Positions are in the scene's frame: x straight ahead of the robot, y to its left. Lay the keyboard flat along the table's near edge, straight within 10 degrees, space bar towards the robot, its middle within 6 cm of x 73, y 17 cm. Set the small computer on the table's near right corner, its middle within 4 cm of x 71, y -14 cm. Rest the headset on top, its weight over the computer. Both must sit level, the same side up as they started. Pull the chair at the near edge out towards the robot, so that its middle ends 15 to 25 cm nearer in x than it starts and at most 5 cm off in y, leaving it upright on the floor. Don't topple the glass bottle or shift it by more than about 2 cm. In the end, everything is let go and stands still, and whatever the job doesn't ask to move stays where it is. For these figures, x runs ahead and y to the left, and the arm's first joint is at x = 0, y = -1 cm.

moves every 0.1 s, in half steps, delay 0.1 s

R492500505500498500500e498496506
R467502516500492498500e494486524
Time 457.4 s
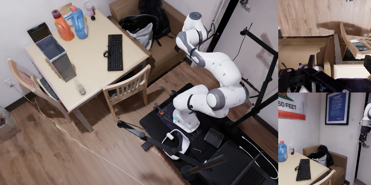C563 R578774475500599516419509442088e611716349

R428504535500480496500e486472553
R377510554498468494500e470456588
R326518570497456492500e448444624
R277530575495446490500e420438654
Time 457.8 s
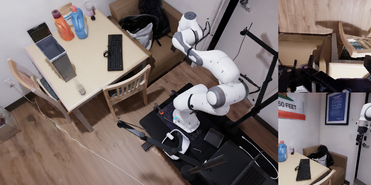C563 R568776478499599516425510435088e609714355

R232550568493438488500e389440674
R295542552493452490500e403456635
R270560536493448490500e381468638
R240578512493440492500e359484634
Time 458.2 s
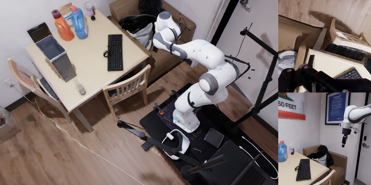C563 R534783484500599514446512417088e599707374

R294558504494452494500e390492600
R256584472494446494500e363506602
R231610440492440495500e340522597
R290586452492452499500e375522573
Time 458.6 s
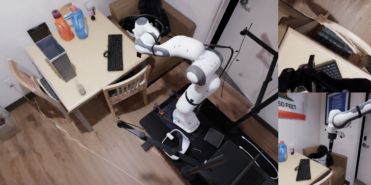C563 R500794481501599512471512405088e582705388

R270612417490448497500e356536570
R270630393488446499500e346550559
R326598418490458501500e380542540
R322614392490458499500e370554527
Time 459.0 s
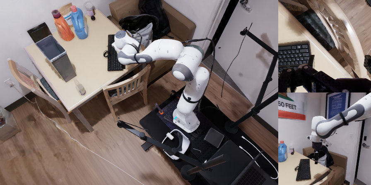C563 R467812465500600507497507400088e563709397

R336618381490458499500e373560515
R345618370490458501500e378564506
R368608379492462501500e394562501
R404580412494472500500e422550499
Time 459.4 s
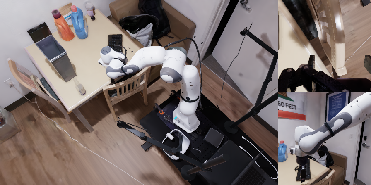C563 R445830444501600502518502402088e546716399

R441542458494484502500e454532501
R467510492496492504500
R483492509
R489486511
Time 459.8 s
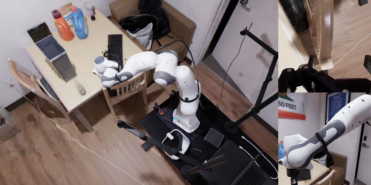C563 R437839435502600501527500404088e538722399

R491488509
R494492506
R496494504
R498496502
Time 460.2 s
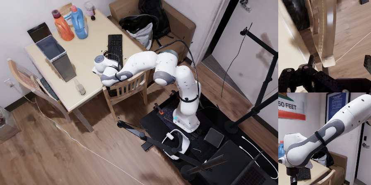C563 R436838436500600500528500404088e538722399

hold
hold
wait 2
R503524516490500495500
R504548534479500487500
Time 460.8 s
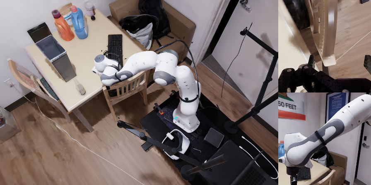C563 R435837436500600500528500404088e537722400

R505560544477500486500
R501582540481500485474
R494598522487500489474
R490586503491500491477
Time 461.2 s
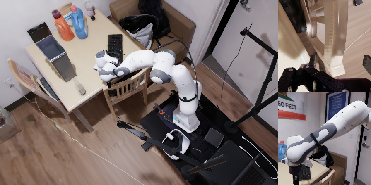C563 R437845443503600491527491404080e534727404

R489578491494498494487
R487570491496498496495
R493548484
R499530478
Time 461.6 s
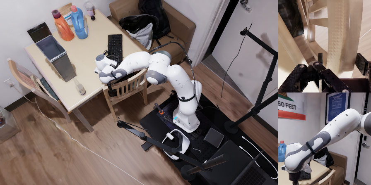C563 R437856443507599489527487405062e529733407

R508516473
R518506471
R534504470
R548502469
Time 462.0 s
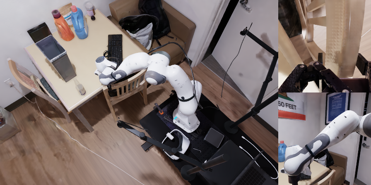C563 R437859441507599488528487405062e528733407

R562498468
R568494467
R570492461
R571492453
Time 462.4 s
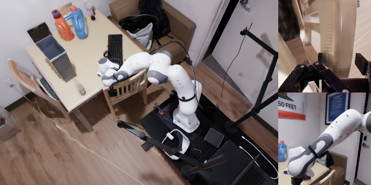C563 R442860439506599489528488405062e530731406

R576494439
R583496424496500494500
R590498410493500492500
R597498397493500490500
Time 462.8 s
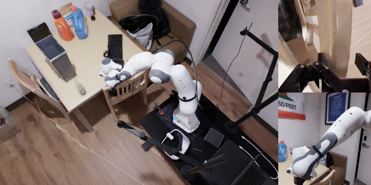C563 R445859439502600491528491404062e534727404

R601500389491500489500
R604502383491500487500
R606504383491500487500
R606506381491502487500
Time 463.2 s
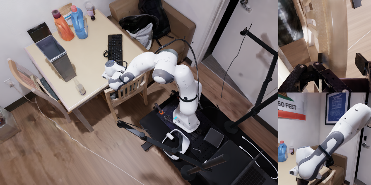C563 R451858433501600492529492405062e538723402

R608506382491502487500
R611508386491504487500
R500500500500500500500
R500500500
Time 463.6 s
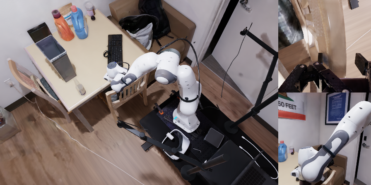C563 R454858430501600491529492405062e540720400

hold
hold
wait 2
R505512492493502488500
R509520485489502481500
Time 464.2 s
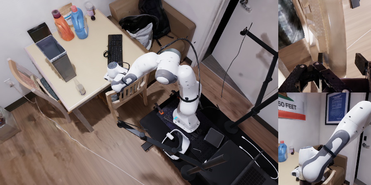C563 R454857430500600492529492405062e540720400

R515520479491502483500
R524520470493502486500
R531518462495502490500
R539516453495502492500
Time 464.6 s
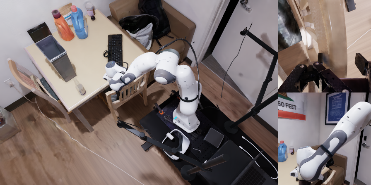C563 R454858430504599489529488405062e539721401

R546516445495502492500
R556516438495502492500
R565516427495502492500
R575516419495502490500
R588516408493502488500
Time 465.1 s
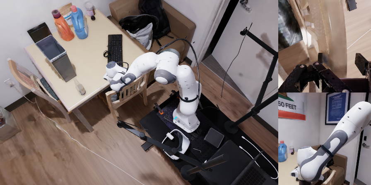C563 R454858429503599490529490405062e540721400

R597514399493502488500
R605514393493504486500
R609516390493504486500
R613516390493504486500
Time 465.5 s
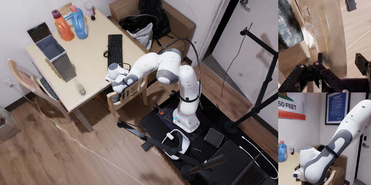C563 R457857426502600491530491405062e542719399

R500500500500500500500
R500500500
hold
hold
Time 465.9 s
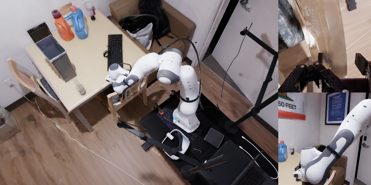C563 R458857426501600491530491405062e543718398

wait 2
R503510492495502492500
R505520486491504485500
R511518479493504486500
R520518471493506490500
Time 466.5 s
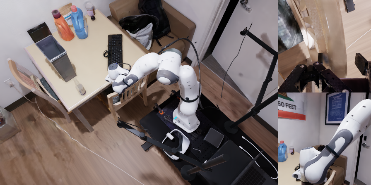C563 R458857426504599490530489405062e542719399

R528516464495506492500
R535514456496504494500
R545514449496504494500
R552514440496504494500
R562514434496504494500
R573514425496504494500
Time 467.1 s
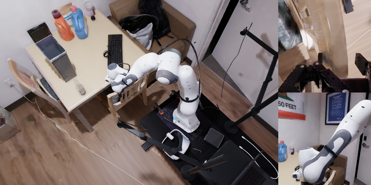C563 R458858426505599489530488405062e541719399

R584514414495504492500
R596512405495504490500
R605512399493504488500
R611514396493506488500
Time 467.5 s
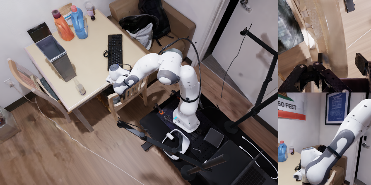C563 R460858424503600490530490405062e543718398

R613514398493506488500
R616514400493506488500
R616514402493506488500
R616514406495506488500
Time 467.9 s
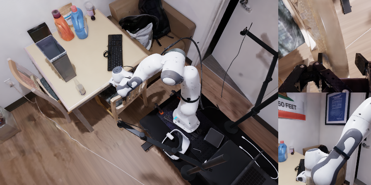C563 R466858418503599490530489405062e547715395

R618514408495506488500
R618516412495506488500
R577514421495506488500
R533510432495506488500
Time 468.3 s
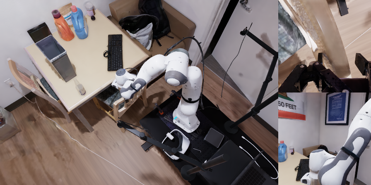C563 R472857413503599490530489405062e551713393

R522512440495506488500
R492508444495504488500
R462506444495504488500
R460506445495502490500
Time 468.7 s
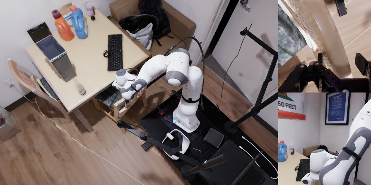C563 R472857412504599489529488405062e552713393

R461468453497502492526
R470430466498502494526
R483388479500504496524
R491356489502504498515
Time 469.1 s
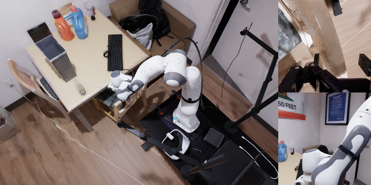C563 R466853407508599487529485406077e550713392

R502382496504504500506
R510420497
R516464499506504500500
R516492501506504498500
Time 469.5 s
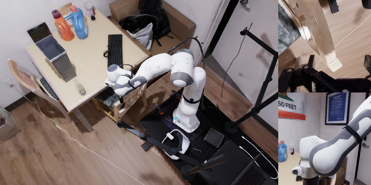C563 R463837406506599485529484406088e557710390

R518504501506504496500
R516504501
R510500499
R504496498
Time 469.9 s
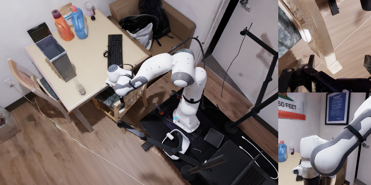C563 R465838406508599487527485405088e558710390

R502494498
R500492498
R500494500
hold
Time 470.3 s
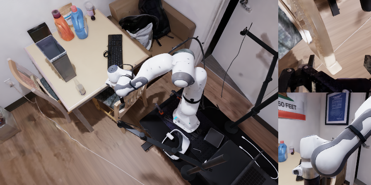C563 R465837406508599488527486405088e559709389

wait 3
R500502504498498500500e500500502
R505502518498494502500e502500504
R511502537498490502500e505500508
R520502563498482504500e507498512
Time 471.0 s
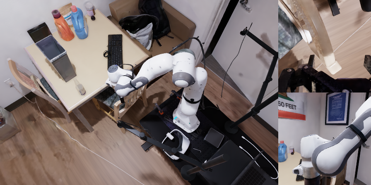C563 R466837406508599488527486405088e559709390

R530500588500476504500e511498515
R539500608500470504500e515498519
R550498621500466504500e517498521
R561498628498460506500e520496523
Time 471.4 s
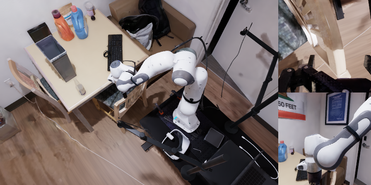C563 R470837418508599489537487408088e560709392

R573498633498456504500e524496522
R583498635496454504500e526496522
R591498632496452504500e527496520
R599498628496452504500e527496518
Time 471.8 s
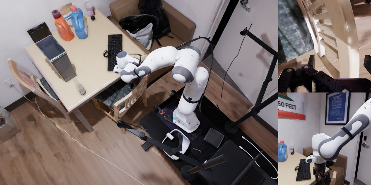C563 R481837439508599491555488417088e563709395

R604498619496450504500e529496516
R608496613496452502500e529496514
R611496605496452502500e529496512
R609496595496454502500e527496510
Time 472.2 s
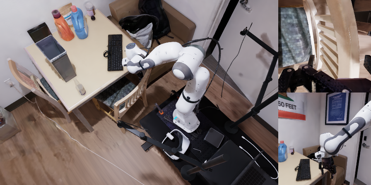C563 R496838457509599492572488431088e567708398

R606496583494456502500e527496508
R599496571494460502500e524496506
R590496560494464502500e520498505
R575496549496470502500e518498503
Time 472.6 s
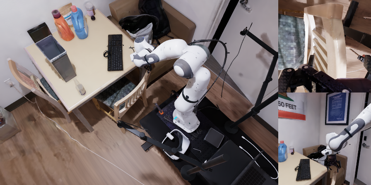C563 R512837470511599492584487447088e571708400

R561496536496476502500e514498501
R540496523496482502500e510498501
R523498512498488502500e506498500
R510498505498492502500
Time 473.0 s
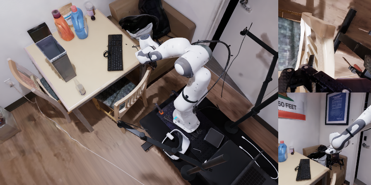C563 R520837476511599492588486455088e573708400

R506498504498494502500
R504498504498494502500
R504498504498494502500
R504498504
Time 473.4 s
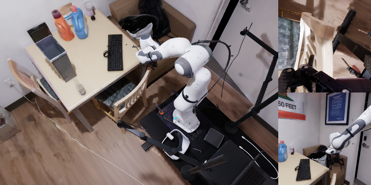C563 R521837476511599492589486457088e573708400

R504498504
hold
hold
hold
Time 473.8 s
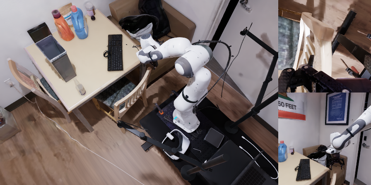C563 R522837477511599492590486459088e573708400

R496500496
R496500498
R496500498
R496500498
R484526507
R473552516500504500500
R465570522
R464596525500504500474
R466610524502504500474
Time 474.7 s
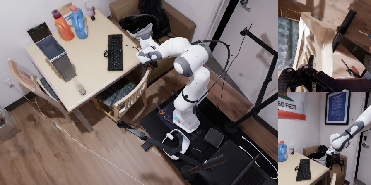C563 R522841477511599491590486459086e571709403

R469592520502506502477
R473584518502506502487
R475574518502504502495
R485552511
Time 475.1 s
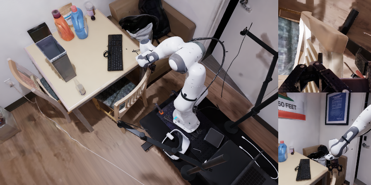C563 R520853477511599490590485459062e566712410

R494536502
R500522494
R505516488504504502500
R506512478504504502500
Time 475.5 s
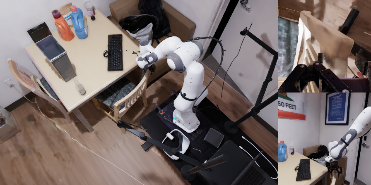C563 R521857477512599489590485459062e564713412

R508510469506504502500
R511508457504504502500
R516506443
R523506432
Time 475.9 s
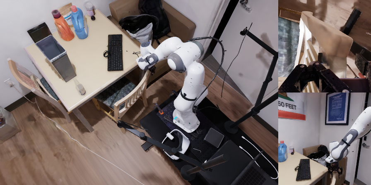C563 R521858476510599491590487458062e565713411

R533508422
R544510417
R556512412496504494500
R566512405496504494500
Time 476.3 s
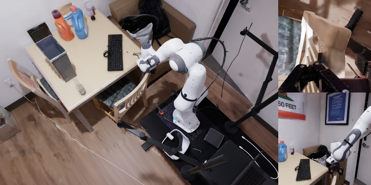C563 R521857472508599493590490458062e567711408

R571514401493504492500
R575514399493504492500
R575514399493504492500
R575516397493502492500
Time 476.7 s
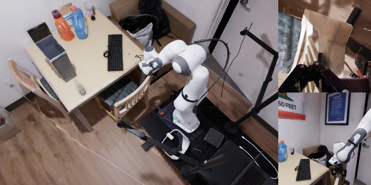C563 R525857466508600494590490458062e570709403

R577518397493502492500
R577518397493502492500
R575518395493502492500
R575520393493502492500
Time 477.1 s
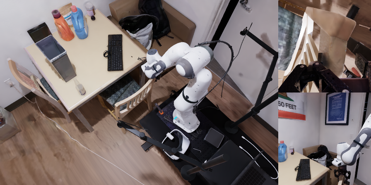C563 R530856459507600494590491457062e575707398

R573520393493500492500
R571520391493500492500
R571520389493500492500
R569522387493500490500
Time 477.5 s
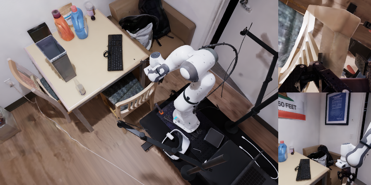C563 R535856452507600494590491457062e579705392

R500500500500500500500
R500500500
R498502504
R498502504
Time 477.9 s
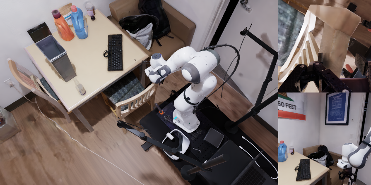C563 R536855450506600495590492457062e580705390

R498502504
R502518502494500494500
R506534502489500489500
R511534491489500489500
R517532483491500491500
R522526472493500492500
R528522464495500492500
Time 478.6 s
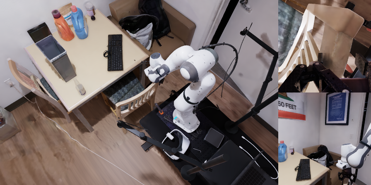C563 R536857450508599493590490457062e579705392

R533522454495500492500
R536522445495500492500
R542522435495500492500
R547522423493500492500
R545518453493500492500
R541516485493500492500
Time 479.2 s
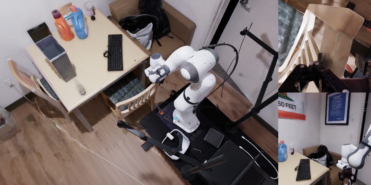C563 R536857450507600494590490457062e579705391

R535512520493500492500
R533508550493500492500
R531508548493500492500
R525470544495500492526
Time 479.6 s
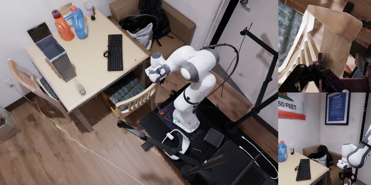C563 R538856451508599492589490456062e580705391

R512430535497498492526
R504390528500496494524
R501360522504496498515
R503386516506496500506
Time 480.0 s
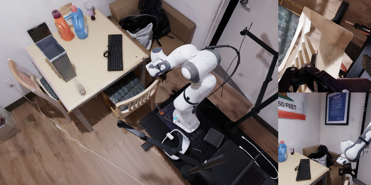C563 R540849455511599488589485456085e582705389

R505424510506498500500
R506466506
R506492506
R506502506
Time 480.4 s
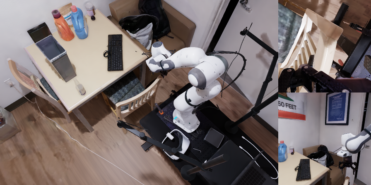C563 R540837456510599490589487456088e588705380

R506504506
R506504506
R506504506
R504504506
R502502504
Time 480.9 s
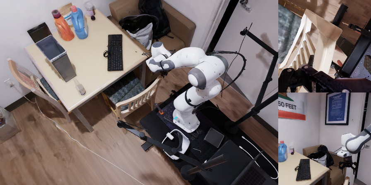C563 R540837456511599490589486457088e588705380

hold
R498500504
R498498504
R498498504
R496498504
R496498502
R496498502
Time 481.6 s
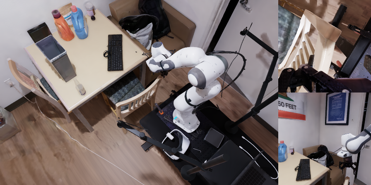C563 R541837456511599490589486457088e588705381

R496498502
R496498502
R494498504e498500502
R491498511502504500500e494500506
R483496521504510502500e491500515
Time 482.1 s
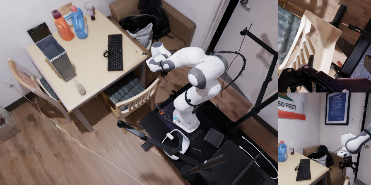C563 R541837457511599491589486457088e588705381

R476496532506516502500e484500523
R465496544506522502500e476500534
R456496557508530501500e469500546
R447498570508536501500e462502557
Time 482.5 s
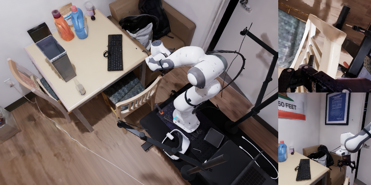C563 R538835461509599494585489449088e587705382

R437498580510542503500e454504565
R428500589510548505500e449508574
R418502596511552507500e445512578
R411504602511556507500e440516584
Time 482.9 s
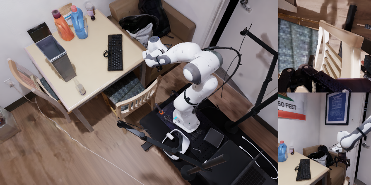C563 R530833473506600499572495431088e582705389

R403506607511562509500e436520589
R397510613511566511500e432526591
R392512616511568515500e430532593
R388516618511570517500e428538593
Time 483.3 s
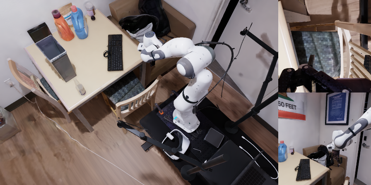C563 R518831489501600507547505412088e575707399

R386520620509572519500e426546593
R386524620507574522500e424552593
R384528622508576524500e424560593
R384532620506576526500e424566589
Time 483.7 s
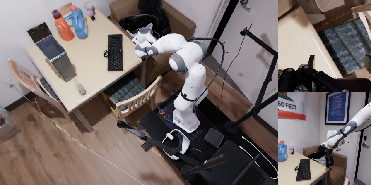C563 R504832507496599515512515402088e566712411

R384536618506576528500e426572587
R383540614504576530500e425578583
R387542610504576532500e429582579
R389544604502574534500e431586573
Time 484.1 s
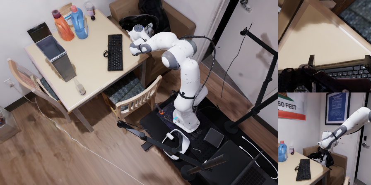C563 R489835523490597523472520406088e557721422

R392546597500572534500e434590567
R396548591500568534500e436592562
R402548585500566534500e440594556
R405548579498562534500e443594550
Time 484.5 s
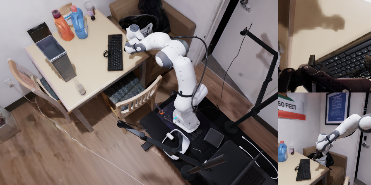C563 R476839537484594530438514423088e549731431

R413548572498558534500e447592546
R418546566496554534500e453590539
R424544557496550532500e456588535
R431542551496546530500e460584529
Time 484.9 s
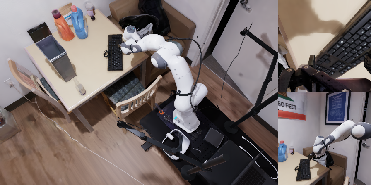C563 R465844547478591536417502444088e543742437

R437540542496542528500e464578525
R444536536496538524500e467572520
R452534529497532522500e473564516
R460528525497526518500e477556512
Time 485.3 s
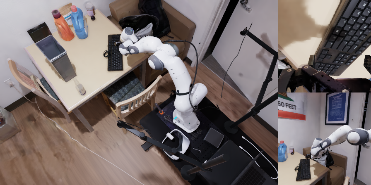C563 R457848553474588540408490462088e540751440

R467526518497520514500e481546509
R477520512497514510500e484536505
R482516507498508506500e488526503
R488514503498504504500
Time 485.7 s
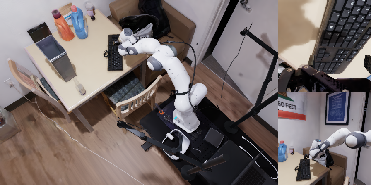C563 R454850555472586542406484471088e538756442

R492512501
R494512498
R494514496
R494514496
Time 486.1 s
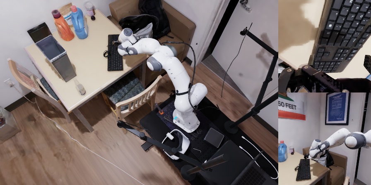C563 R453850556472586542406483472088e538757442

R496510496
R498504498
hold
hold
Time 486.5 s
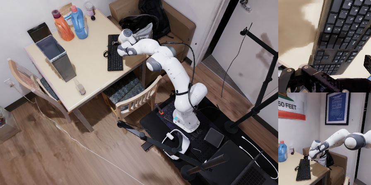C563 R452852555471586541405482473088e537758442

hold
hold
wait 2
R497530492
R493554486
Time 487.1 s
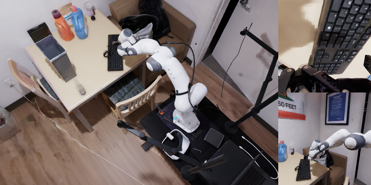C563 R452852556471586542406482473088e537759442

R491564487
R491570489
R494562494
R496552500
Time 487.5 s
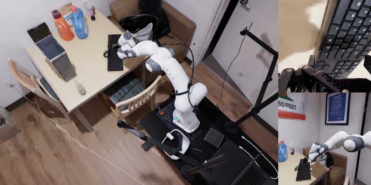C563 R451860553472587541406482472088e536762443

R496540504
R496532506
R494522506
R494518506
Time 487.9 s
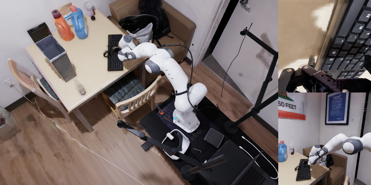C563 R452867553472587541406482472088e535766443

R494516504
R496514504
R496514504
R496512504
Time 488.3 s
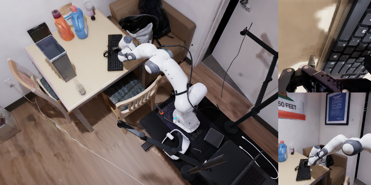C563 R451869553472587541406482472088e534768444

R496512504
R496512504
R496512504
R496510504
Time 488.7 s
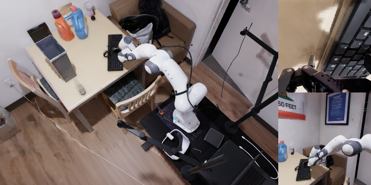C563 R451870553472587541406483472088e534769444

R496506504
R498506502
R498506502
R498506502
R498506502
R498506502
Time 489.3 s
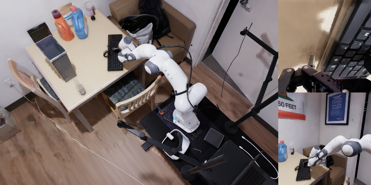C563 R451871553471586541406482472088e534770444

R500506500
R500506500
R502506500
R502504500
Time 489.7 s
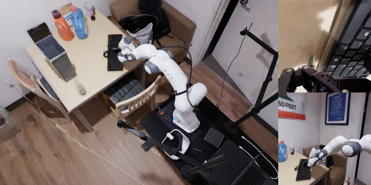C563 R451871554471586542406482472088e534770444

R502504500
R502504498
R504502494
R505502490
R511502481498500498500
R516504473
R523504460494500496500
R532506446492500497500
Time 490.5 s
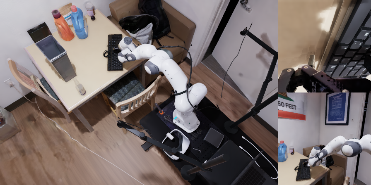C563 R451871554471586542406481473088e534770444

R541508429490502495500
R550508412487502493500
R559510396483502491500
R566512383481502489500
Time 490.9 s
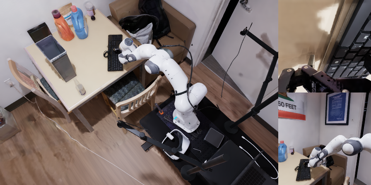C563 R452871551470585543405480475088e534766443

R574512375481502489500
R577512370479502489500
R579512366479502489500
R581512364479502487500
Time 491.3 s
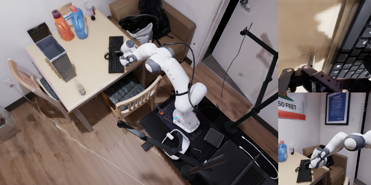C563 R457871542472587540405479478088e535758440

R581512362479504489500
R581512362479504489500
R581510362479504489500
R581510362479504489500
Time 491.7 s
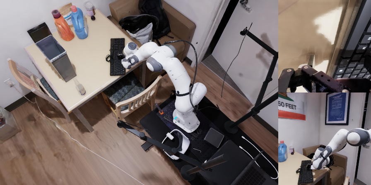C563 R463871531474589536404479483088e537749437

R577508370481504489500
R572506379481504489500
R565504391483502491500
R556504404485502491500
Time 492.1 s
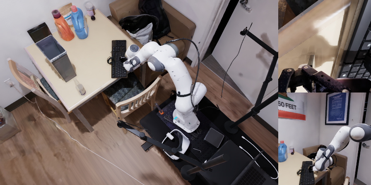C563 R469872522476591533403479487088e538743433

R547502421487500491500
R539500431489498493500
R526454444491496493460
R519408453491494493460
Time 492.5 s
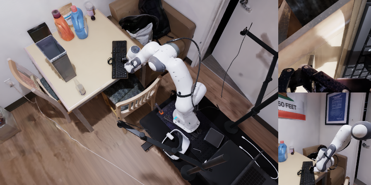C563 R472872517477592531403480489087e539739431

R492406470496488494460
R467412490500484496460
R448434506504478496460
R454460507502478494460
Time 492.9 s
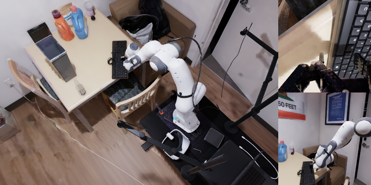C563 R469862517477592531403480487053e540735428

R445474518504476494460
R436482526506476494461
R422484537508474495469
R434486529506476496478
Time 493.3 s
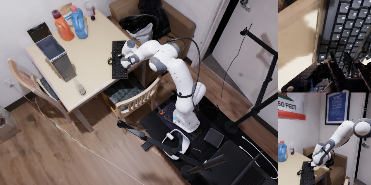C563 R461858521475591532404481479017e539737428

R428486531506476496488
R424484535508474495500
R417480544508472495500
R432482535506476496500
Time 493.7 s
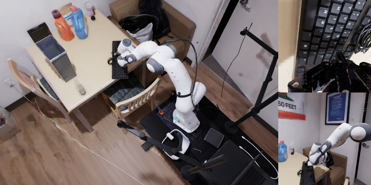C563 R451857526472590534406482470000e535744431

R430482539506478496500
R427482543508476497500
R421480549508474497500
R433482543508478497500
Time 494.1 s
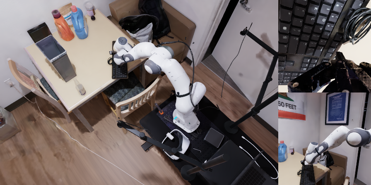C563 R440856532470589535409484462000e532751434

R441482542506480498500
R448482538506482498500
R454480533506482498500
R460480531504484498500
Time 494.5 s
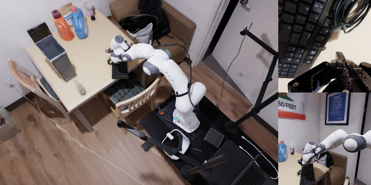C563 R432856537467587536412485455000e530760436

R468480526504486496500
R473482522504486496500
R477480520504488496500
R481482517502488498500
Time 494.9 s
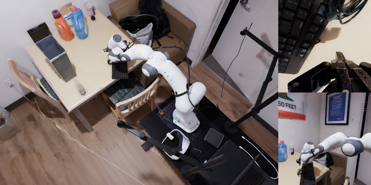C563 R427855540466587536414486452000e528767438

R483480515502490498500
R483480515502490498500
R489480513502490496500
R495482510500492496500
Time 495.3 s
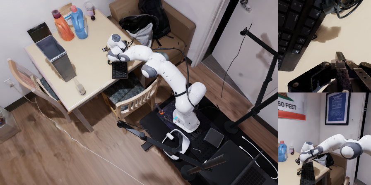C563 R424855541465586537415487450000e528771438

R499482508500492496500
R502482506500492496500
R504480504500492496500
R506480504500494496500
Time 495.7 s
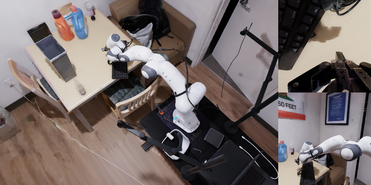C563 R423855542465586537415487448000e528773439

R506482504
R504486502
R504492496
R502496494
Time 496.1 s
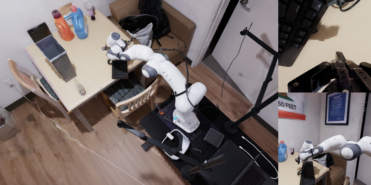C563 R423853543465586536416488447000e528774440

R501498492
R502498494
R504498496
R504500496
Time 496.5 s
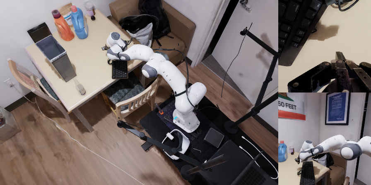C563 R423853543465586536416488446000e528773440

R504500496
R504502496
R504502496
hold
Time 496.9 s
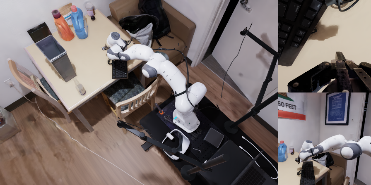C563 R423853543465587536416488446000e528773440

hold
hold
hold
hold
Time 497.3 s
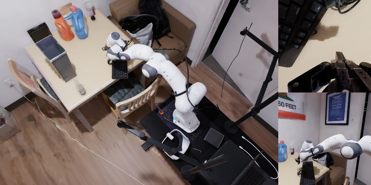C563 R424853542465587535416488446000e529772440

hold
R498500504
R505524522504502506500
R513548539509504509500
R515556545511506511500
R511574539509504509500
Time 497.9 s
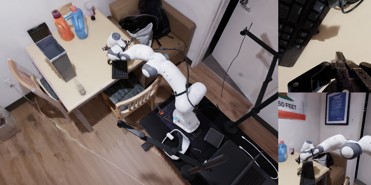C563 R425854544465586537416488447000e529773440

R504582530507504508500
R495570520505502508500
R487554519505502508500
R485538521505502508500
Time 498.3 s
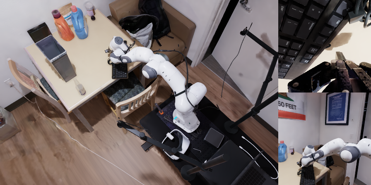C563 R428866546464585539416489448000e529779441

R485530521505502508500
R490520525505502508500
R496514528505504508500
R504510534505504508500
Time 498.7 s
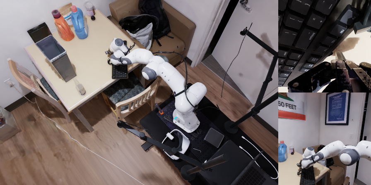C563 R427870546464585539416488448000e529783442

R511508539505506508500
R521510547502508506500
R529512550502508506500
R542512555500510504500
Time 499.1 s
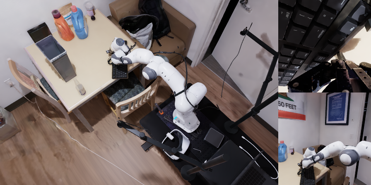C563 R430870550464584540415488449000e530784442

R556516560498512502500
R572514561492514497500
R584516556487514493500
R565514542488512495500
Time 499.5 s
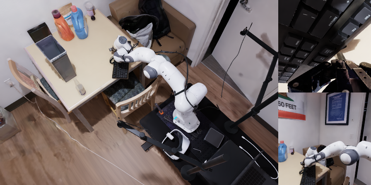C563 R438870556467585541412489453000e532785445

R570512531483512493500
R576510523479512489500
R561506514481510491500
R571504509477510490500
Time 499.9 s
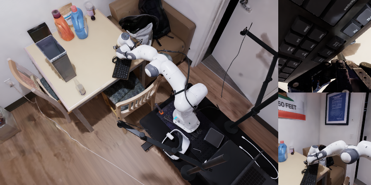C563 R449871561474589538410491458000e536784447

R580504503473510486500
R566506500475508490500
R572502493473508488500
R577504485471508486500
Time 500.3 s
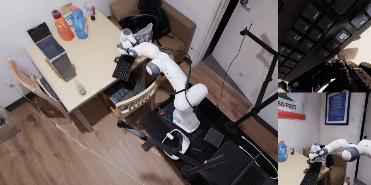C563 R459871562482594530407494463000e538782449

R561504484475506490500
R557502480475506492500
R552502474475506492500
R546504471477504492500
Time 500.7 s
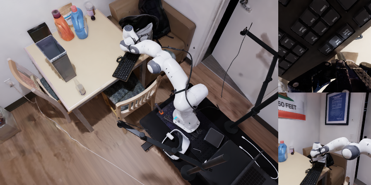C563 R469872560490597520406497467000e540779450

R538502473480504493500
R523498478484502497500
R511498483488502501500
R503454484490500503500
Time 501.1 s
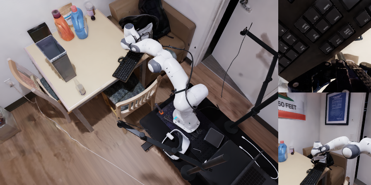C563 R475871558495599514405500469000e541777451

R501414482492500505500
R505412452494496504500
R509426421496494506500
R511454397496492506500
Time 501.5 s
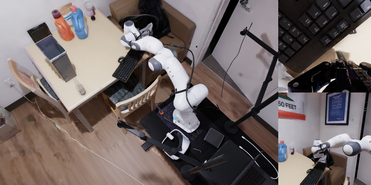C563 R475863557495599514405499469000e542770449

R514480377497490508500
R520504358494488506500
R524514356496488506500
R522512358498488506500
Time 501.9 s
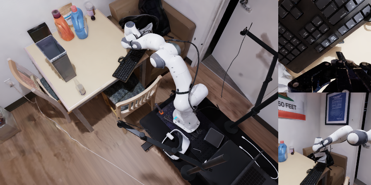C563 R476857546492598516406498466000e544751443

R517496367501488508500
R512484375503488510500
R510478381505488510500
R508476387505488510500
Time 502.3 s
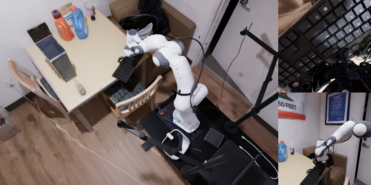C563 R479859528490598516408497462000e547738436

R509476391505488510500
R505476393507488510500
R505476395507488510500
R503478400507488508500
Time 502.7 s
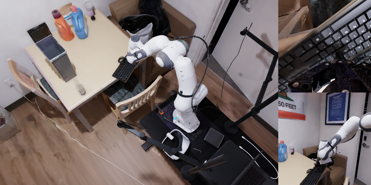C563 R482857512487598517410495457000e551728428

R501476402507488508500
R500476404509488507500
R498474412509490509500
R496476436509492507500
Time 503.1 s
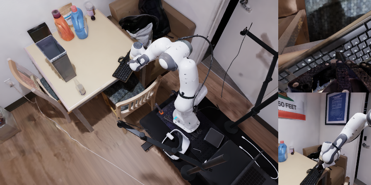C563 R484857497484597518412494453000e554721420

R492476448507494508500
R489478461506496506500
R486480467506496506500
R482480473506496506500
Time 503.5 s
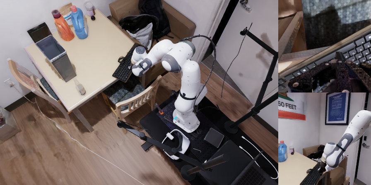C563 R486856486482597519414494450000e556717415

R483482481506496506500
R481482489506498506500
R482482493506498506500
R480482495504500506500
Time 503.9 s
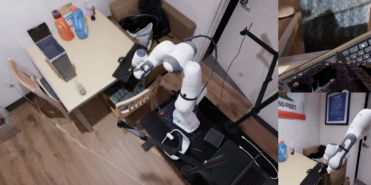C563 R487855481481596520415494448000e558715412

R480482497504500506500
R480482499504500506500
R478482505504498506500
R477482510504500506500
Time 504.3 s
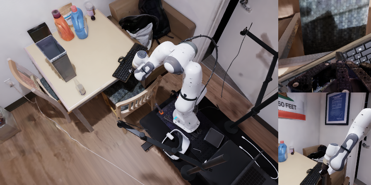C563 R487855478480596520415493448000e558715411

R475484514504500506500
R473484516504500506500
R471484516504500504500
R471484516504500504500
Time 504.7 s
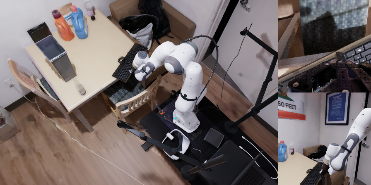C563 R488855478480596520415493447000e559714410

R473486516
R479490515
R487496515
R495502510
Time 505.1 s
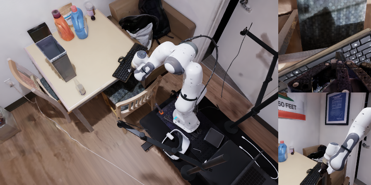C563 R485852479478595522415493447000e559714410

R500508506
R502510502
R500510500
R500508500
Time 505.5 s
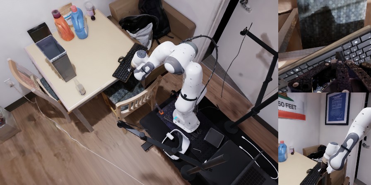C563 R484852480478595522415493447000e559714410

R498504500
hold
hold
hold
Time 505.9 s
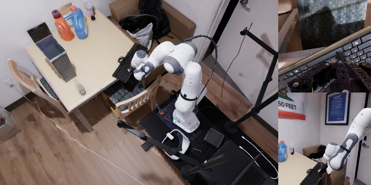C563 R484853480478595522415493447000e558715411

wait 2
R508530495
R512558493
R512562493
R506570498
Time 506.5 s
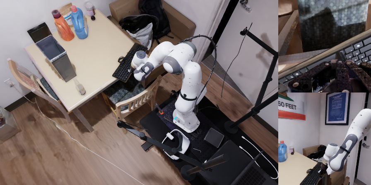C563 R485856479480596521415493447000e556716412

R502570500
R498558502
R494548502
R492536505
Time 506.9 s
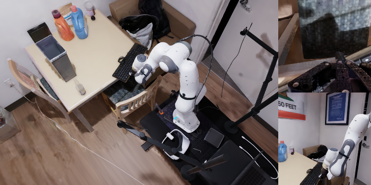C563 R487866478480596520415494447000e552720416

R490528507504500506500
R489516509502502506500
R485510511502504506500
R479504513500508506500
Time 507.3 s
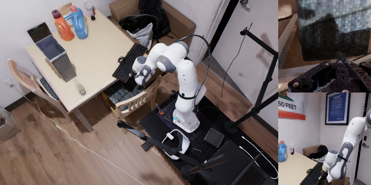C563 R486870478480596521415493448000e549723419

R473500516500510506500
R465500518498514506500
R459502521498516506500
R454506525494520506500
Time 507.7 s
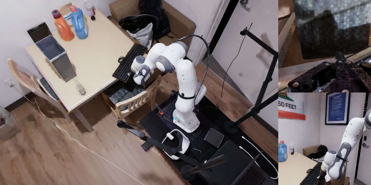C563 R483870481479595521413492452000e548724419

R448506530495524508500
R436506538493530509500
R427506541491534511500
R429506541491534509500
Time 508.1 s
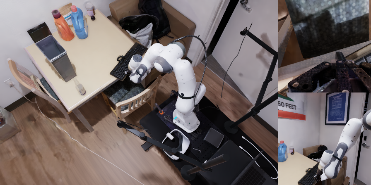C563 R476870484478595522408488462000e545727420

R435506541493530509500
R450506533494524506500
R462508529494520506500
R477506520496514504500
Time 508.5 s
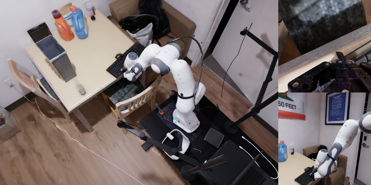C563 R468870489478595522405484475000e541730421

R487502513496510504500
R495456514498508502540
R501410516498508502540
R517410539498516500540
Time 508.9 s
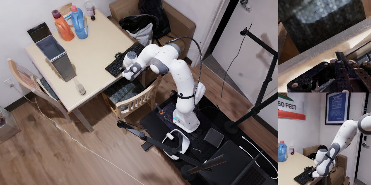C563 R466869492478595522404483478007e540731422

R534422554496522498540
R548450565496528496540
R541478547496522498540
R537494550496522498540
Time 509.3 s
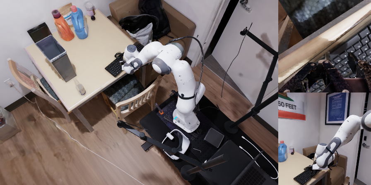C563 R470858501482595524402485488041e543727419

R536502554496524498540
R539504568494528496534
R530506556496522498525
R528506560496522498517
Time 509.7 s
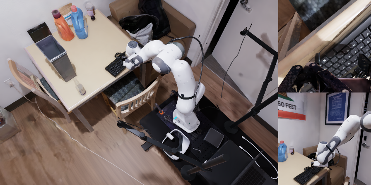C563 R477857510487596526401487499075e543728421

R528508564496524498508
R535508574496528498500
R526508560496522500500
R526510562496524500500
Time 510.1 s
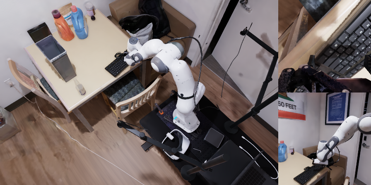C563 R482856520492596527401489510087e542730423

R529512566496526500500
R535510578494528498500
R526510562496522500500
R527510566496522500500
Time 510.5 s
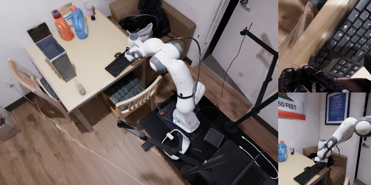C563 R488856530498596527403492522087e541733426

R529512568496524500500
R533512578494528500500
R524514563494522502500
R525514568494524502500
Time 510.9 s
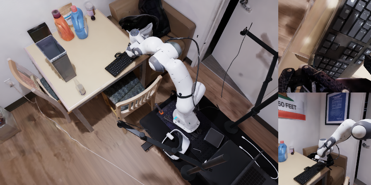C563 R494855540503596527406494533087e540738430

R527516572496526500500
R531514580496528500500
R522516565496522502500
R523516569496522502500
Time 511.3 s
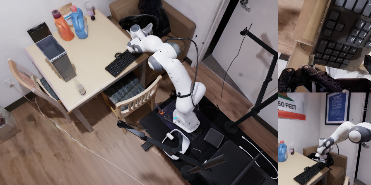C563 R500854550509596527410496544087e540743435

R527518572494524502500
R529516578494526502500
R523518567496522502500
R518520563496518504500
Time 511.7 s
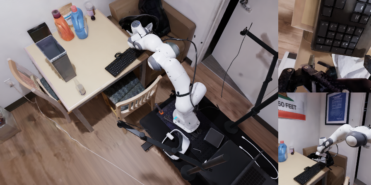C563 R506854560514596525416498554087e540750440

R512522553496516504500
R507520548496516504500
R507518542496514504500
R504518536496512506500
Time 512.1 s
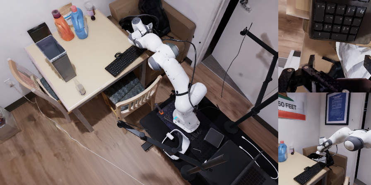C563 R510854567518595524420500561087e541757444

R502518530494508506500
R502520526495508508500
R502518524495508508500
R501518522495508508500
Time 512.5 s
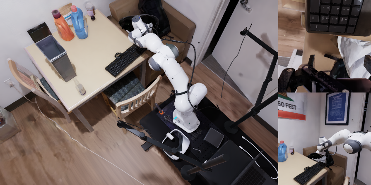C563 R511854571520595523423500564087e542763447

R501518520495506508500
R499520514497504508500
R497520510497502508500
R494520504495502508500
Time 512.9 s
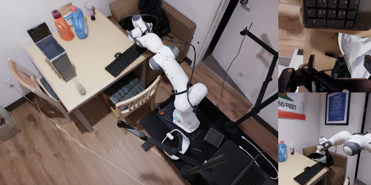C563 R512854574521595523425500566087e543767449

R494518500495502508500
R496516500495502508500
R496516500495502508500
R498514500496500506500
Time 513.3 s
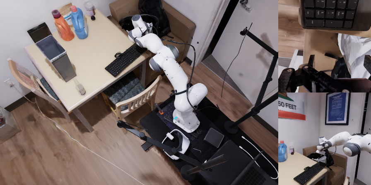C563 R512855574520595522425500567087e543768450

R498512500
R498506498
R496502498
R496498498
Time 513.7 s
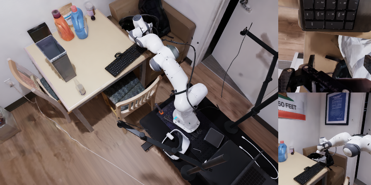C563 R512857574518596521426500567087e544770451

R496498500
hold
hold
hold
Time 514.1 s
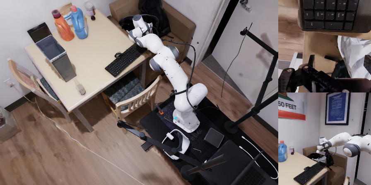C563 R512856574518596521425500566087e544770451

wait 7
R506522500500502500500
R514546501498506500500
R516568501498506500500
R516582503500506500500
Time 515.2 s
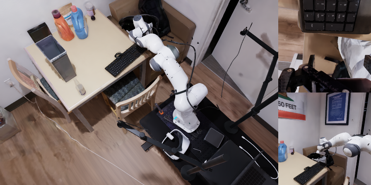C563 R512859574518596520426500567087e544771451

R508582505
R500576504
R496560504
R492546507
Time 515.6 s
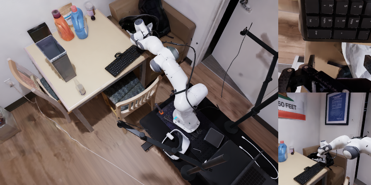C563 R515870574518597519426501567087e544775452

R488528501
R482516495500506502500
R475508486
R470506478498506500500
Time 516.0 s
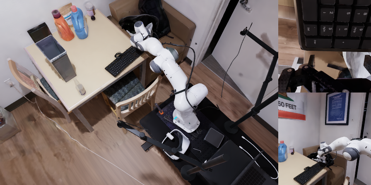C563 R514874573518597519426500567087e544778452

R468506464498508500500
R465504452496508500500
R460504437496510502500
R455502421494510502500
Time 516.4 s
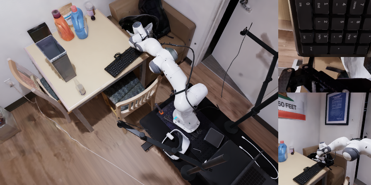C563 R509874571517597519426499568087e542777451

R446500407492512505500
R441496398492512505500
R458496417492512503500
R460496414492512503500
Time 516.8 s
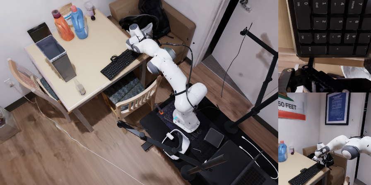C563 R501874562515597517428500569087e538772448

R458496413492512505500
R471498430494510504500
R463498422494512504500
R458498417494512504500
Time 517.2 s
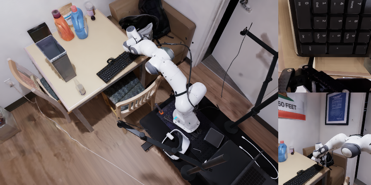C563 R494874554514598514429500570087e535767444

R467498428494512504500
R461498422494512504500
R456498417494512504500
R469496432494512504500
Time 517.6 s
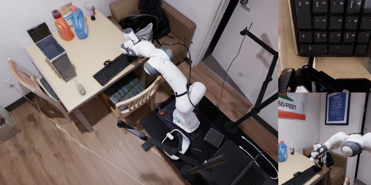C563 R487874546512599512430500572087e532764441

R469496432494512504500
R472496436496512504500
R476498441496512504500
R480498447496510502500
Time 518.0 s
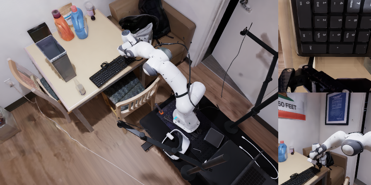C563 R482874539511599510432500573087e531761438

R489496459498510502500
R498494470498508502500
R509458481498508500500
R517422489498508500500
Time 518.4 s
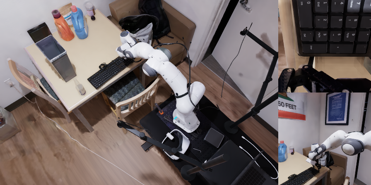C563 R479874535510599509432500574087e530759436

R525388488498508500500
R539368485496508498500
R551362481496506496500
R557364478496504494500
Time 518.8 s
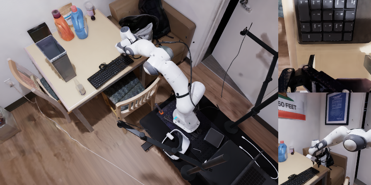C563 R478860537507599510434497575087e532753434

R553408476495504492500
R544448475497502490500
R537484477497502490500
R533504480497502490500
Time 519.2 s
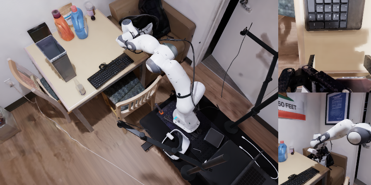C563 R481845536505599509435497576087e536744432

R531506484499502490500
R529502488499502490500
R523496490499502492500
R516492493
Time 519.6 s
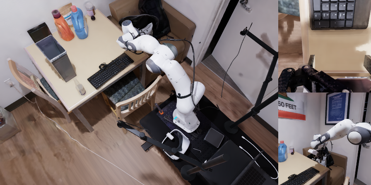C563 R484847535508599508434499575087e536743431

R508492495
R504492498
hold
hold
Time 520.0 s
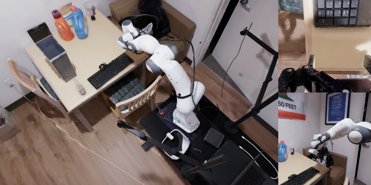C563 R485845534510599508435501576087e536742430

R498504500
R498504500
R496504500
R496502502
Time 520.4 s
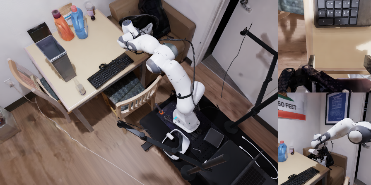C563 R485845534510599507435501576087e536742430

R496502502
R498502504
R498502504
R498502504
R504502506e502502502
R521498513e508496505
R550494523498500500500e521490511
R589490534e537482518
R627482542494498500500e556470522
R663474543490496503500e574458523
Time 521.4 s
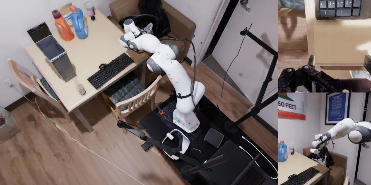C563 R492845537512599507436502577087e538741432

R689466537488494505500e590446522
R712462526486492507500e605438515
R731458508485490509500e617430506
R748454491485488511500e626424495
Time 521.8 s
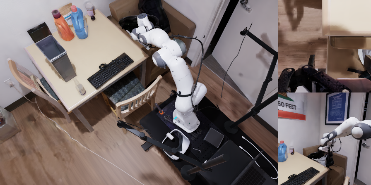C563 R522842546512599503437505577087e549736436

R763452470485488513500e633422481
R773450447485486513500e638420467
R777450423487484515500e639418449
R686460431491486513500e599438451
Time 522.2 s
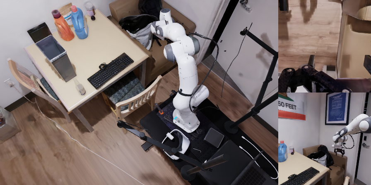C563 R564837546509600496434509575087e567728436

R685460413493486513500e594438438
R689460393495484512500e589440424
R723460363495480512500e596436405
R671466388497484510500e573450419
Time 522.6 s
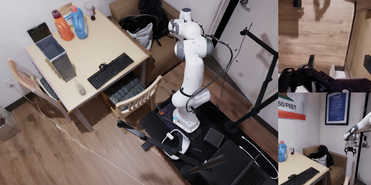C563 R598832535505600492430509571087e582720429

R675462366499484510500e568448403
R670460342499482510500e555450390
R681462307499478510500e545448371
R634468347501484508500e529460396
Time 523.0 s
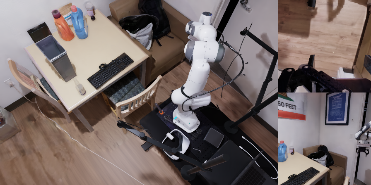C563 R628828515502599489426508566087e593713418

R629468327501484508500e512462387
R613470308500480506500e494466380
R615474274500476506500e477468371
R611476246500476506500e457472367
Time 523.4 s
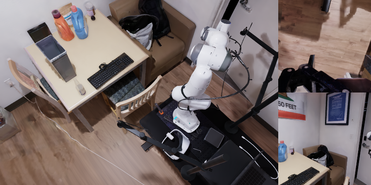C563 R651824489499599487421507561087e597708403

R569480311502482504500e457480399
R549482310502482504500e440484406
R533486307500480502500e424490417
R527492280496478502500e407496422
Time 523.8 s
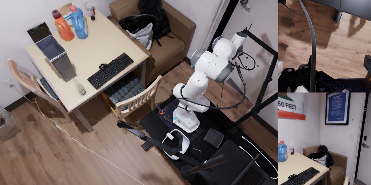C563 R665823456496599486416505555087e592705388

R516496260494480502500e391500431
R498498260494480502500e378506446
R477502273494480502500e369512465
R460504288494482504500e367518483
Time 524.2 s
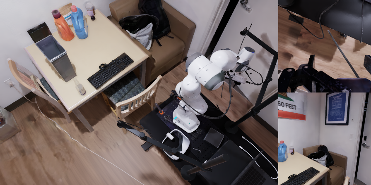C563 R669824421494598481412504547087e581705380

R447508307492484505500e370524503
R440510324492484505500e377528518
R435510342492486505500e386530530
R434510360492486505500e396532539
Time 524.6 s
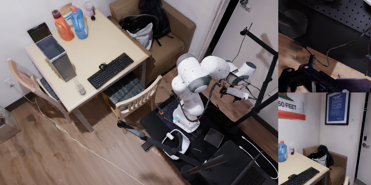C563 R661827392490597476409501542087e566707380

R438508378494488504500e407532544
R441508396494490504500e419532548
R448506413496492502500e431530547
R457502431496492502500e443528544
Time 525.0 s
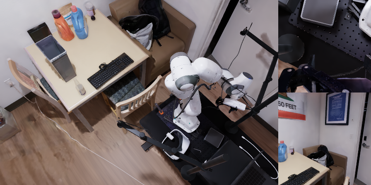C563 R651831374486595472408498538087e555710385

R470498446496492500500e454524537
R483494463498494498500e466518528
R497490478500494498500e475514520
R505490490500494496500
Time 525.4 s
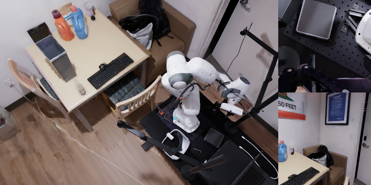C563 R645833366484594470407496537087e550713389

R510488493
R512488495
R512488495
R512488495
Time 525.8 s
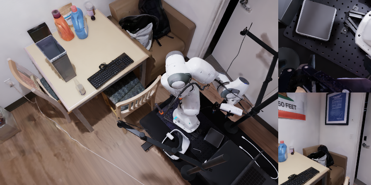C563 R644832366484594469407496536087e549713389

R512490495
R510492497
R508496501
R506498504
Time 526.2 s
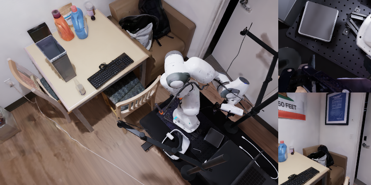C563 R645831365486594469406498535087e548714390

R504502506
R504502506
R504502506
R502502506
R502502504
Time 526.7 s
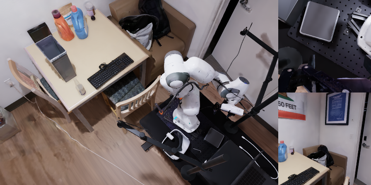C563 R645831364487594469406498534087e547714391

R500502504
R500502504
R500502504
hold
hold
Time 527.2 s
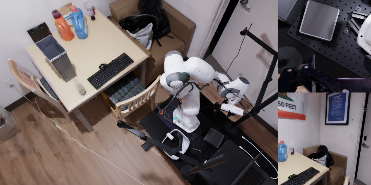C563 R645831365487594469406498535087e547714391

hold
hold
hold
hold
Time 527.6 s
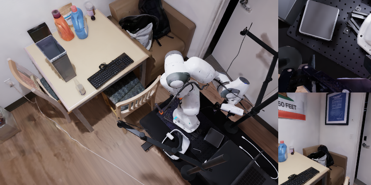C563 R646831365487594470406498535087e548714391

hold
hold
R493512482508506501462
R483524463516510505462
R476536445524514506465
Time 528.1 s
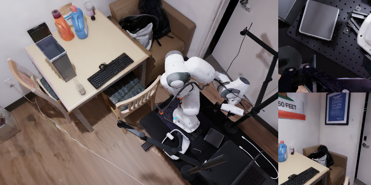C563 R645831364486595471407497535080e549714391

R470544436528516506475
R467552428528516504484
R467556424528516500493
R464558418526516498500
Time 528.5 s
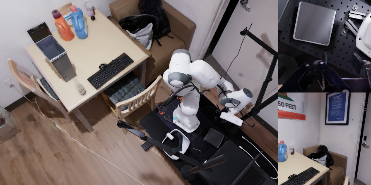C563 R642836356482597485410490542050e554711390

R470548436520512499500e539482459
R469548432514510495500e533486454
R473546428509508491500
R475550420509508487500
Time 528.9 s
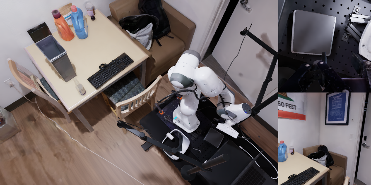C563 R639843346484599498413487548050e561708386

R478540435505506492500
R475544432503506490500e529494454
R477546425499504488500e531494450
R476550415497504484500
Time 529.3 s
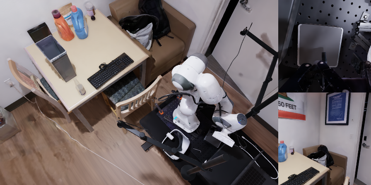C563 R636849336492600503415491552050e566707381

R480540435497502488500
R480546439497502492500
R482554437500502494500
R482558437500502494500e586498434
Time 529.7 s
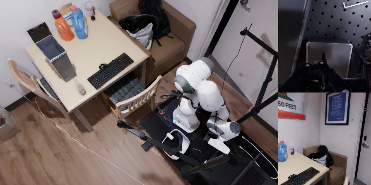C563 R634854326500600502416499555050e571706375

R485568455e610500434
R488570473
R493564486
R493556492498496506500
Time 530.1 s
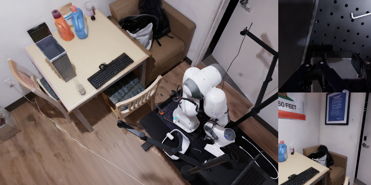C563 R633863320505600504418502557050e583706367

R491548491496496506500
R491540489496496506500
R491528489496496506500e598516519
R491524493496494506500
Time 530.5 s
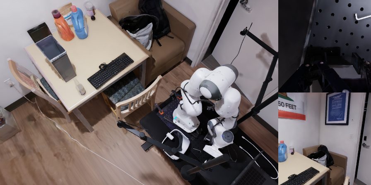C563 R633869320504600504418501557050e601708367

R494522494498496504500
R494520496
R494520496
R496518496
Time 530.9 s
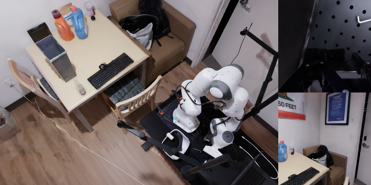C563 R632872319502600503417500556050e611710369

R498512496
R498508498
hold
hold
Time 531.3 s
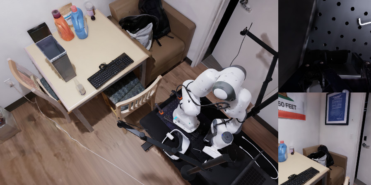C563 R632875319502600503417500555050e615712368

hold
hold
R509496507
R515496517
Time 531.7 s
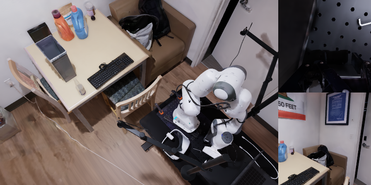C563 R632875319501600503417499555050e616712368

R526496524502494498500
R532496530502488498500
R538496533500478498500
R542496535500470498500
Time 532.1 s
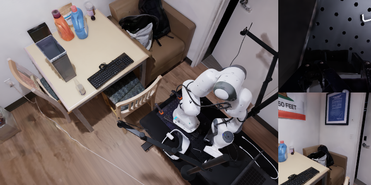C563 R634875321501600503415499552050e616712369

R545494541502468498500
R549494549506470498500
R554494560510472495506
R559496570516476493506
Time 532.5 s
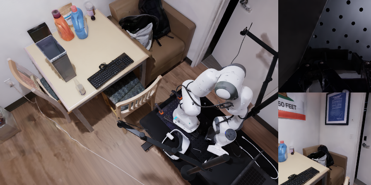C563 R638875324501600503409500541051e617712370

R558498584516480493510
R557498594514484493506
R549500605512486495500e485492519
R546500611510488495500e485492521
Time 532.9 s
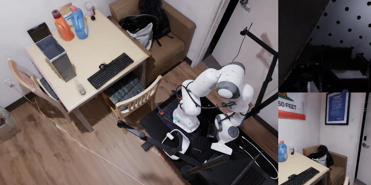C563 R645876332502600506405500532062e618712372

R538500612508492497500
R529498608506496498500
R521498607
R517498607
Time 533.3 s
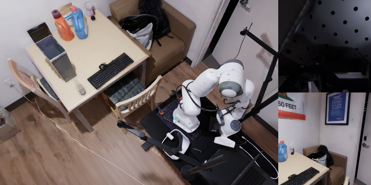C563 R652877345503600509404500527062e619712375

R515496609502498500500
R515496607
R513494605
R513494603
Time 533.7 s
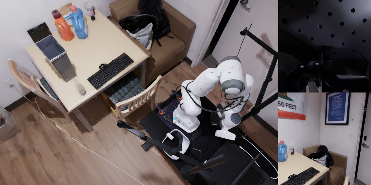C563 R656878358503599510403501525062e620713380

R511496601
R511498603
R513504601
R517510601
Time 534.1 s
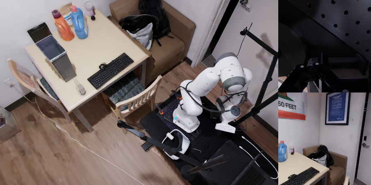C563 R659878370503599510403501525062e621713385

R511506567
R504504532
R496458502500504506526
R491412489501506510526
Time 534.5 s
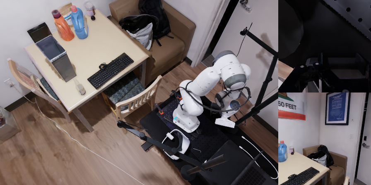C563 R660879379504599510403501524063e620713388

R489374517495520512523e283436434
R478342556491536515514e232434446
R464354563493534513506e246442455
R455374553491532511500e275454465
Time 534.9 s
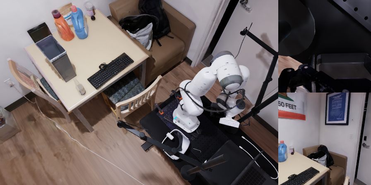C563 R665872379501600509404498527088e612710385

R452364557482540505500e254470483
R454358563478550501500e247488499
R457390549482540497500e296498506
R462426527486526497500
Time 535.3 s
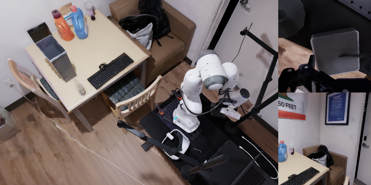C563 R665856389499600505410497543087e590705383

R462466499490514499500
R465492486492508503500
R471502486494506504500
R473504490494504504500
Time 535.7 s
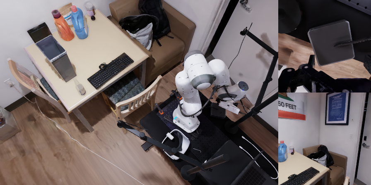C563 R663848392502600502413501550087e575705383

R480502493494502504500
R488498497
R494496498
R498496500
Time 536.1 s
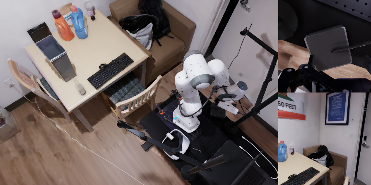C563 R660849390500600500414500551087e574705383

hold
hold
hold
hold
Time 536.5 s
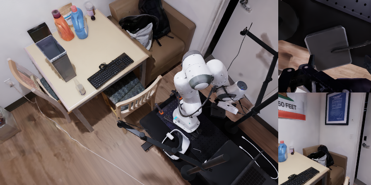C563 R660849390500600500414500551087e573706383

hold
R513504511490510499500
R525506518478520497500
R538508526468530496500
R550510531464534496500
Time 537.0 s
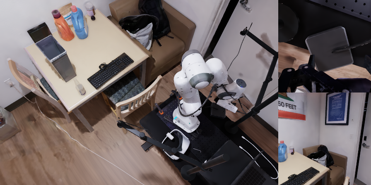C563 R660849391501600493417505556087e573706386

R554514532464536498500
R557516536464538500500
R559518538466538500500
R559520542466540500500
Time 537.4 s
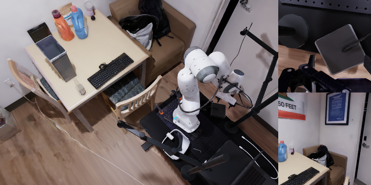C563 R665848393502596470428522566087e581705392

R559524546468540500500
R560526550470540502500
R558528554470540502500
R558532554470540502500
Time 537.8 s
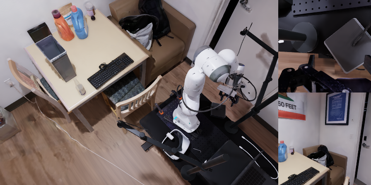C563 R671848396498587451443539572087e597706393

R554536556470540502500
R550540559470540504500
R544544557468540504500
R542548553468540504500
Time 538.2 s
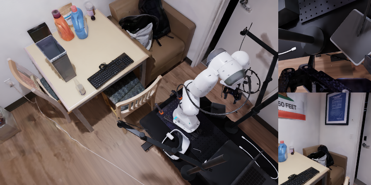C563 R678847400490577437459555573087e617712391

R539552547466540504500
R537556544464540506500
R533560540464540506500
R529564538462540507500
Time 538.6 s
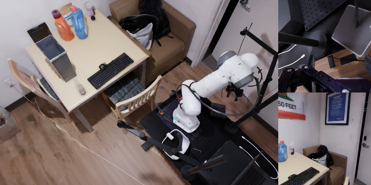C563 R683849405479565427474569568087e634723395

R524568532462540505500
R518572531462542505500
R512576529462542507500
R504578530462544507500
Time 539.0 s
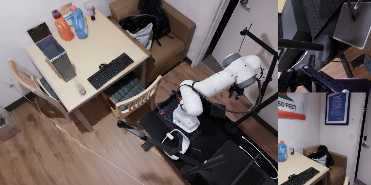C563 R688853407467550420488582556087e647737402

R494582528462546507500
R490586527464546506500
R486590525464546506500
R483592521464546506500
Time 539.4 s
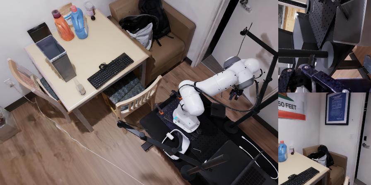C563 R689859407452535419499592540087e655755409

R481590519464544504500
R479588519468542504500
R481578519474534506500
R479570517480528505500
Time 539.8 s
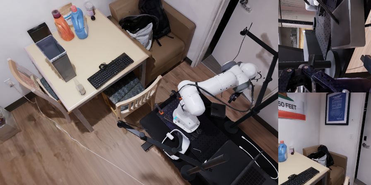C563 R689866407438521424506597521087e659773413

R477560516486524505500
R475554516490520505500
R473550512492518505500
R473546510494516504500
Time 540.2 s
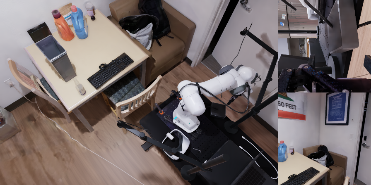C563 R688871406431514429508599512087e660785414

R470546508494516504500
R471544510494514506500
R473540512498512506500
R477538514500508506500
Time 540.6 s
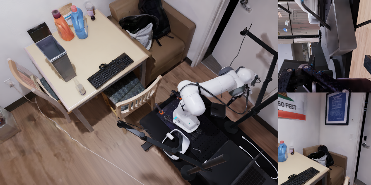C563 R687872406428512432510599507087e660789414

R477536514502506506500
R479532513502506506500
R479532513502506506500
R481528511502504506500
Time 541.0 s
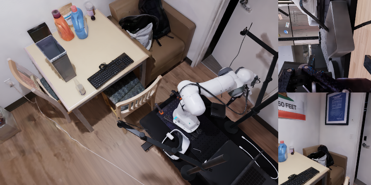C563 R686874406427511433510599506087e660791414

R486522507
R494512502
hold
R504494498
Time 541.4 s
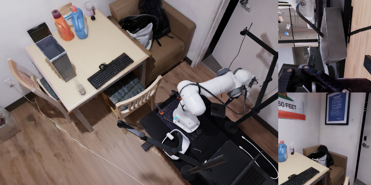C563 R683878408426510434508600506087e659795415

R506492498
R504494498
R500494498
R498496498
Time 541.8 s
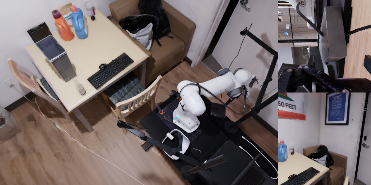C563 R684877408426510434508599507087e659795415

R498496498
R498496498
R498496498
R498496498
R483496491494500506500
R471496482489500513500
R464498478487500515500
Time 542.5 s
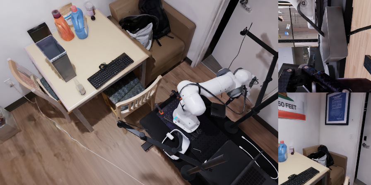C563 R683877407425509434506600506087e659795415

R464502476487500513500
R471506480491500509500
R477508486494500504500
R483508489
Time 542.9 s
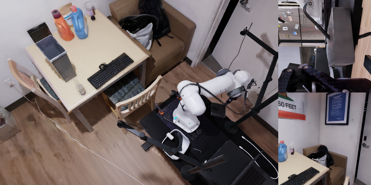C563 R679876404425500434500600501087e659795415

R487506493
R492506497500500498460
R496504498500500496460
R498506498500500496460
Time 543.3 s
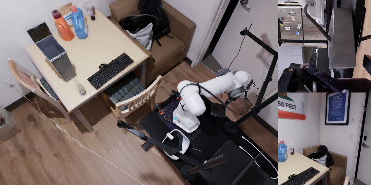C563 R677876403425498434498600500080e659795415

R498506498500500496460
R498508498500500496460
R498506498500500496460
R496500498498500498460
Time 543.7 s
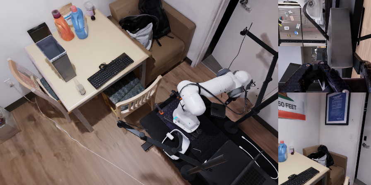C563 R677877403425499434499600501044e659795415

R498496498498500498461
R498496500498500500461
R500496500500500500461
hold
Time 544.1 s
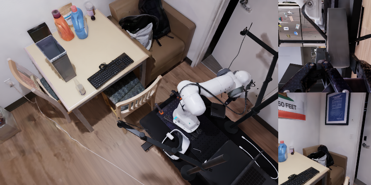C563 R677877403425500434499600500039e660794415

hold
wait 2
R500484500
R500472500
R500434502
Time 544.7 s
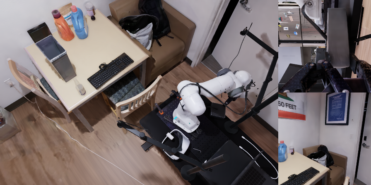C563 R677877403425500434499600500039e660793415

R498402504
R478382530
R455372553
R457402547
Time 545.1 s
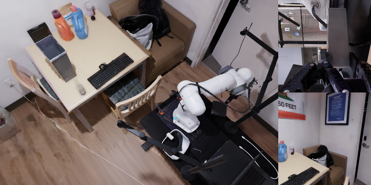C563 R676867405424501435500600501039e660784415

R466434532
R481466511496494502490
R488488501
R494498498
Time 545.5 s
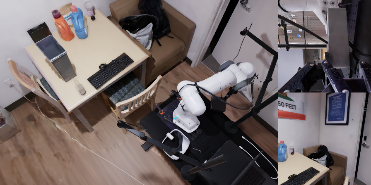C563 R672857410425501434500600501039e658773416

hold
hold
R506498504
R506498504
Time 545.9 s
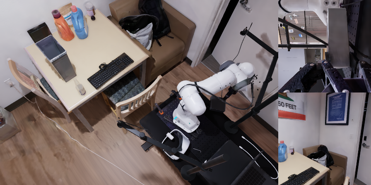C563 R671857410425499434499600500039e658773416

R506498504
R506498504
R506498504
R506498504
R504498502
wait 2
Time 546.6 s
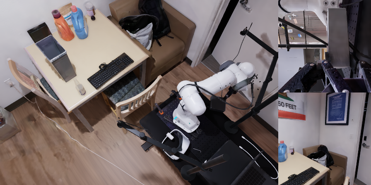C563 R671857410425500434500600500039e658773416

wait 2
R483496521498504502490
R463492547498508502490
R444488568500514502490
R448488564500514502490
R444484566500516502490
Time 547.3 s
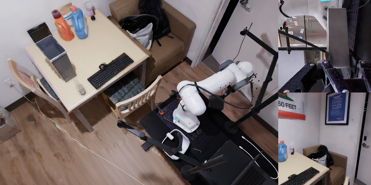C563 R668856415424500435500600500039e657773418

R440480566500518502490
R433478575500520502490
R444478558500516502490
R442476560500516502490
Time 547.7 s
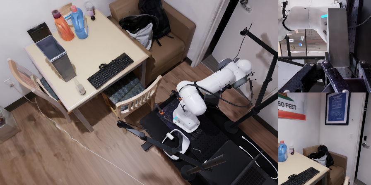C563 R661856425420500440500600500039e656772420

R436476562500518502490
R429476573500522502490
R440480558500518500490
R440482560500518500490
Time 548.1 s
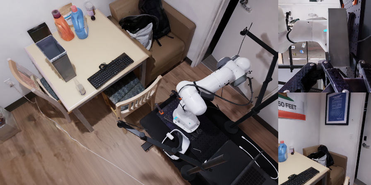C563 R654853435417499444499600500039e654770423

R436484564500518500490
R429486575502522498490
R440490560502518498490
R440488562502520498490
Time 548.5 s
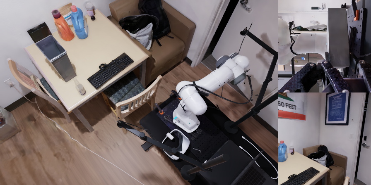C563 R647851444414498449498600499039e653769425

R438486566500520498490
R431486577500524498490
R442488562500520498490
R440488564502520496490
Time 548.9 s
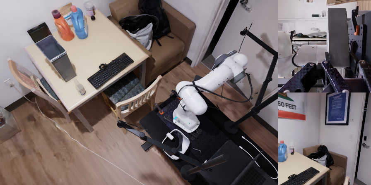C563 R640850453411498454498600499039e651767426

R438486568502522496490
R431484581500524498490
R444484564500522498490
R442486566500522498490
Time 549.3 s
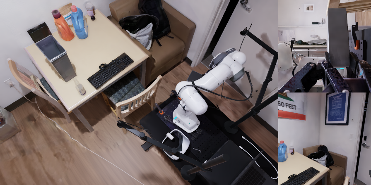C563 R632848462409498459498600500039e649764428

R441486570500522498490
R433484581500526498490
R444486566500522498490
R442486568500522496490
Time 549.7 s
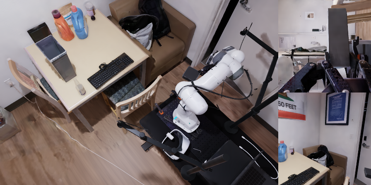C563 R625847471406498465498600500039e647762430

R441484572498522496490
R435484583498526498490
R446486568498522498490
R442488566498524498490
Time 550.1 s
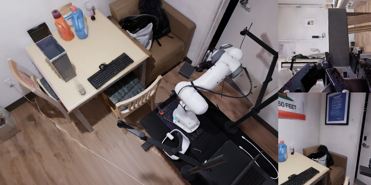C563 R617845480405499470499600501039e645760432

R440488568498524498490
R433486577498528498490
R446488564498524498490
R440488564498524498490
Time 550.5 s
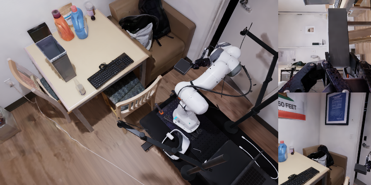C563 R609844488403499476498600501039e642759434

R436490566498524498490
R429490573498528498490
R444492560498524498490
R440492558496524498490
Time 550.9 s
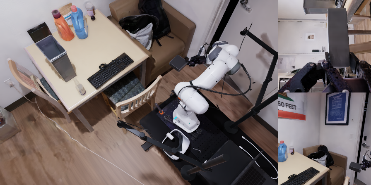C563 R600844496402499482498600501039e640757435

R436494560496526496490
R428494567496528498490
R444494554496524496490
R439496552496524498490
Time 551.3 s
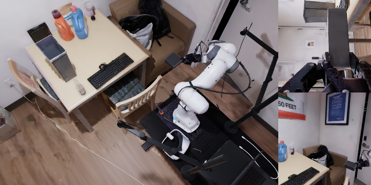C563 R590844503401498488498600502039e637755437

R435500552496526496490
R428500559496528498490
R443500548496524498490
R439502544498524498490
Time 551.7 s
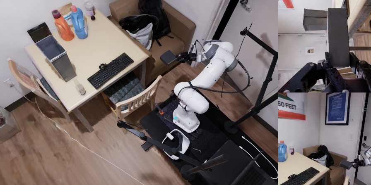C563 R579844509400498494498600501039e634753439

R435506544498526496490
R427508549498528496490
R442506538500524496490
R438508536500522496490
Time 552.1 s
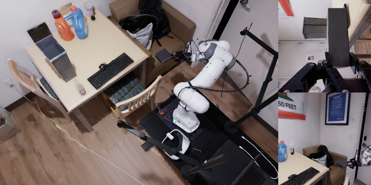C563 R568845514400498500498600500039e631752441

R436510536500524496490
R429512541500526496490
R446510534500522496490
R442512532500522496490
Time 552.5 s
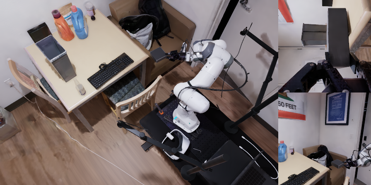C563 R557847518400498506498600500039e628752443

R440514534500524496490
R431516541498526496490
R448514534498522496490
R442518534498522496490
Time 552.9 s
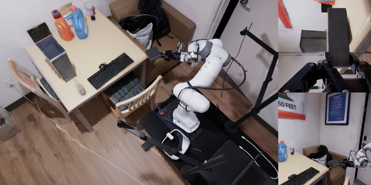C563 R546848521401498512499600500039e625752445

R440522538500522498490
R435526541500524498490
R433534541498522498490
R438540538498520498490
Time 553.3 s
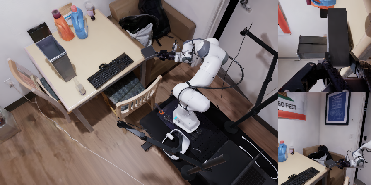C563 R535850525401499517499600501039e621752447

R450542535498518500490
R468536534498518500490
R482534537498516500490
R493534539498516500490
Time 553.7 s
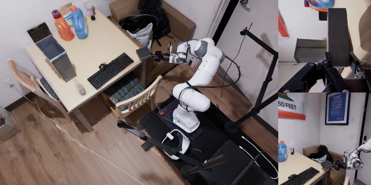C563 R525854525402499520499600501039e618755450

R497532538498514498490
R496532536498514498490
R496530534498512498490
R494528534500512498490
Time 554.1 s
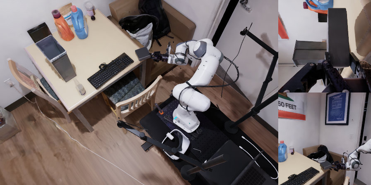C563 R522856527402499521499600500039e617758452

R494528532500512498490
R496528532498512498490
R500524530498512498490
R504520530498512498490
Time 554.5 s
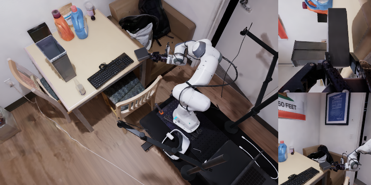C563 R520858527402499521499600501039e616760453

R508516530498512498490
R510516529498512498490
R510514527498512498490
R507512522498510498490
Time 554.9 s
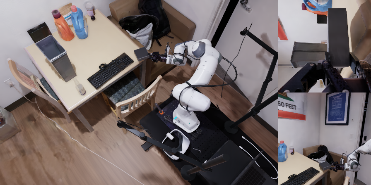C563 R520859529403499523500600500039e616761454

R505508514
R502504506
hold
hold
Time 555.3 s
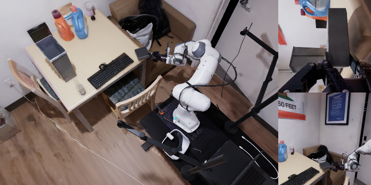C563 R521861531403500526500600500039e616762454

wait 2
R496510500
R494518500
R492524501
R490526501
R490528503
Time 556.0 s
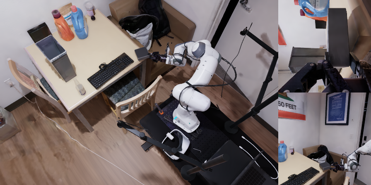C563 R520862531404500527500600500039e616763454

R490526503
R494524502
R496522500
R498520498
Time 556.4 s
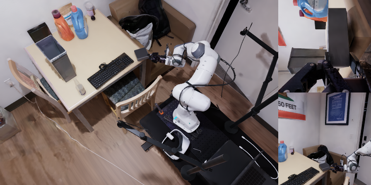C563 R519865532404500527500600499039e616766455

R498518496
R498514496
R498512496
R500510494
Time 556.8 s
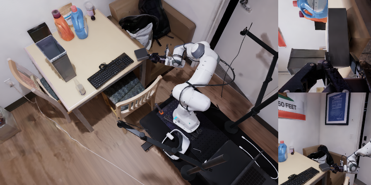C563 R519866532404499528499600499039e616768456

R500508494
R500508494
R499508492
R500506494
R500504494
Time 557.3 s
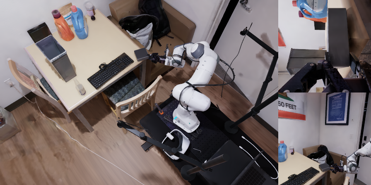C563 R519867532404500528500600500039e616768456

R499504492
R499504492
R499504492
R499504492
R499504492
R499504492
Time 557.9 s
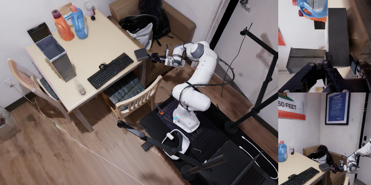C563 R519867532404500527500600500039e616768456

R500504494498498500521
R502504494498498500521
R502504496498498500521
R502500500498500500515
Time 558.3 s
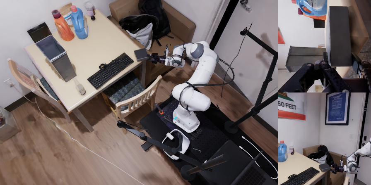C563 R519868531403500525500600500049e615768456

R506498504498502500507
R506498506
R506498506
R506498506
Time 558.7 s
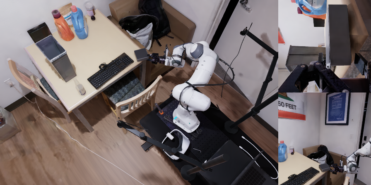C563 R518868531403500525500600500060e615768456

R504498506
R504498506
R502498504
hold
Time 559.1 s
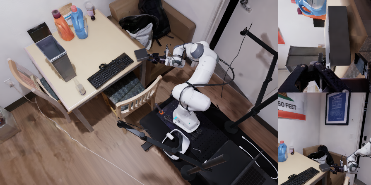C563 R519868531403500525500600499060e615768456

R516498499
R532498496
R549498491
R559498486
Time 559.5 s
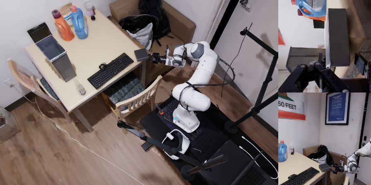C563 R521868532404500526500600499060e616768456

R541484481497498488500
R517470481494498474500
R493456478489496463500
R481448479487496451500
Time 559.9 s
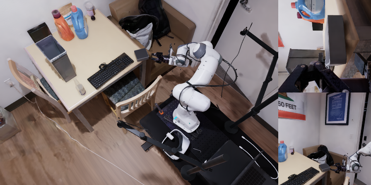C563 R528866533404504528504600498060e618764453

R471458484489496461500
R469472486492498472500
R469492488495500484500
R473508492497502492500
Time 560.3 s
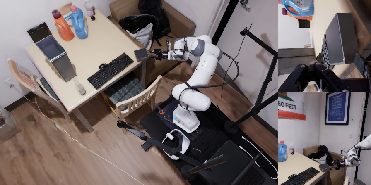C563 R525859533405521524520598495060e612750451

R474516498498504496500
R472516504
R464514508
R459514513
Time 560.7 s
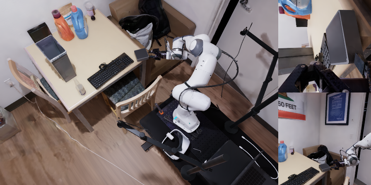C563 R522859532406523523522597494060e609749451

R453512517
R451512523
R446512526
R442512526
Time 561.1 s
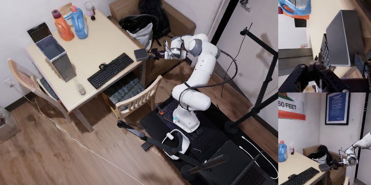C563 R519859533406524524524597494060e608749451

R445514524
R451514521
R496486502498506500527
R539458485496508498527
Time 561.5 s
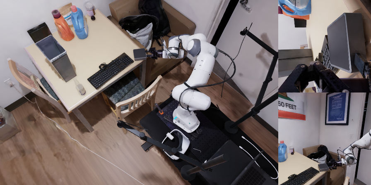C563 R515859535406525523524597495062e606749452

R561414478493514486525
R572376469490520477516
R570350461490524467507
R563342450487524459500
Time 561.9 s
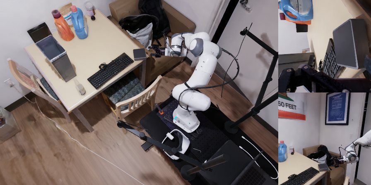C563 R522848536408527529526596491088e607740445

R541388447490516465500
R527438452492510474500
R515482461495508484500
R508510473496506494500
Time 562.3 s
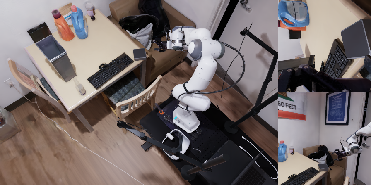C563 R528829532415542533539591486088e599721429

R503520486496504498500
R501516492
R500510500
R498502504
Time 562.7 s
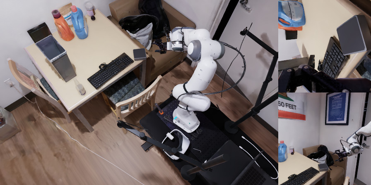C563 R529831529417544533541590483088e597719426

R496500504
R496498504
R496498504
R498498504
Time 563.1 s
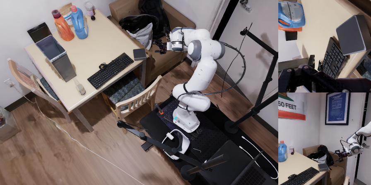C563 R529831529417544534540590482088e598719427

R498498504
R500498504
R500498504
R500498504
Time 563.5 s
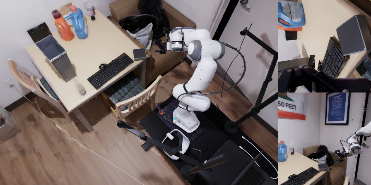C563 R529831529417544534541590483088e598719427

R498498504
hold
hold
hold
hold
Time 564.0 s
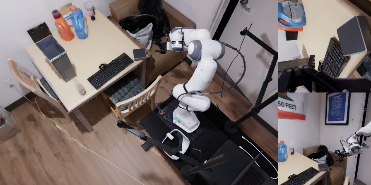C563 R529831530417544534540590483088e598719427

hold
R496502496e498500500
R485502491502496498500e492498499
R470504478506490496500e486496497
R451506463507480491500e476492496
R430508445509472487500e463490492
R413510424513464483500e453486487
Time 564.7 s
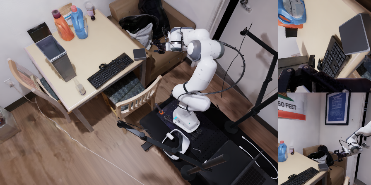C563 R524831528416543532542590488088e597719427

R401512402517454479500e445480480
R396514383520448475500e436476470
R394514363524440472500e427470459
R395512347528434470500e422466447
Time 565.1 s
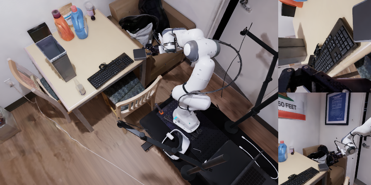C563 R507832517413546518547588505088e591719428

R396510329532428470500e420464437
R401506312534424472500e421462425
R408504298538418473500e424460415
R417504285540412475500e430460407
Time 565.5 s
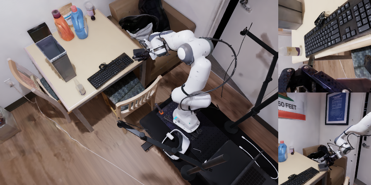C563 R486834494416554495549579536088e580716424

R431502274545406477500e437462398
R444500263545402481500e448462389
R461496256545398485500e460464382
R479494251547394489500e476464377
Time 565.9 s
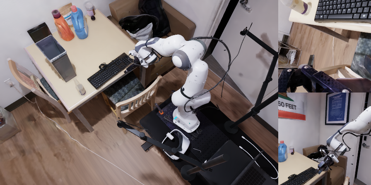C563 R470836462429565472530564571088e570713414

R499492249546390493500e491466374
R519488250546386497500e508468375
R539486253544384501500e524470378
R558484260544382503500e542472381
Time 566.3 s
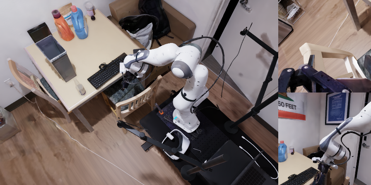C563 R463837424451575455485544589088e565709400

R577484270542380505500e557476388
R593484281541378509500e571478397
R608484290539376511500e584482408
R623484305537376514500e597486423
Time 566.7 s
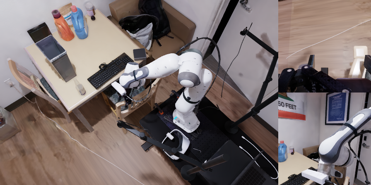C563 R468836388477583450433524570088e568707386

R634482323535376516500e608488441
R646480340531376516500e615492458
R653480357527376518500e621496476
R656480375525376518500e622498494
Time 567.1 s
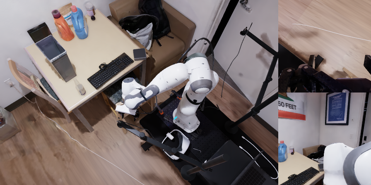C563 R482835357499590457402508518088e578705378

R659482393523376518500e619502514
R660484409521378519500e614506530
R659484425517380519500e609508547
R656486439515382517500e601512563
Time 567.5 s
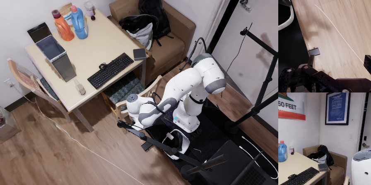C563 R502833337512595472410499457088e590705378

R651486454513384517500e589514576
R646488466511388517500e578516587
R641490476511392515500e567520596
R633492487509394515500e555522601
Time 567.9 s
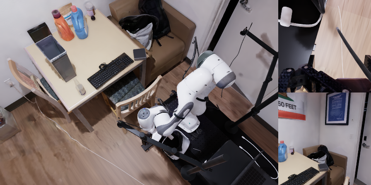C563 R522832324515598486449496414088e599706385

R626494495509398513500e541524603
R616494502507402514500e529524606
R609496509507408512500e517526605
R599496513505414512500e507528604
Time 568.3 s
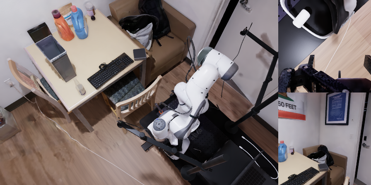C563 R539832319512599496499497400088e603708396

R591498518505420510500e499528600
R582500523505426510500e492528595
R572500525505432508500e488528589
R562500526505438508500e483526581
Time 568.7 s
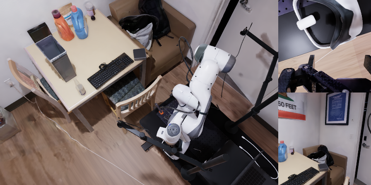C563 R552832317507600502538499408088e602710406

R554500526502446506500e481526575
R544500527502454506500e481524567
R536500528502462504500e482522559
R526500528504470504500e485520551
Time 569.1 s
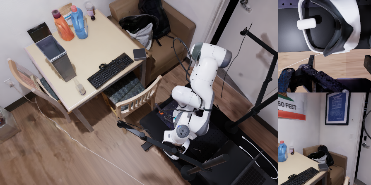C563 R560832316503600503561500421088e599712412

R518500529504478502500e489518543
R510500527504486502500e494514534
R504500526504492502500
R500500526504496502500
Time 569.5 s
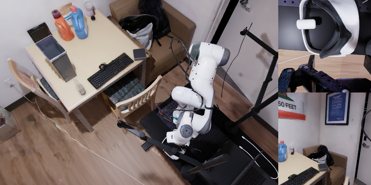C563 R563832317502600503568501427088e598713415

R500500526
R500500526
R501500520
R501500514
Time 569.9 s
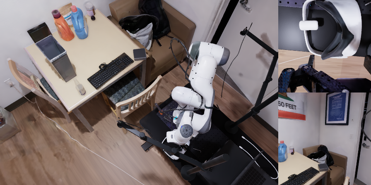C563 R563833319502600505569502428088e598713416

R502500506
R500500502
hold
hold
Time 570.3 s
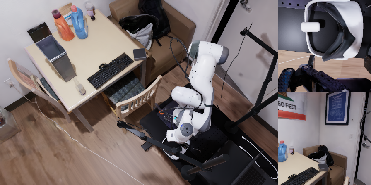C563 R563832320501600505570502429088e598714419

hold
hold
R515524491504500500500
R533548482506498500500
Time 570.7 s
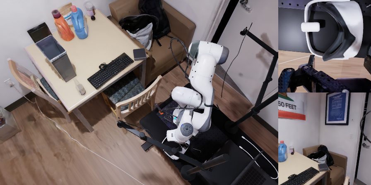C563 R563833320501600505570502428088e597714418

R546572475508496499500
R538564475506498500500
R542572471506498500500
R544576467
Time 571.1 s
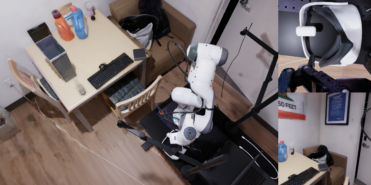C563 R568839319500600508571506430088e593711411

R552582462502498498500
R546592469
R538600475
R525600482
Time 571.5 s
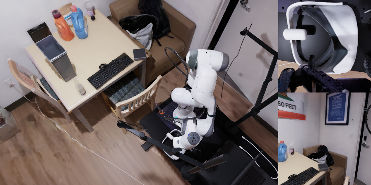C563 R573849316499600509572507431088e590706397

R517600487
R513588489
R509574489498504498500
R507558487
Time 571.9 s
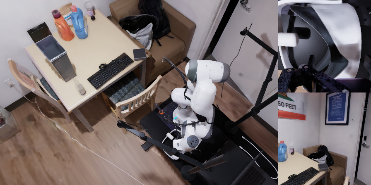C563 R575861315500600510572507431088e586705379

R505546486
R503532486
R501522484
R499514484496500500460
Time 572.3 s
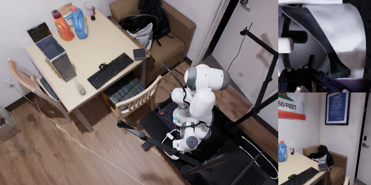C563 R576867316500600510572507431088e584706370

R497510484496500500460
R497508484496500500460
R497508488498500500460
R497508492500500500460
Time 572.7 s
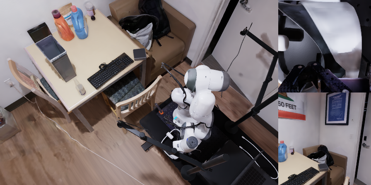C563 R576868314500600508572506431064e584706368

R498508498500500498460
R498508498500502498460
R498508498500502498460
R498508498
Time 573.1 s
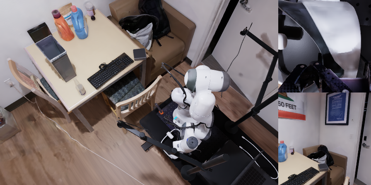C563 R576868314500600508572506431062e584706369

R498508498
R498508498
R498508498
R498498498
R498488498
R498454498502502498490
R498422498
R484388499500506498490
R470362500496510500490
R439358512492522501490
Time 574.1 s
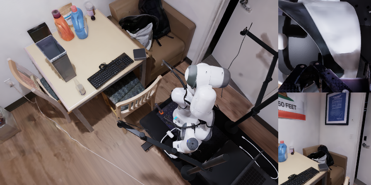C563 R575862314500599512571508430062e586705376

R414364528490532499490
R407390542490538499490
R411414554494536498490
R426436559496532498490
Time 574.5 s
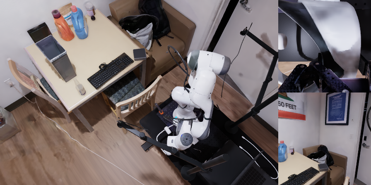C563 R563846316502600510557507418062e592706396

R436450564498530498490
R438456566498532498490
R444460564498530498490
R442460564496532498490
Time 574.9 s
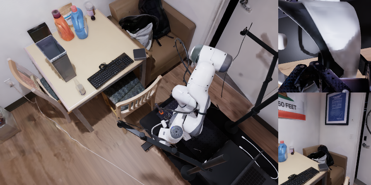C563 R551841325504599510542507410062e598709405

R442460566496534500490
R446462562494534500490
R446462562494534502490
R448462560492534505490
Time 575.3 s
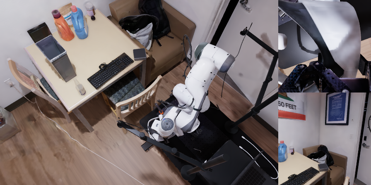C563 R541838334506599509526507404062e603711408

R452464557492532505490
R469468542492522503490
R476472536492518503490
R480474529494516502490
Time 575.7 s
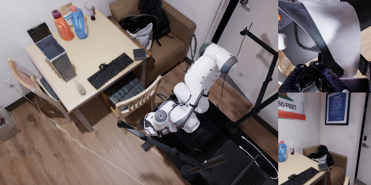C563 R533835342505600506510505401062e608712408

R482474527494514502490
R484476523494512502490
R487476519494510502490
R489476517496510502490
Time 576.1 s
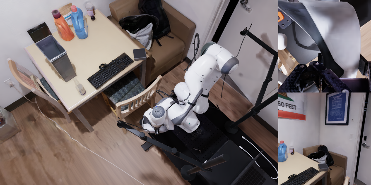C563 R529834346504600504502504400062e611713408

R491476515496508502490
R491476513496508502490
R491476513494506502490
R491476509494506502490
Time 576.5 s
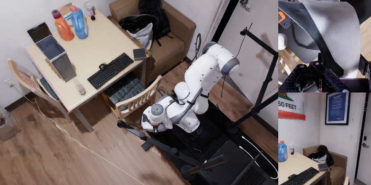C563 R527833348503600504497504400062e612714408

R494478504
R498478502
R500480498
R502480498
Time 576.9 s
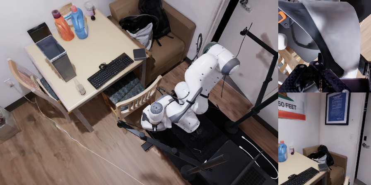C563 R526833349503600503495503400062e613714408

R502480498
R502480498
R502482498
R504486498
R504492498
R504498496
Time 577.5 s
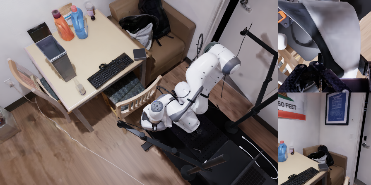C563 R526830349502600501494502400062e615716410

R504502496
R502504498
R502504498
R500504500
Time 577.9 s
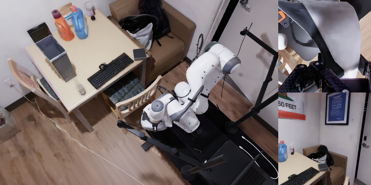C563 R526830349502600501495501400062e615716411

R500504500
R500504500
R500504500
hold
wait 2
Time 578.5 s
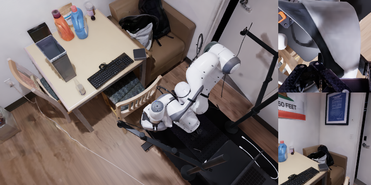C563 R526830349503600501495502400062e615716411

hold
R496498498
R496498498
R490496501e496496494
R474490506498506500490e489490483
R449478515498516498490e480480465
R414466530496526496490e464468444
R381458550493538492490e443456424
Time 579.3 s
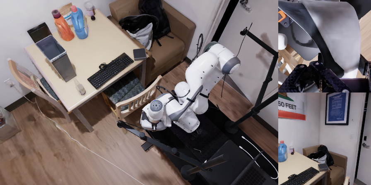C563 R524829350502600501492501400062e614715409

R351454576491546491490e420448407
R329456606491554489490e391444399
R311460641491560489490e363448399
R302468682491566489490e337456409
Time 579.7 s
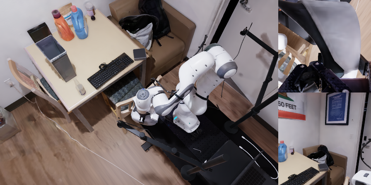C563 R503821362502600495470496405062e607710400

R355482638493548488490e363470435
R359492670495550488490e348482450
R364498708495554490490e335494467
R364500772495564492490e317510484
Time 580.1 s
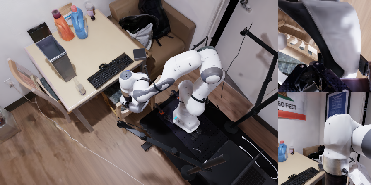C563 R480818389502600492445494417061e589705391

R400502717496548494490e353512494
R419514750498550494490e345526517
R440524775498552494490e342542541
R456518703498540496490e378538536
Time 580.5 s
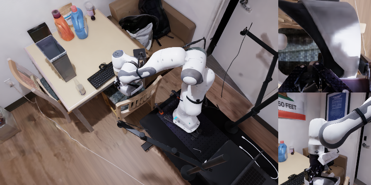C563 R467818428500600492424495436061e570707391

R477526748500542496490e374552557
R503534774502544498490e377566578
R504526706500534498490e406556564
R530536735502536498490e407570582
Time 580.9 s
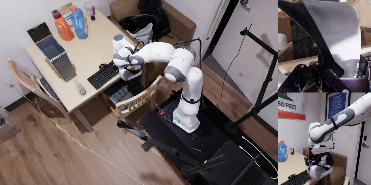C563 R466821467499600496411497454061e554713398

R552542741502536498490e416580596
R574548758504536498490e423592611
R557540689502526498490e444576588
R566544676502524496490e454580589
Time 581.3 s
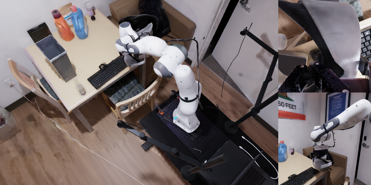C563 R477826504500600500404500471061e544722410

R562542650500520498490e466578585
R564538640500520498490e473576582
R560536622500516500490e483568573
R544528587498512500490e490554555
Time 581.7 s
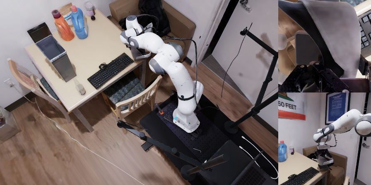C563 R490832527503600504402503481061e540731422

R515518545496506502490e492536535
R493510515496504502490
R484502499494502504490
R483500493494502504490
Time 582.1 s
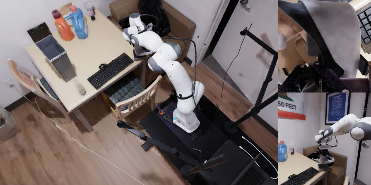C563 R495834537504600505401505484061e539736427

R489502493494502504490
R491502493494504504490
R496504494
R498504498
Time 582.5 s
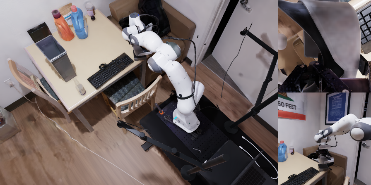C563 R493834536503600503401504484061e539737427

hold
R502502504
hold
hold
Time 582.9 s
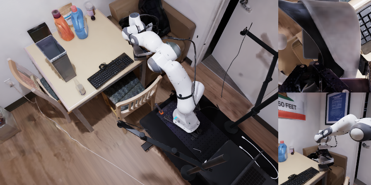C563 R493835536502600502401503485061e538737428

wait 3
R502526506
R507546514
R509558517
R505562520
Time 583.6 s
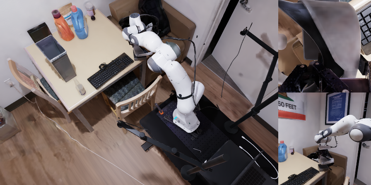C563 R494837536503600501401503486061e538738429

R499556518
R493546515504496502490
R491534511506496504490
R489526511506498504490
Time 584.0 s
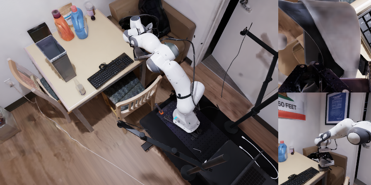C563 R496845537504600500401504486061e537742431

R491520511504498504490
R495520508
R495520508504498504490
R495520508504498504490
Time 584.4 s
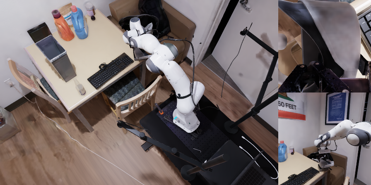C563 R495848537504600500401504486061e536744432

R495518508504498504490
R495514508504498504490
R495510508504498504490
R495510508504498504490
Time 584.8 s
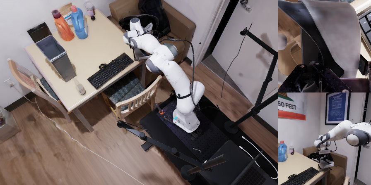C563 R495850537504600500401504486061e536744432

R495510508504498504490
R495510508504498504490
R496510506
R498510502
R500510500
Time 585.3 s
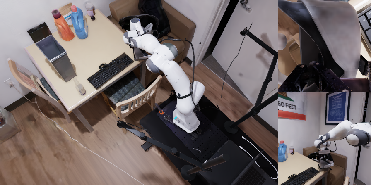C563 R495850539503600502401503485061e536744432

R502510498
R502510496
R502510496
R504510496
R504510496
R504510496
R504510496
R504510496500500500527
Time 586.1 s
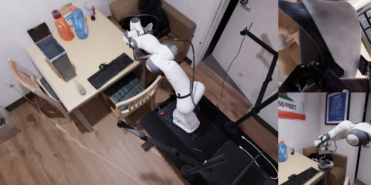C563 R494850539502600502401503485061e536744432

R504510496500500500527
R504510496500500500527
R503508492500500498520
R503502492498500498512
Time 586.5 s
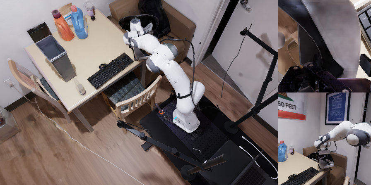C563 R494851539502600503401502485080e536745433

R501496492
R502494494
R502494494
R502494494
R502494494
R502494494
R504494496
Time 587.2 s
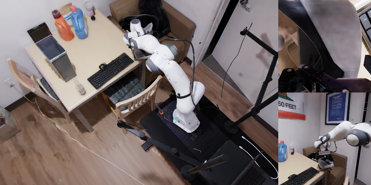C563 R494852539502600503401502485088e536745433

R504494496
R504472498
R504452498
R502434500
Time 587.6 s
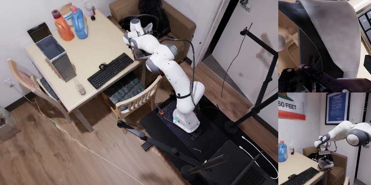C563 R494851538502600502401503485088e536744432

R500426500
R502408502
R504392504
R516380499
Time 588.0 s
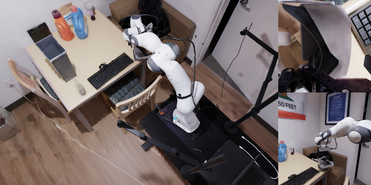C563 R494839538501600501401501485088e538739430

R528374494
R545378485
R559382478
R549422481
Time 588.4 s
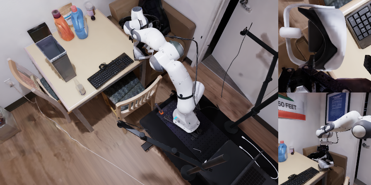C563 R498821537501600502401501484088e542733426

R533460484
R517492489
R510510493502500494500
R506512500504500494500
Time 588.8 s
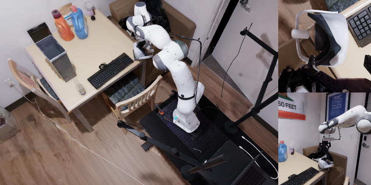C563 R502812534500600501401500485088e546727423

R506508504504500494500
R502504506504502496500
R501500508
R499500508
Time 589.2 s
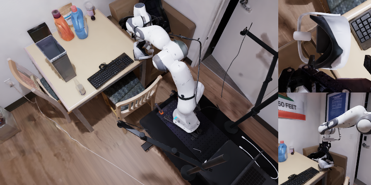C563 R503813533502600501401503484088e546727423

R499500508
R498500506
R498502504
hold
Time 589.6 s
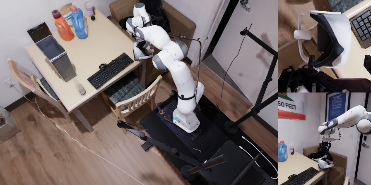C563 R503813534503600502401503485088e546727423

hold
hold
hold
hold
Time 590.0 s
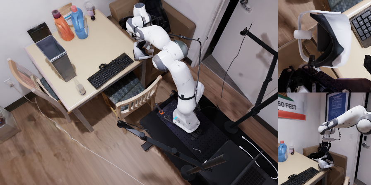C563 R503813534503600502401503485088e546727423

hold
hold
hold
hold
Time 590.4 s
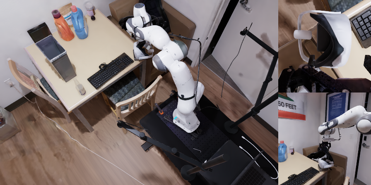C563 R503813534503600502401503485088e546727423

hold
hold
hold
hold
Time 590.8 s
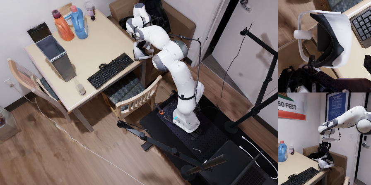C563 R503814534503600502401503485088e546727423

done
